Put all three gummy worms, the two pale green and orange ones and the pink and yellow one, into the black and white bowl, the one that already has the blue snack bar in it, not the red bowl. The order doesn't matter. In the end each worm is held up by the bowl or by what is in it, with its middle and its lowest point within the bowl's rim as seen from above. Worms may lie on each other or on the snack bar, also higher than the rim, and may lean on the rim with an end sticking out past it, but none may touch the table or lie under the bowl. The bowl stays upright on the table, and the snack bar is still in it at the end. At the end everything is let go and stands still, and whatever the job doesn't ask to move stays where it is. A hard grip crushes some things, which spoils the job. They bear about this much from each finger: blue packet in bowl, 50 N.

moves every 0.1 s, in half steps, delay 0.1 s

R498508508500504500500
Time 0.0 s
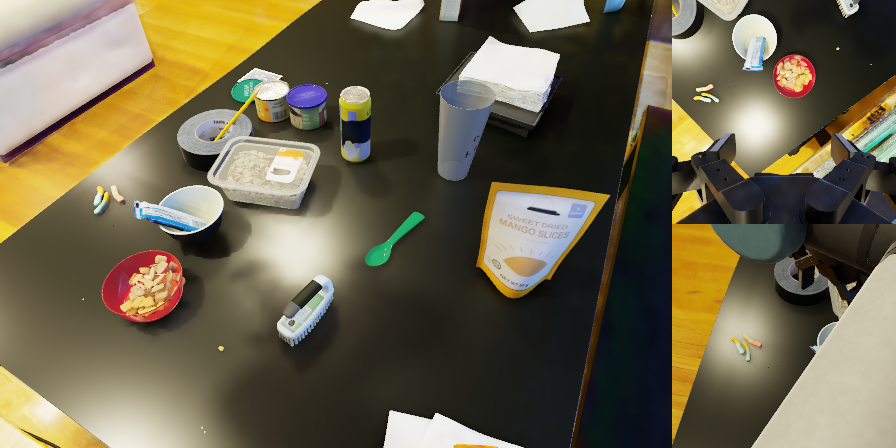C548 R402555349502600500538499407085

R496518513500508500500
R489544532500518500500
R483564545499524502500
R477590565499534502500
R473602574499540502500
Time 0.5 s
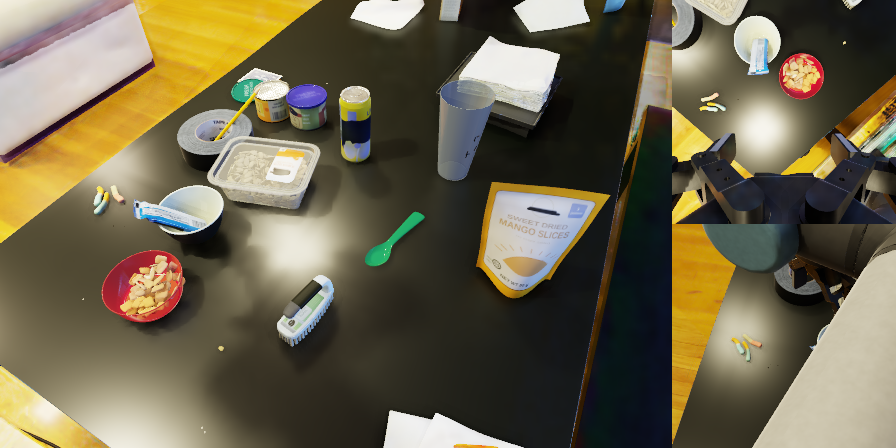C548 R400563356503600500526500404085

R470612579499544502500
R470612579499544502500
R471614577499544502500
R469614576499544502500
R470616575498544504500
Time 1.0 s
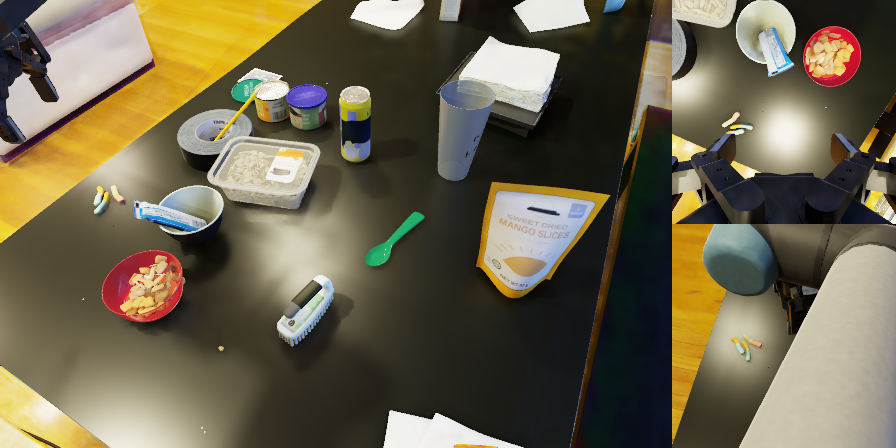C548 R394589377502600500488500401085

R469616576498544504500
R470618575499544502500
R470616575499544502500
R472616571499544502500
R472616571499544502500
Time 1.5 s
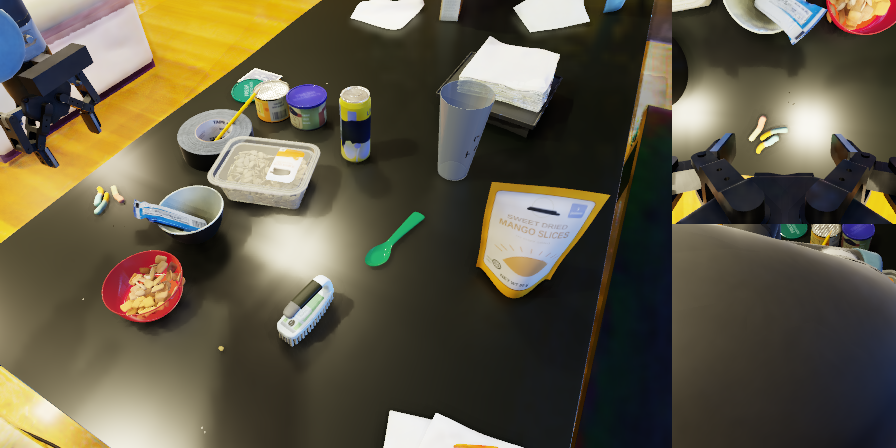C548 R388613393501600500458500409085

R478606558499538502500
R481594548499534502500
R489564528499522502500
R490546515500514500500
R496522503
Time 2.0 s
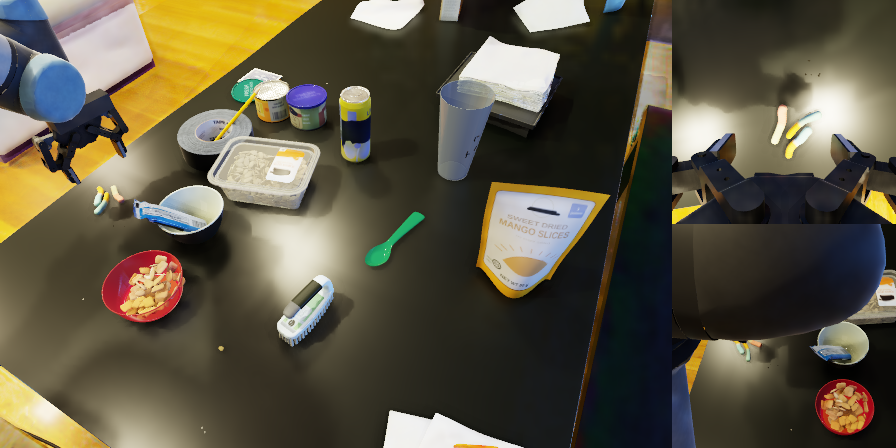C548 R384633405500600500435500424085

R496512498
R497504496
R497504496
R497504496
R498504495
R498504495
R499502497
hold
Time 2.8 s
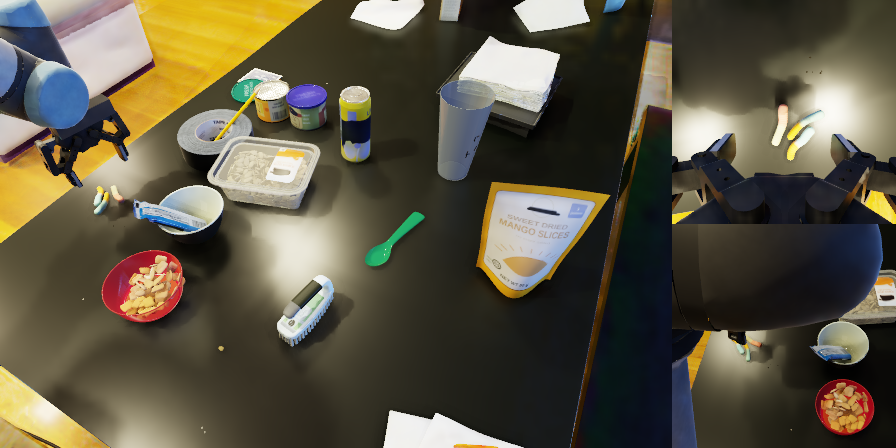C548 R384635405500600500434500424085

hold
hold
R504512495500500500460
R511522492500500500460
R514536489500500500460
R515540492500500500460
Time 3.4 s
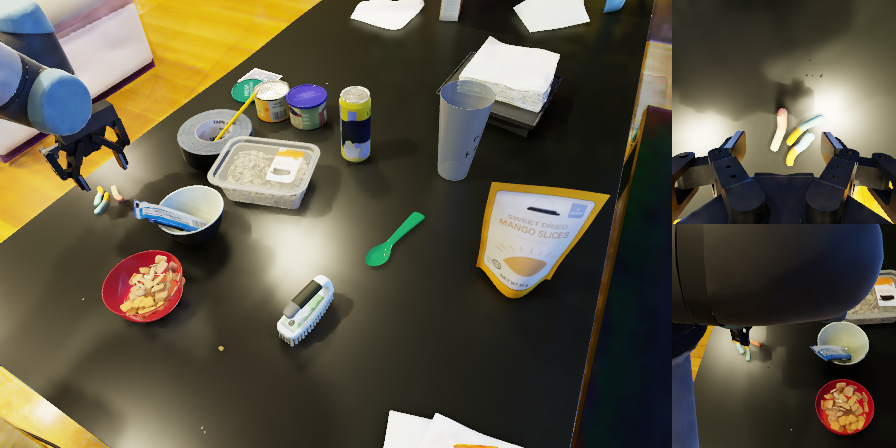C548 R385638404500600500435500424052

R510540494500500500468
R506534496500500500478
R503526499500500500492
R503522499
R503516499
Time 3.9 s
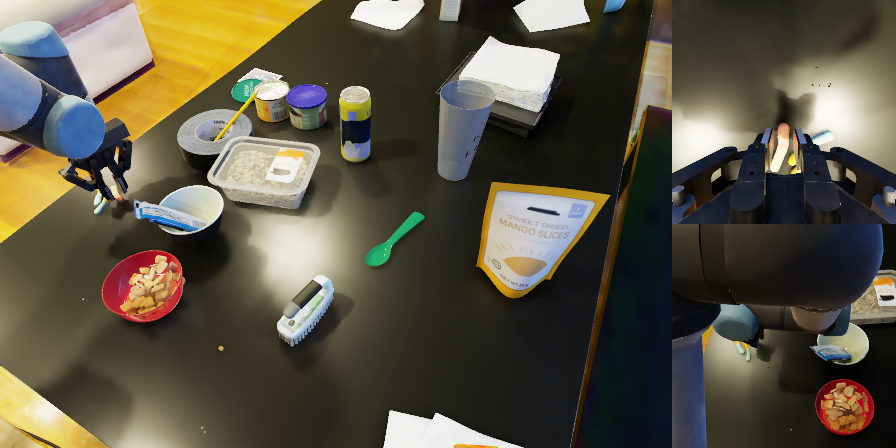C548 R386645403500600500435500424020

R503514499
R502510501
R500510500
R500506500
R500504500
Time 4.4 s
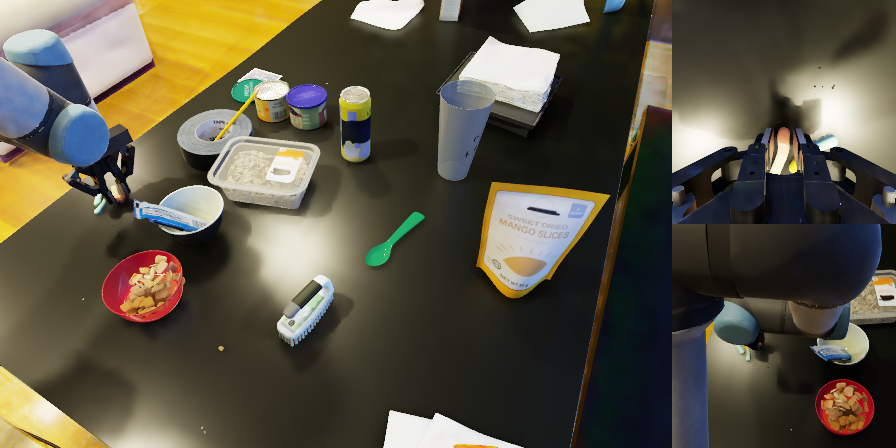C548 R387648403500600500435500424020

hold
hold
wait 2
R500500500500500500480
R500500500500500500480
R500500500500500500482
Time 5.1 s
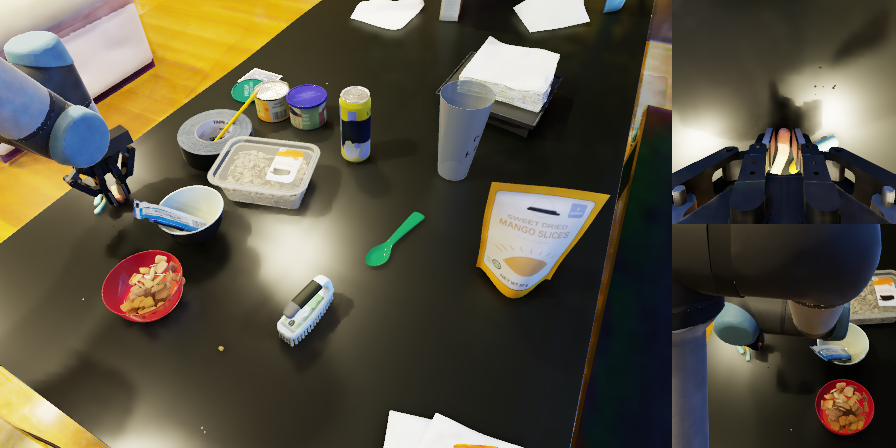C548 R387648403500600500435500424015

R500500500500500500489
R500500500500500500489
R500500500500500500489
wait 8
R500488500
R500476500
R514452494
R530438488
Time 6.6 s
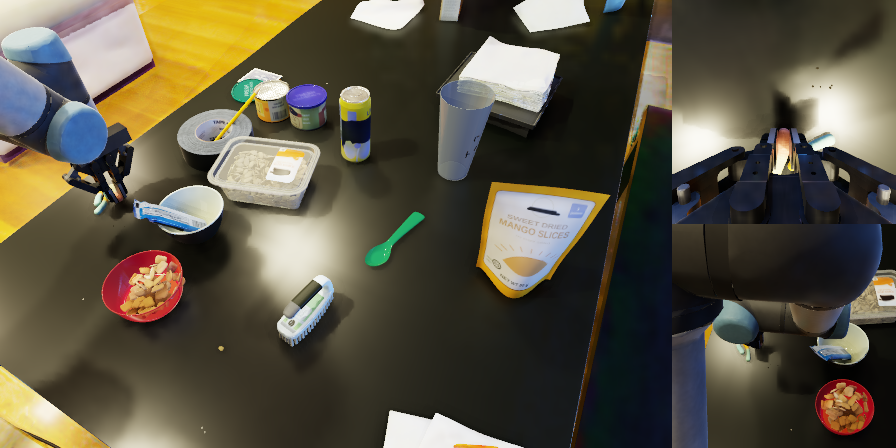C548 R387646402500600499435499424011

R562422473500498500490
R584420461
R606422447502496501490
R611428445
R618440440503496499490
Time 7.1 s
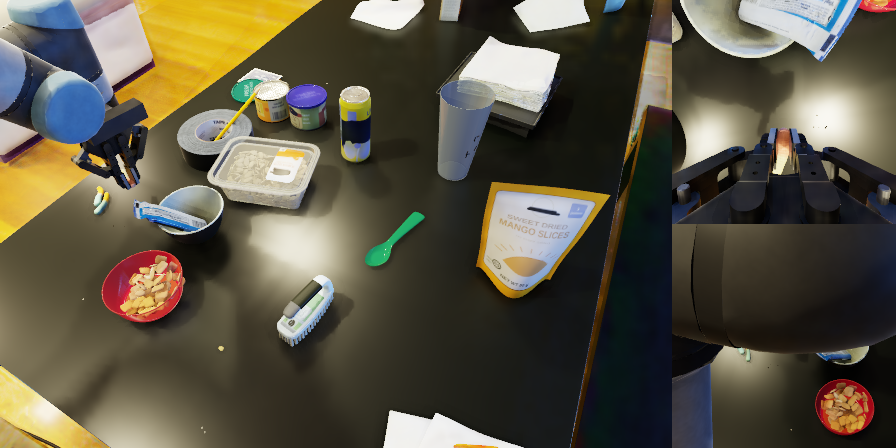C548 R403630394499600499436499423011

R620446441501496498490
R615466442
R609480446
R585506459500498500490
R564520469
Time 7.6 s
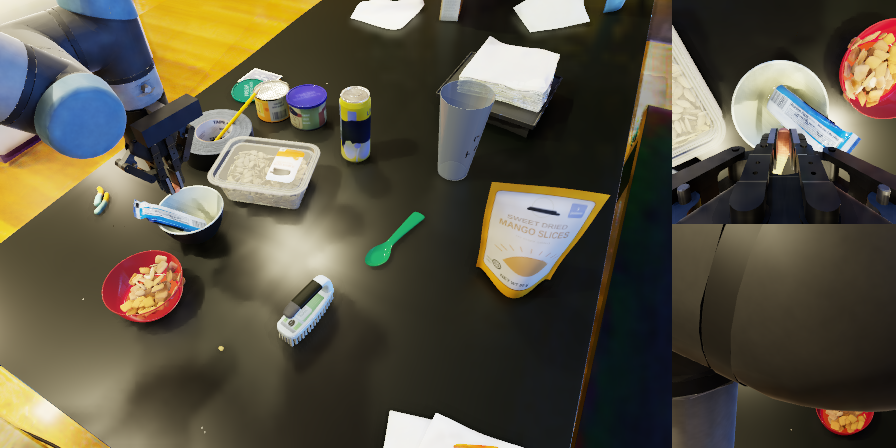C548 R430623380500600500438499422011

R534530485
R520530492
R507518499
R504508500
hold
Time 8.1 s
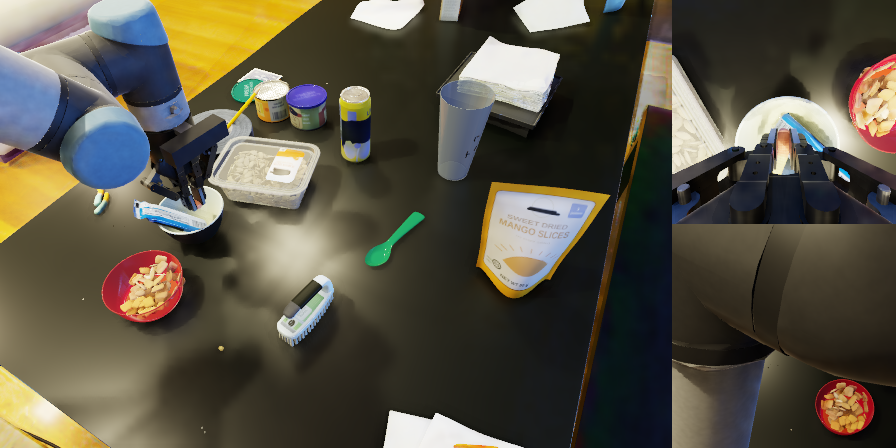C548 R435628378499600500438499421011

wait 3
R503510499
R504522500
R504536500
R502544501
R500540500
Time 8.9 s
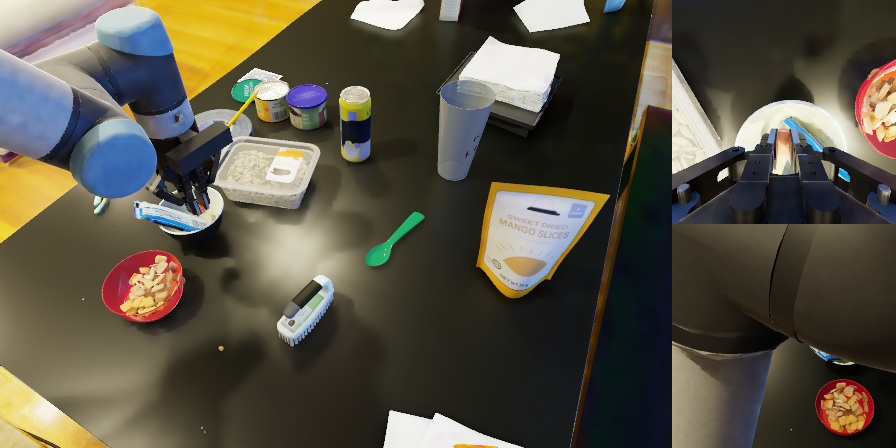C548 R435632379500600500438500421011

R499532497
R499518497
R497514496
R498508499
R498504499
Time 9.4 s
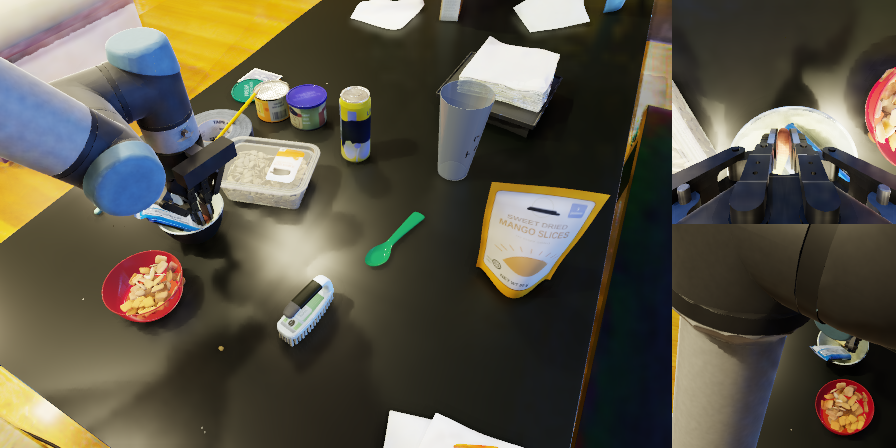C548 R436638378500600500438500421011

hold
hold
hold
R498500499500498500514
R498500499500498500511
R500500500500498500511
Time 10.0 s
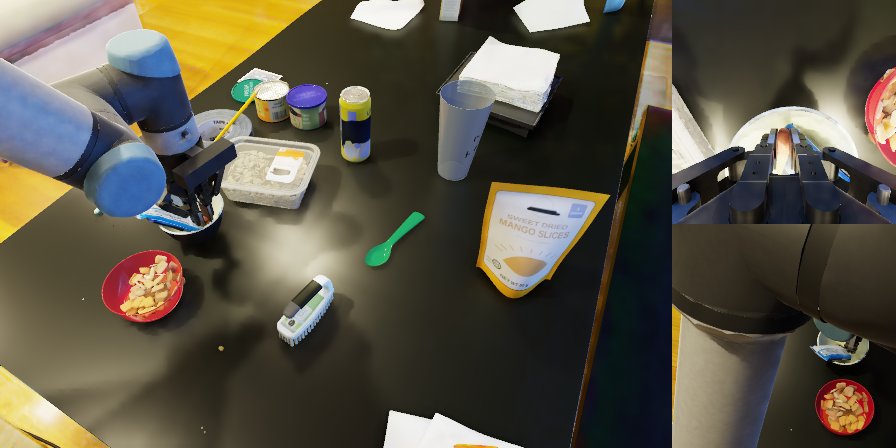C548 R435638378500600500439499421015

hold
hold
hold
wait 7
R500486500
R500474500
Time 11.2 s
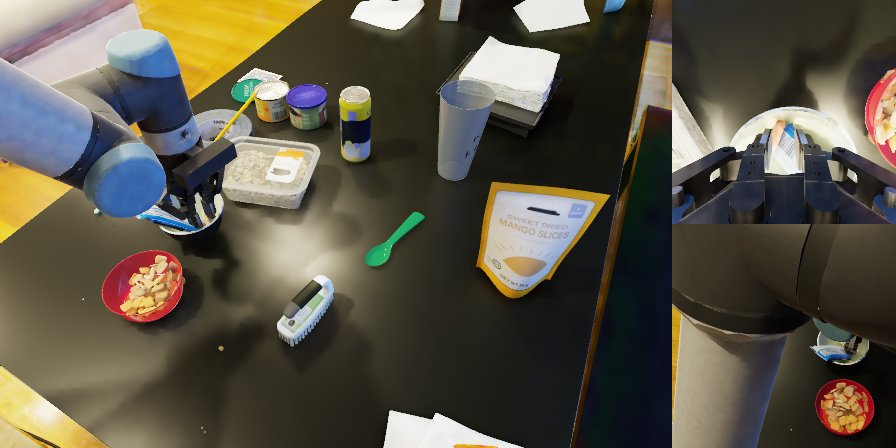C548 R435638378499600500439499421022

R499448502500502500500
R496432503501504498500
R475432515501508498500
R456446525501512498500
R419466547500518500500
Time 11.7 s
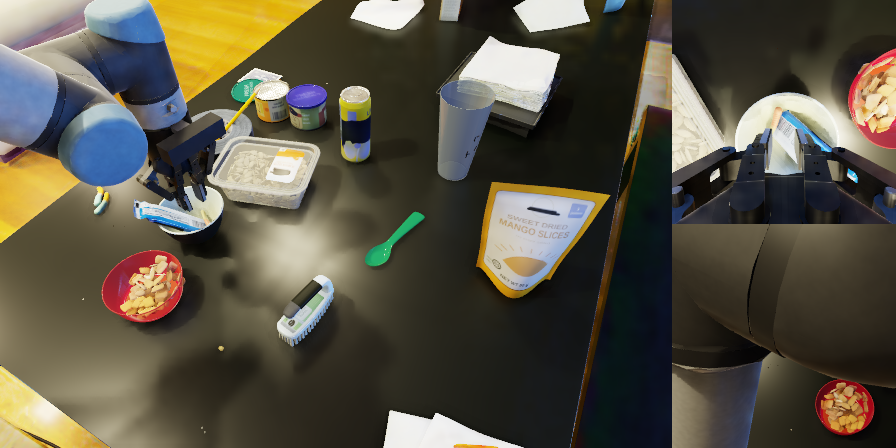C548 R433627379500600500436499423022

R395476560500522500500
R375492570500526500500
R374498572501526498500
R372510571501526498500
R371516573500526500500
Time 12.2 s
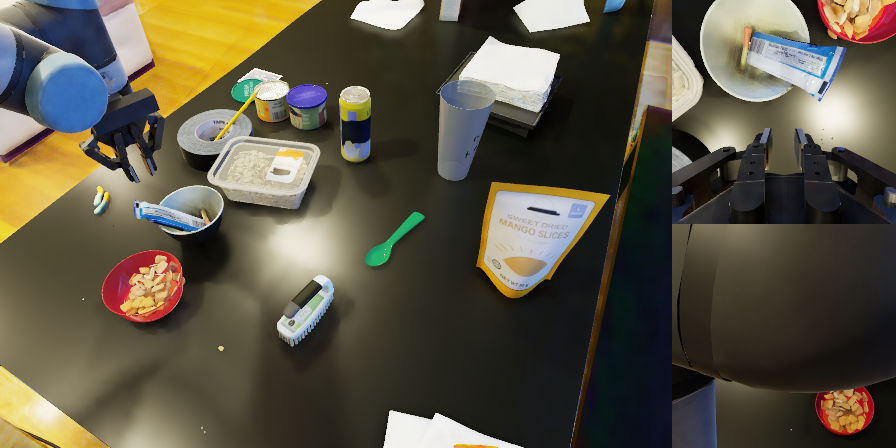C548 R404624395500600499422500437022

R372526571502526501500
R372530571502526501500
R388536561500524500500
R401538556500522500500
R436536536500514500500
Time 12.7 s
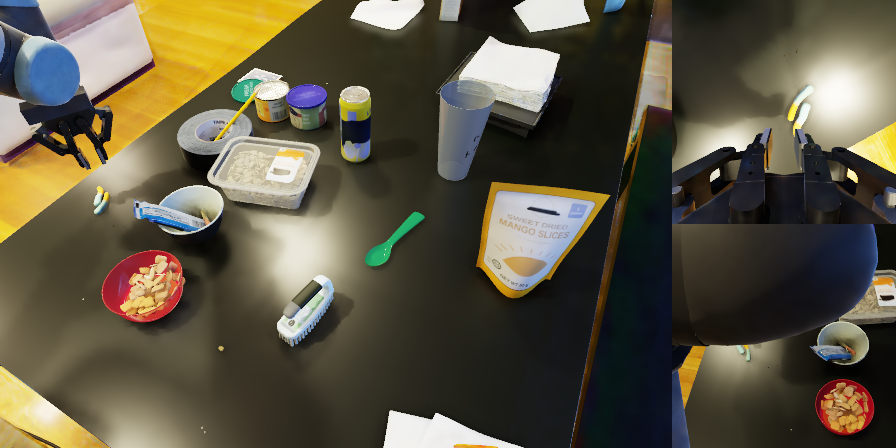C548 R379630409500600500412500452022

R460532523500510500500
R488518507
R496508505
hold
hold
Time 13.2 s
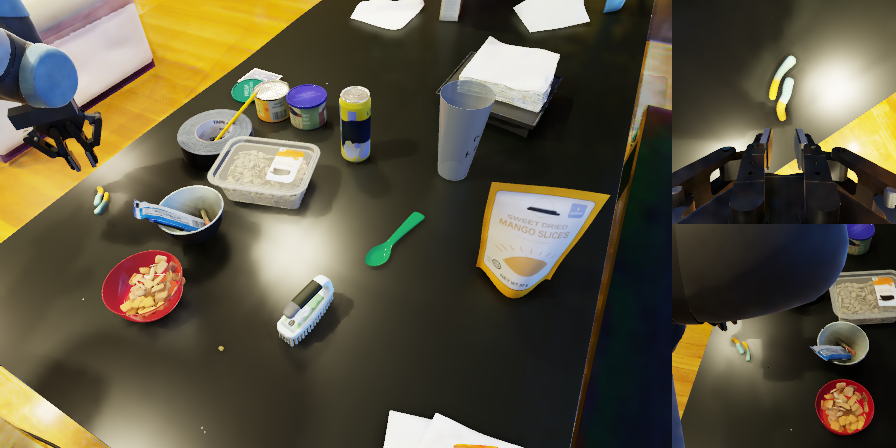C548 R372634412500600499410500457022

R504512497
R506522492
R509536486
R510544485
R506544487
R504538493
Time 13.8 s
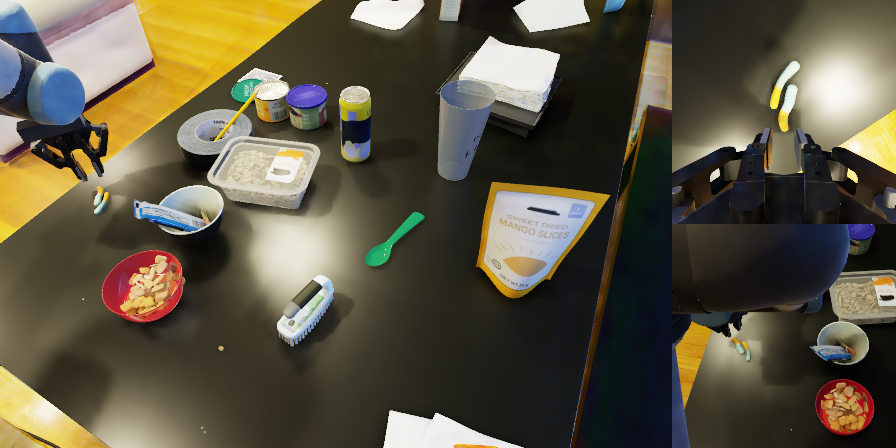C548 R374640411500600500409500457022

R500528496
R500524496
R500520496
R500518496
R499514497
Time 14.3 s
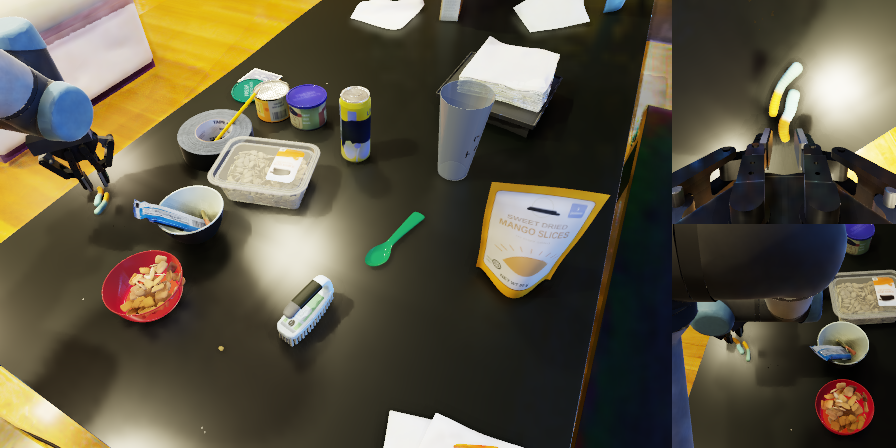C548 R374646410500600500409500457022

R499510497
R501508498
R501506498
R501506498
R501504498
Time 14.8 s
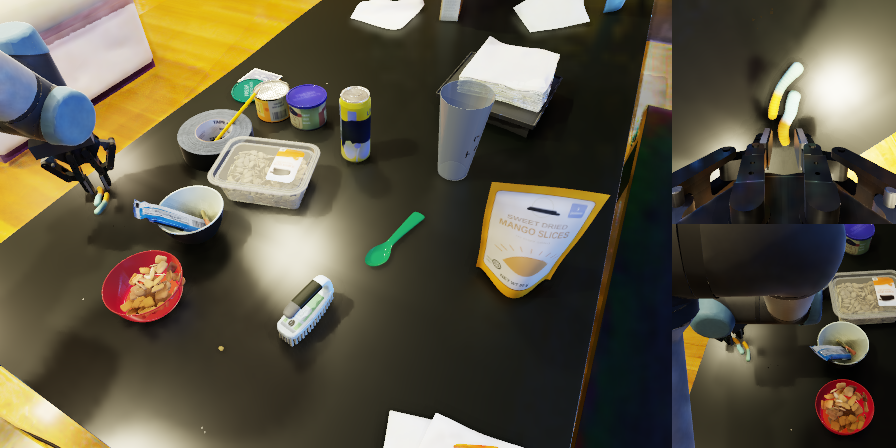C548 R374647410500600500409500457022

R499504497
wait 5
R500500500500500500478
R500500500500500500478
R500500500500500500480
R500500500500500500490
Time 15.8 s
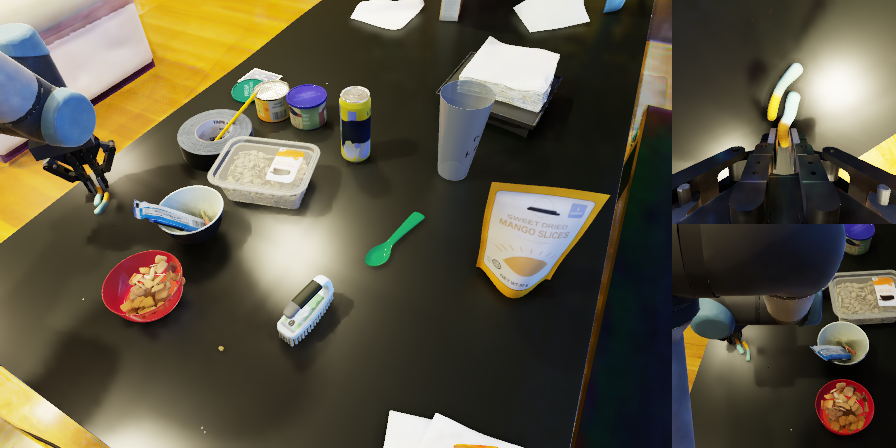C548 R374648410500600500409500457011

R500500500500500500489
R500500500500500500489
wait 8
R500488500
R500474500
R516450494500502500490
R532436489502504501490
R566420474503508499490
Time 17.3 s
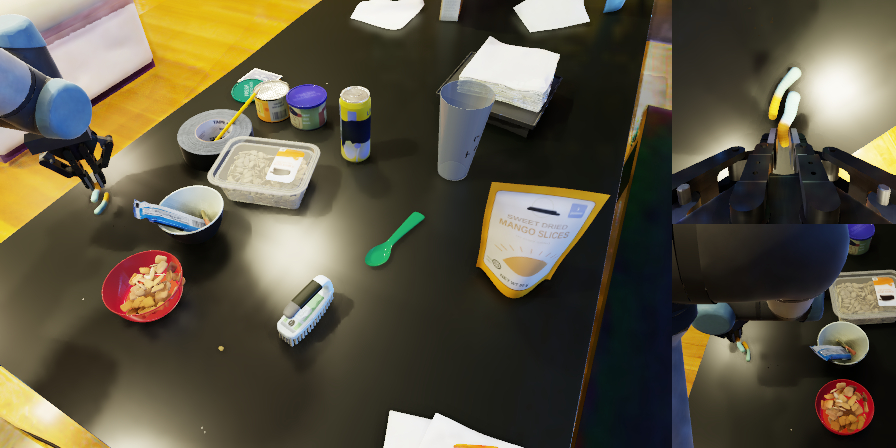C548 R377641409500600499409499459011

R586416464503510499490
R607416454500510500490
R612422452500510500490
R619432447500510500490
R620438445501512498490
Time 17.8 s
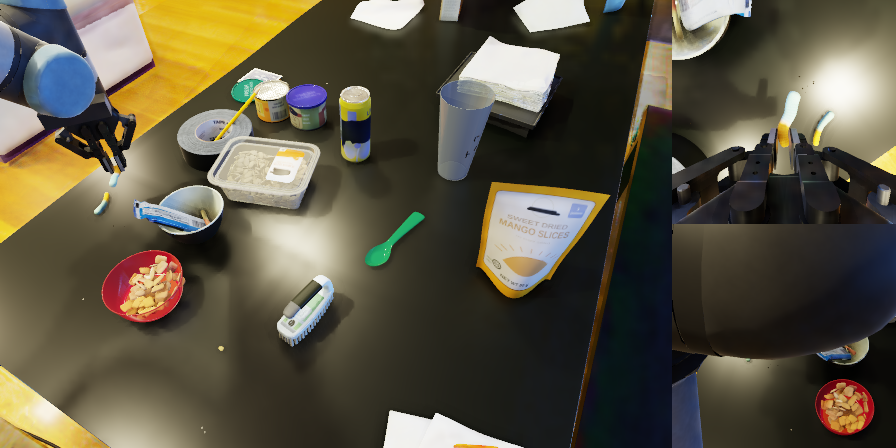C548 R397626400499600500406499465011

R623452444500510500490
R625462445500510500490
R613486451500508500490
R599502457501508498490
R569530472501506498490
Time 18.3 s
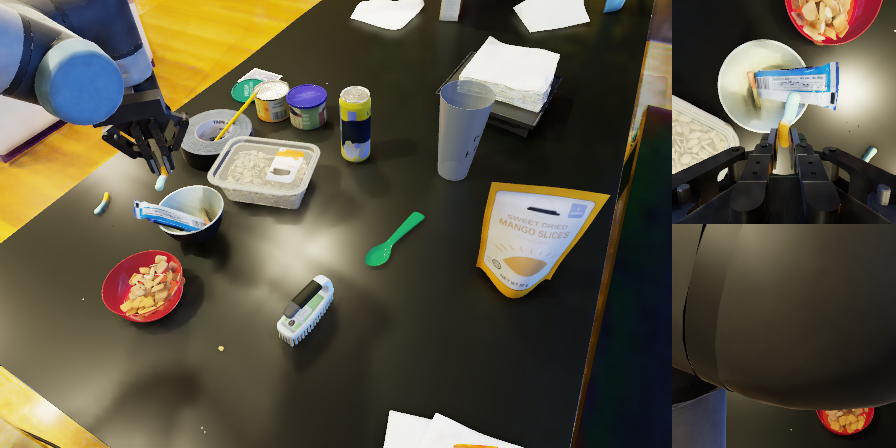C548 R424619388499600499404499473011

R551546478501506498490
R525548490
R512540493500504500490
R503522499
R501508498
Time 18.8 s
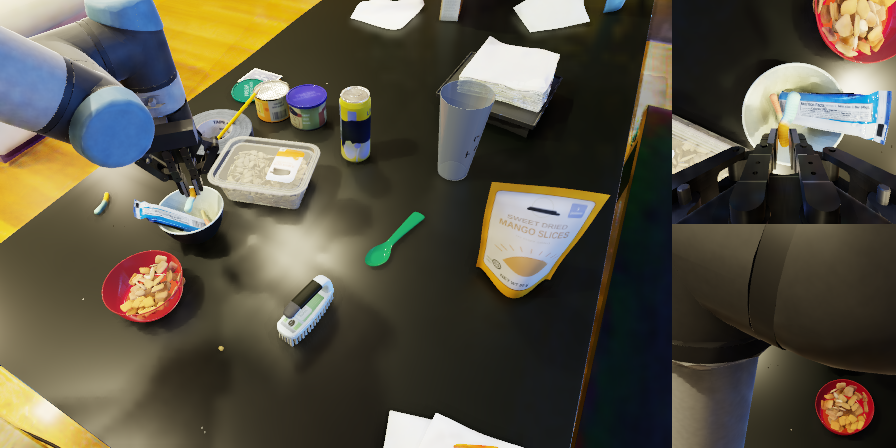C548 R432627384500600500403500477011

hold
hold
R500510500
R500522500
R500536500
R500540500
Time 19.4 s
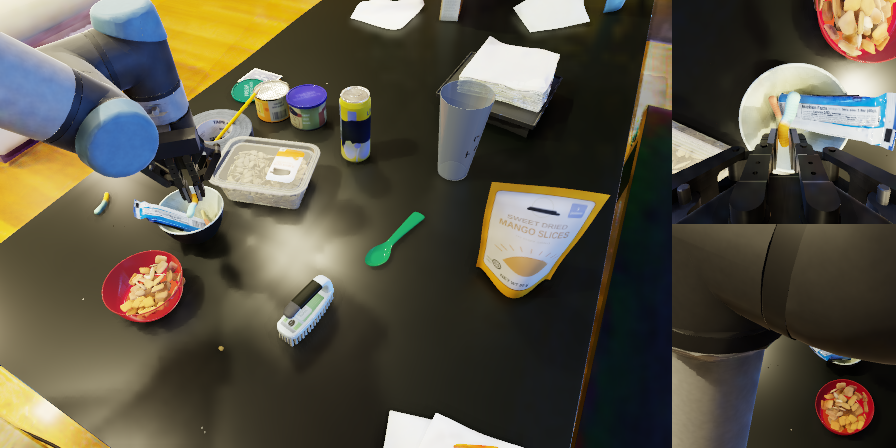C548 R432631384500600500403500477011

R500536500
R500528500
R500518500
R498514499
R498508499
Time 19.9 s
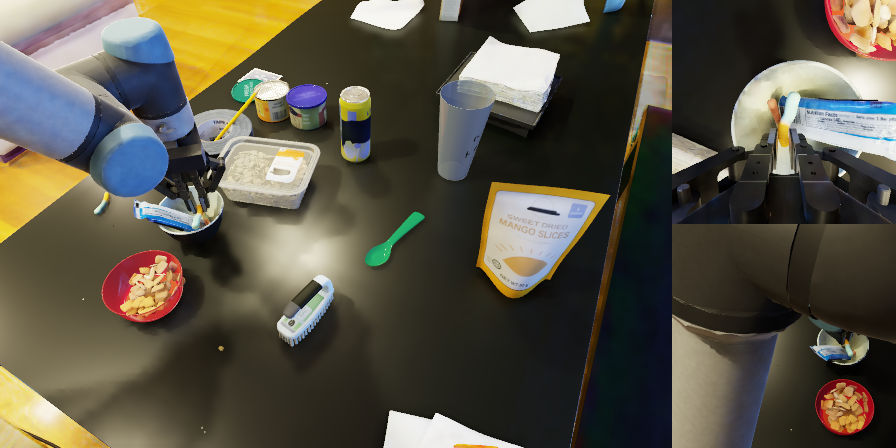C548 R433637384500600500403500477011

R498504499
hold
hold
R500500500500500500514
R500500500500500500511
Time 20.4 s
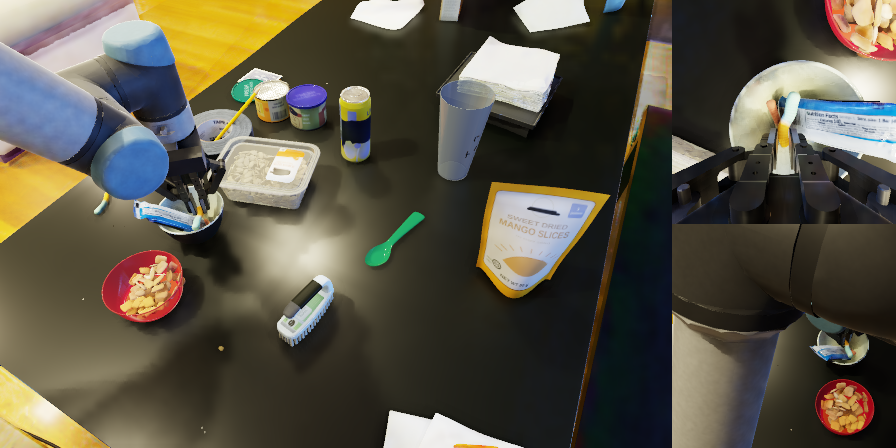C548 R433638384500600500403500477011

R500500500500500500511
hold
hold
hold
hold
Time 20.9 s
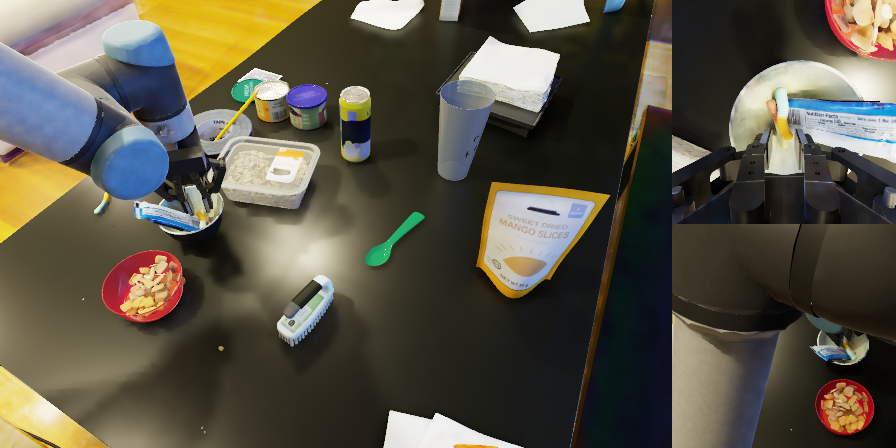C548 R433638384500600500403500477022

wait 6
R500488500
R500474500
R499448502
R498430504
R479434512501504498500
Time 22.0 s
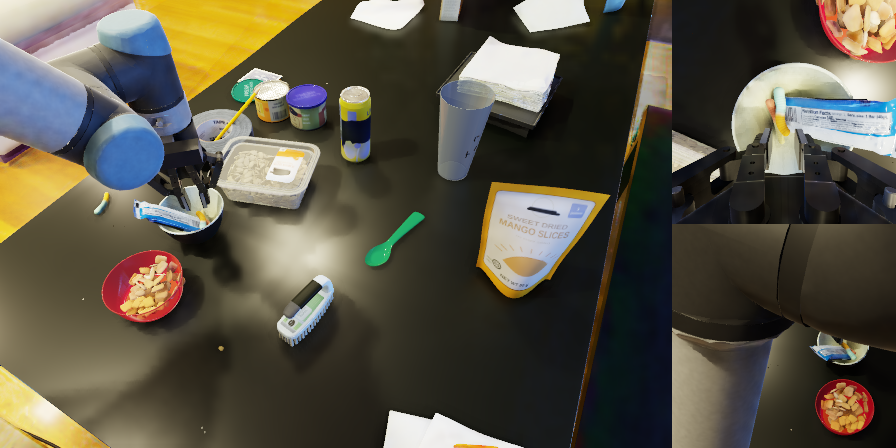C548 R432633384499600500403499477022

R460450518501506498500
R422474533501510498500
R395486542500512500500
R372506549500514500500
R368514551500514500500
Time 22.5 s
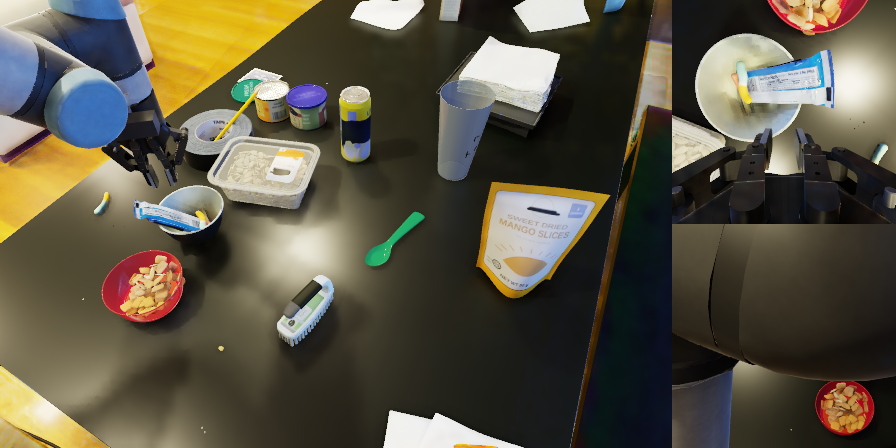C548 R417625390500600499401499484022

R366526551501514498500
R366530551500514500500
R381532544500512500500
R396532540502510501500
R430522530503506499500
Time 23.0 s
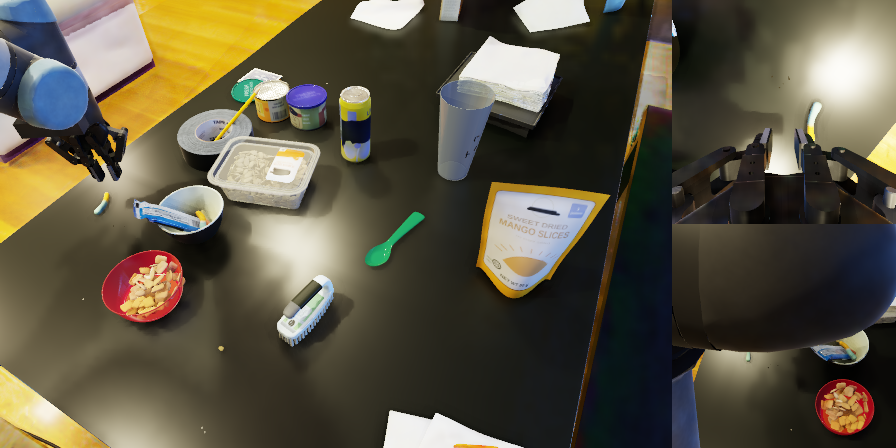C548 R387632401500600499400500494022

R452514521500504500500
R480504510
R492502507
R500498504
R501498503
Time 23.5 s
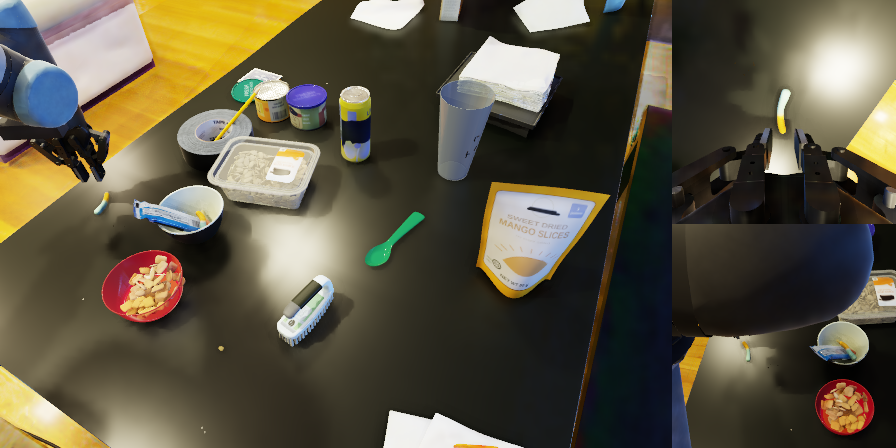C548 R379635404500600499400500497022

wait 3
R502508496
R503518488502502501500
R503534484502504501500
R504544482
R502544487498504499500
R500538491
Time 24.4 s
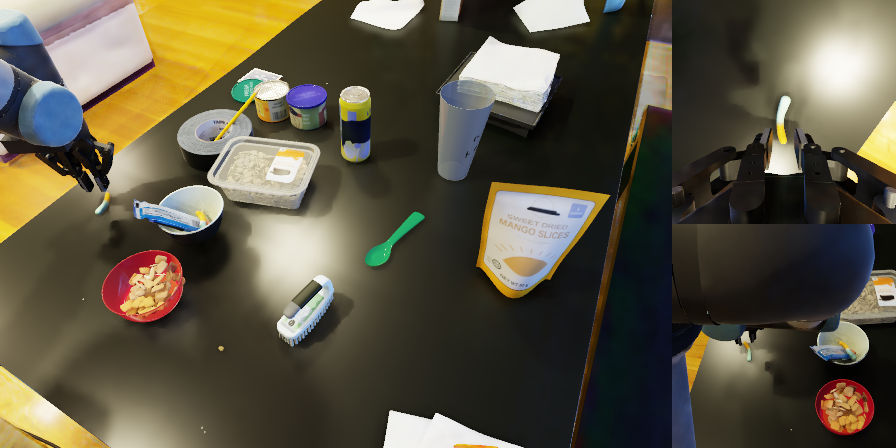C548 R380640402500600500400500498022

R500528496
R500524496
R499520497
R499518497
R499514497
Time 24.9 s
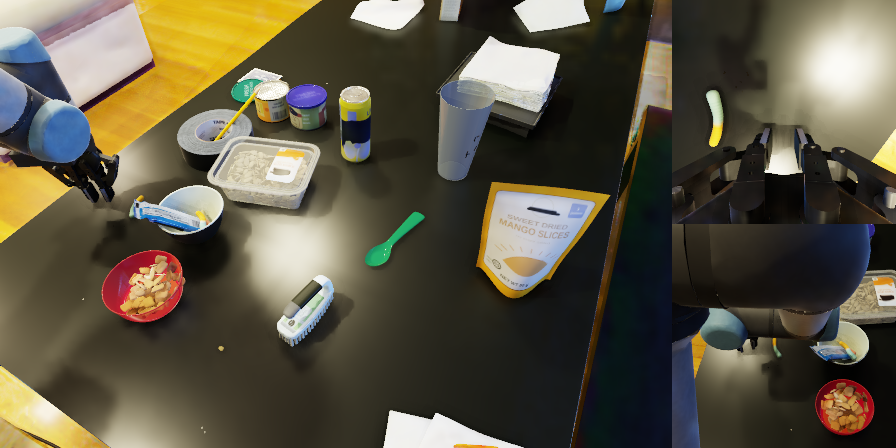C548 R380646401500600500400500499022

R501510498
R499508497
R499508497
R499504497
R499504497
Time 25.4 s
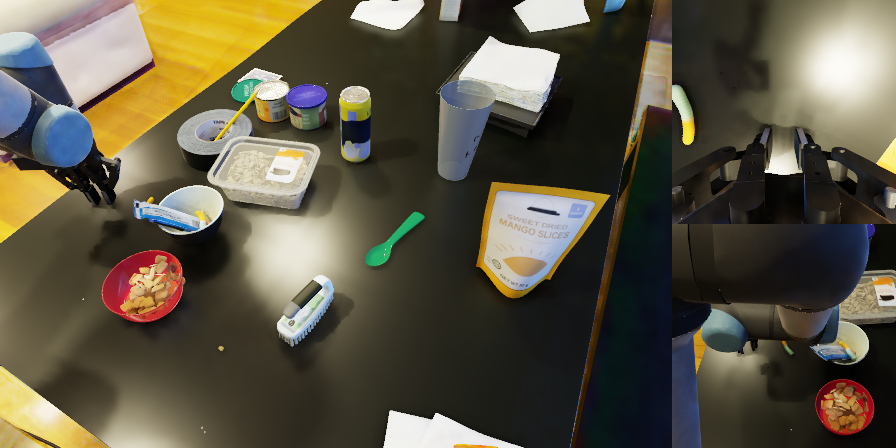C548 R380647401500600500400500499022

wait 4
R501492498
R500480500
R518472500
R534470499502496501500
R566462497502492501500
R584454496503488499500
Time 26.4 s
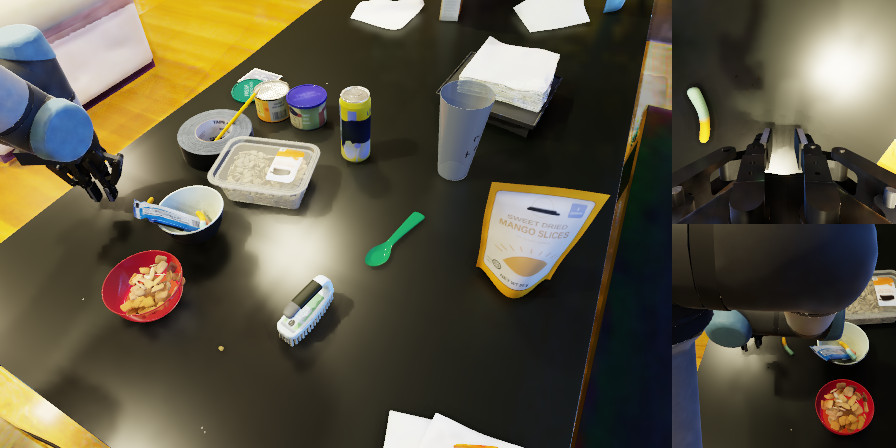C548 R383644400499600499400499498022

R591454495501490498500
R584458496501490498500
R561468498500494500500
R542474500500494500500
R519486502
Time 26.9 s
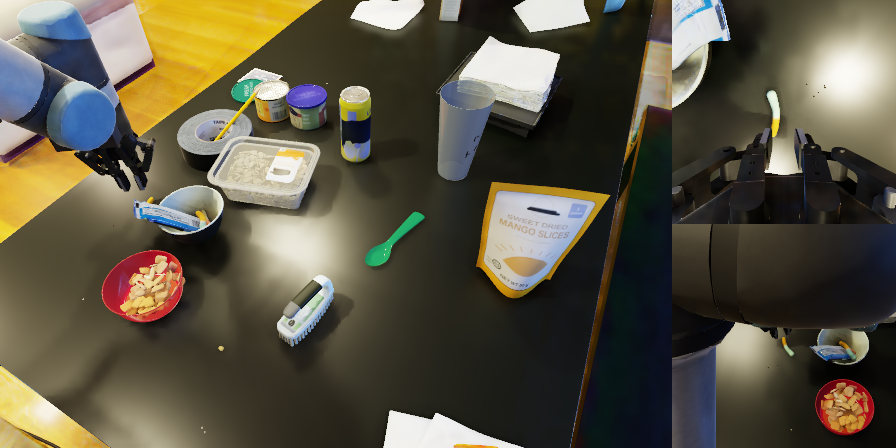C548 R401636399499600499400499491022

R512490503
R505494504
R503494504
R503494504
R503494504
R501496503
hold
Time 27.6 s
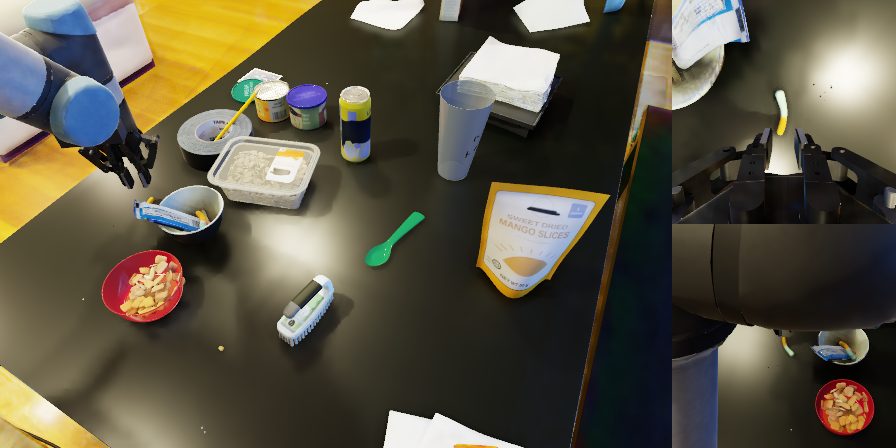C548 R402635399500600499401499490022

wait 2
R501508494
R502520487
R502536483
R502546483500502500500
R500546487
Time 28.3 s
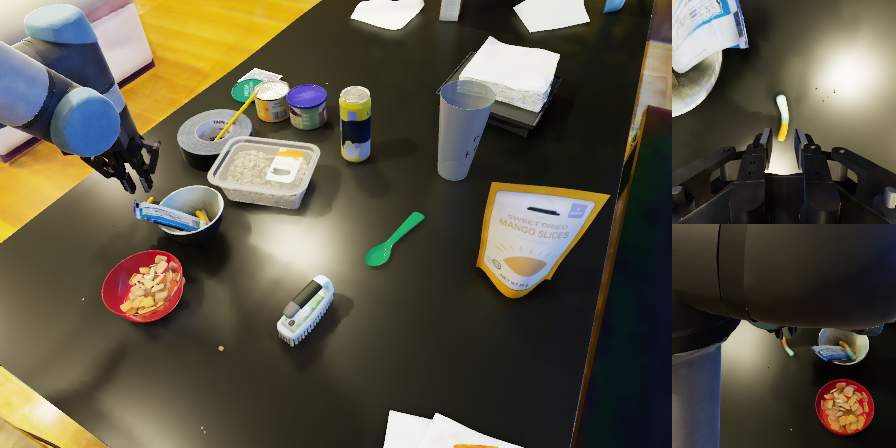C548 R402639397500600500401500490022

R498540490
R498532495
R498528495
R498524495
R498520495
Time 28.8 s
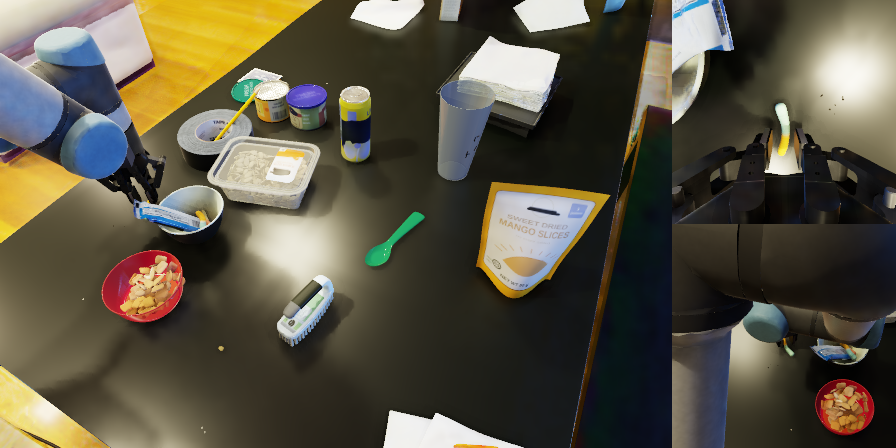C548 R402645397500600500400500490022

R498516495
R498516495
R498514495
R498512495
R498508495
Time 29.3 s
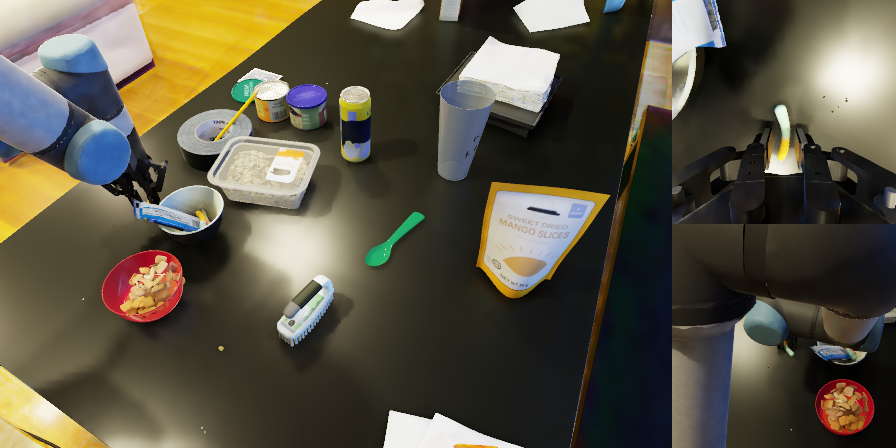C548 R402647397500600500400500490022

R498508495
R497506496
R499504497
hold
hold
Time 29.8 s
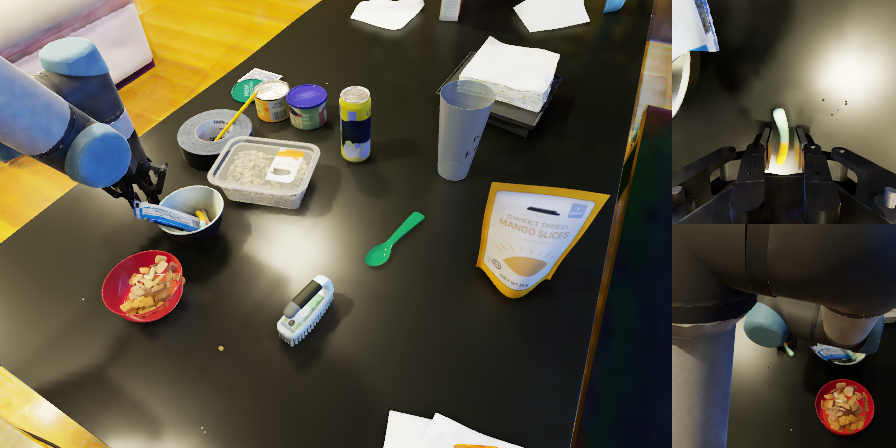C548 R402648396500600500400500491022

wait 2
R500500500500500500478
R500500500500500500478
R500500500500500500480
R500500500500500500491
R500500500500500500491
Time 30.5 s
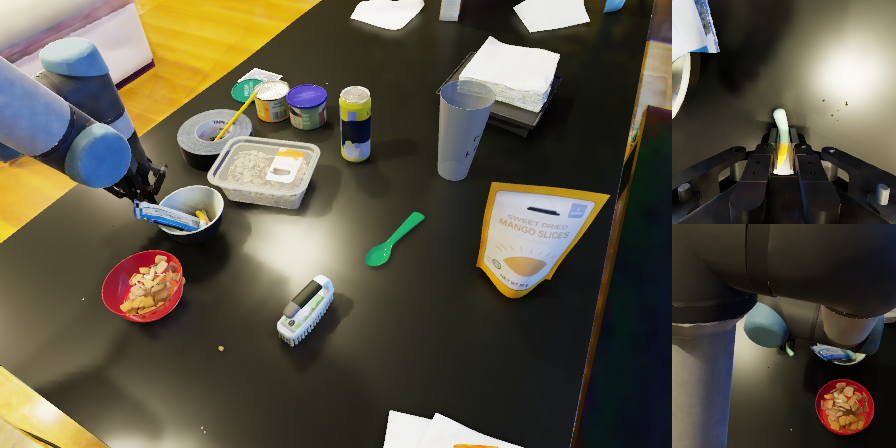C548 R402648396500600500400500491010

R500500500500500500491
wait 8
R500488500
R500476500
R503442499
R509414500
R528394493
R542394487
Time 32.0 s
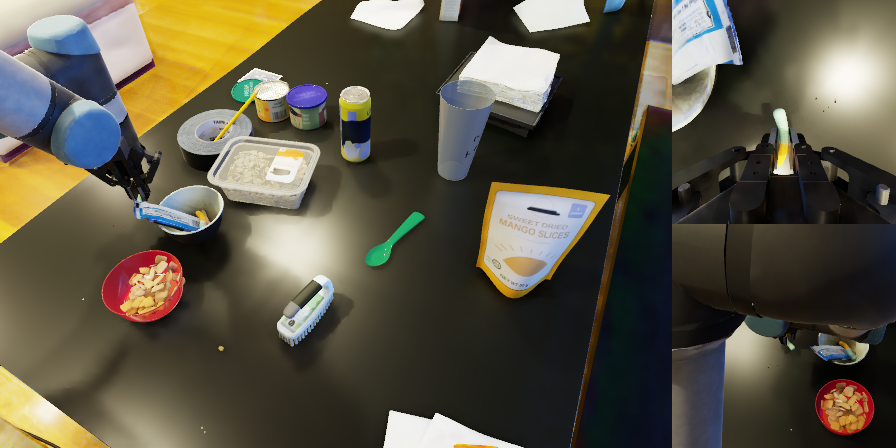C548 R403635395499600499400499491010

R563412475
R575428470
R594460461
R603476457
R598506459
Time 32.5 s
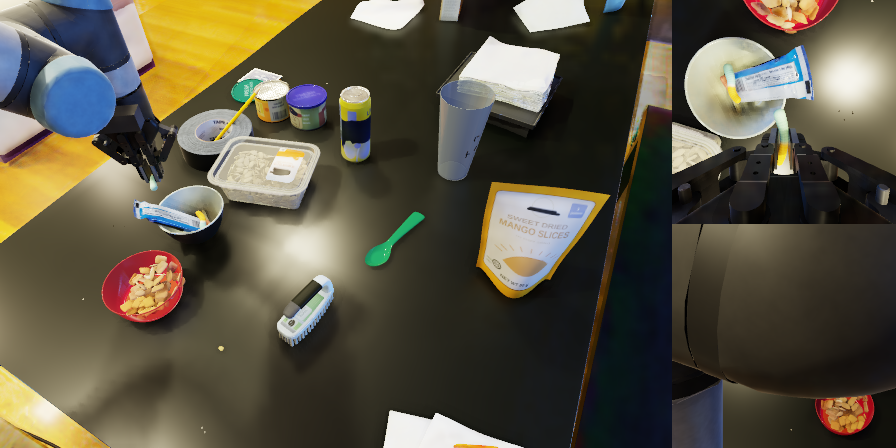C548 R421623387499600499400499491010

R586520464
R557530479
R533528487
R510516498
R504504500
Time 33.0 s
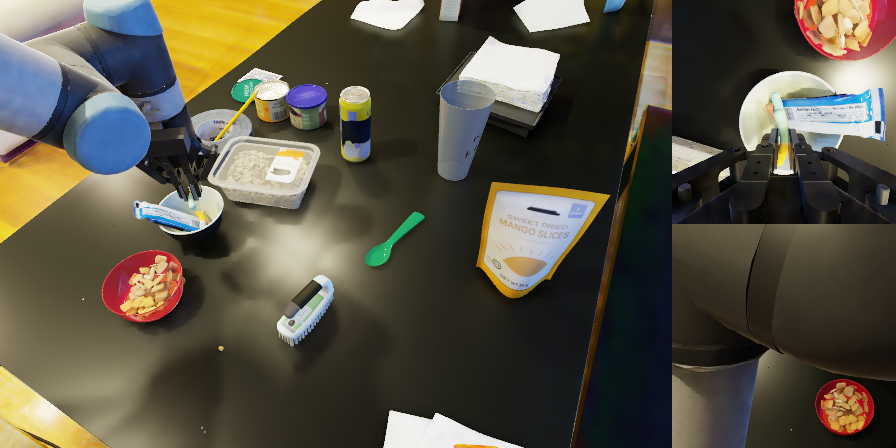C548 R433628382500600500400500491010

R502498501
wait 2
R502508501
R502516501
R500528500
R500532500
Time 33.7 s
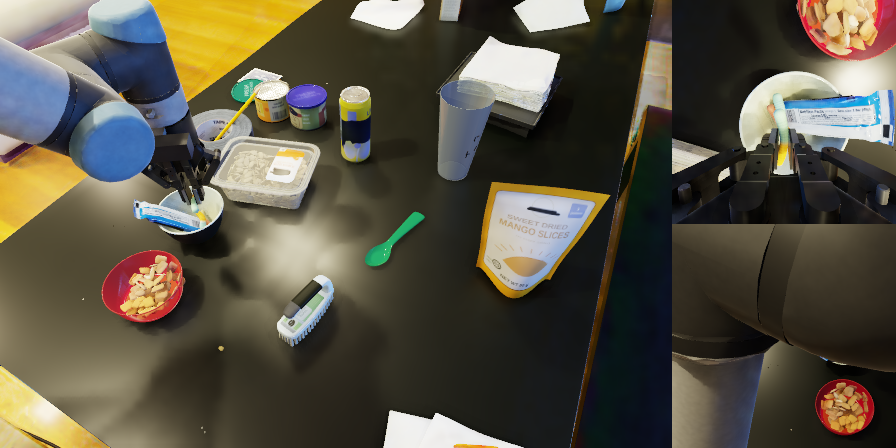C548 R433630382500600500400500491010

R501532498
R501524498
R499516497
R498512499
R498508499
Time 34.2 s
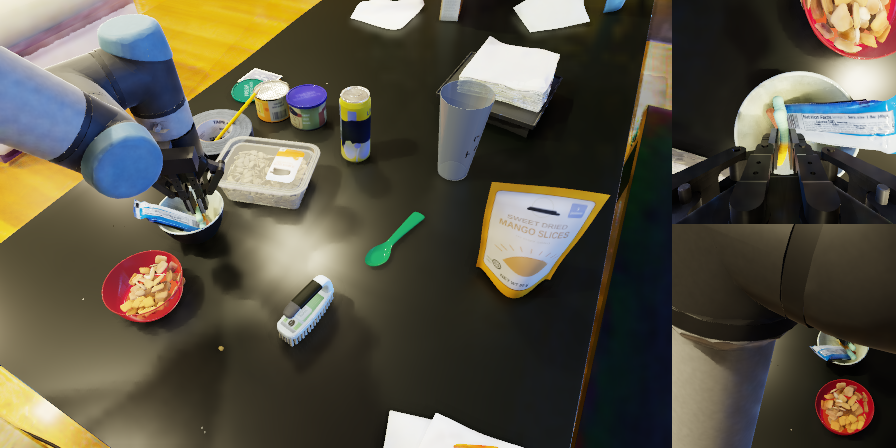C548 R433635382500600500400500491010

R498504499
hold
hold
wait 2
R500500500500500500514
R500500500500500500513
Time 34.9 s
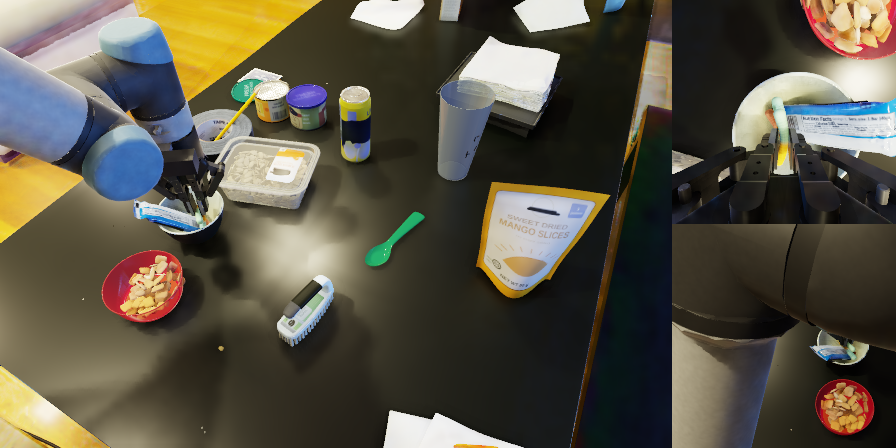C548 R433636382500600500400500491010

R500500500500500500513
hold
hold
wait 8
R500486500
R500472500
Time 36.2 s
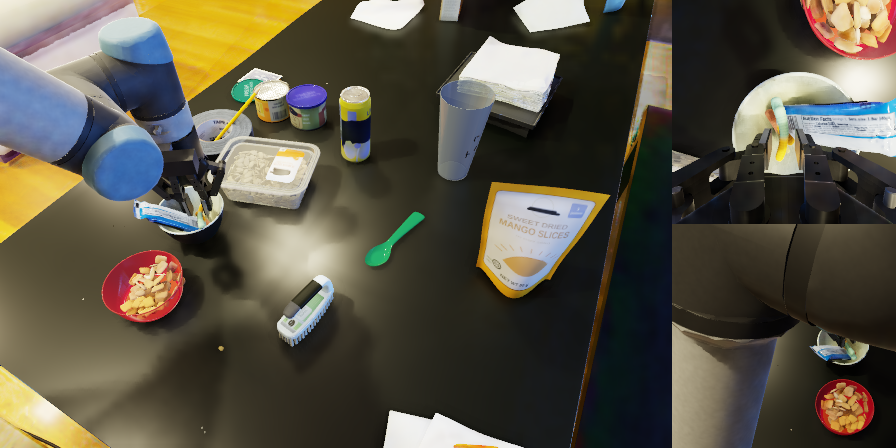C548 R433636382500600500400500491023

R499434506
R500406513
R499392538
R499398553
R499424548
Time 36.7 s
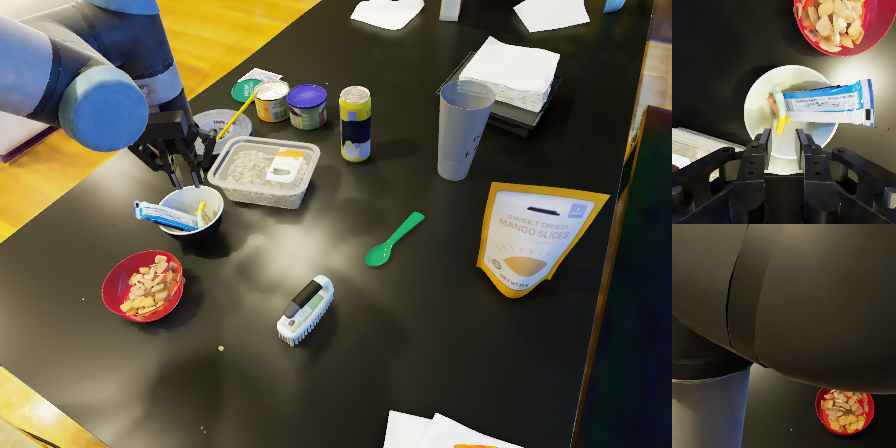C548 R432620385499600499400499491023

R499444530
R500472513
R501482507
R502492501
R502492501
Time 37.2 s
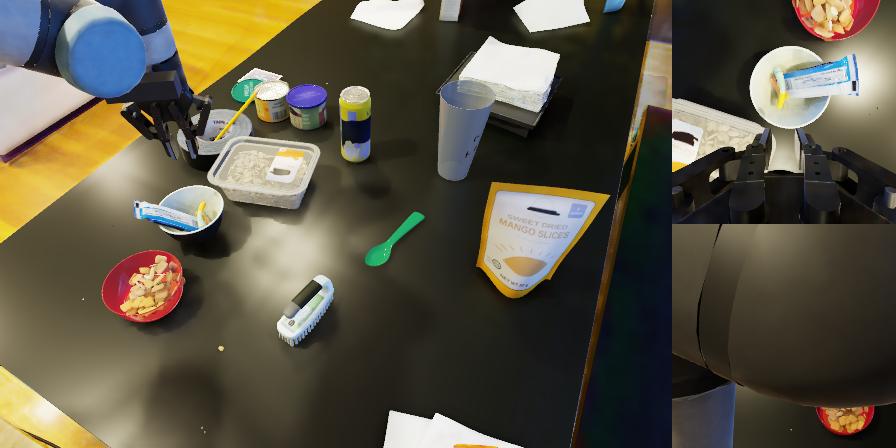C548 R432612390499600499400499491023

R503494504
R501494503
R502496501
hold
hold
hold
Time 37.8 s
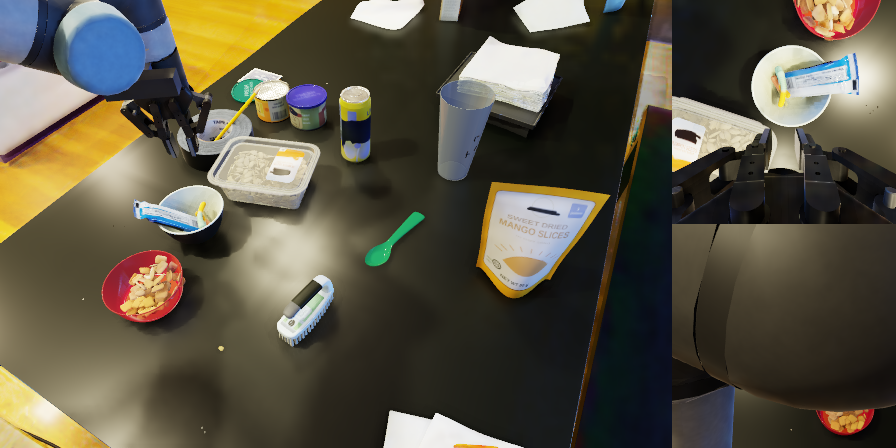C548 R432611390500600500400500491023

hold
hold
hold
hold
hold
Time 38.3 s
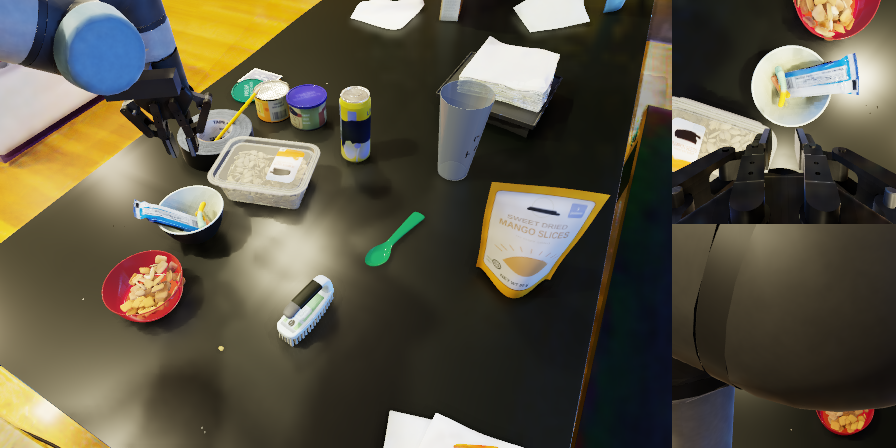C548 R432611390500600500400500491023

hold
hold
hold
hold
hold
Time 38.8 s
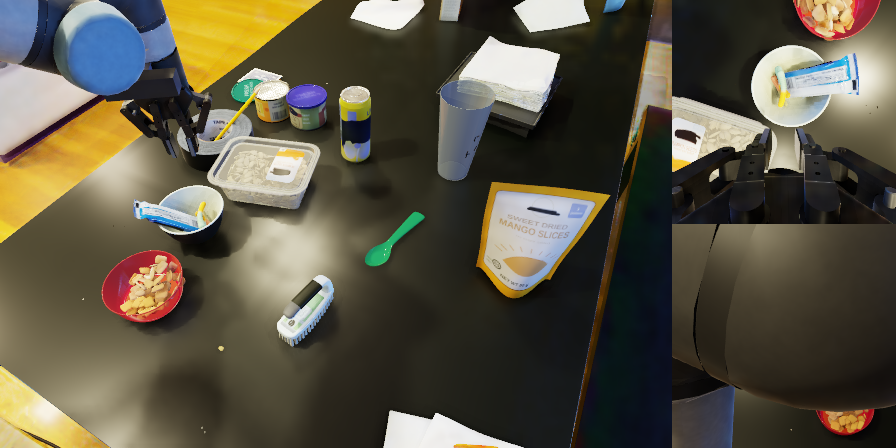C548 R432611390500600500400500491023

done
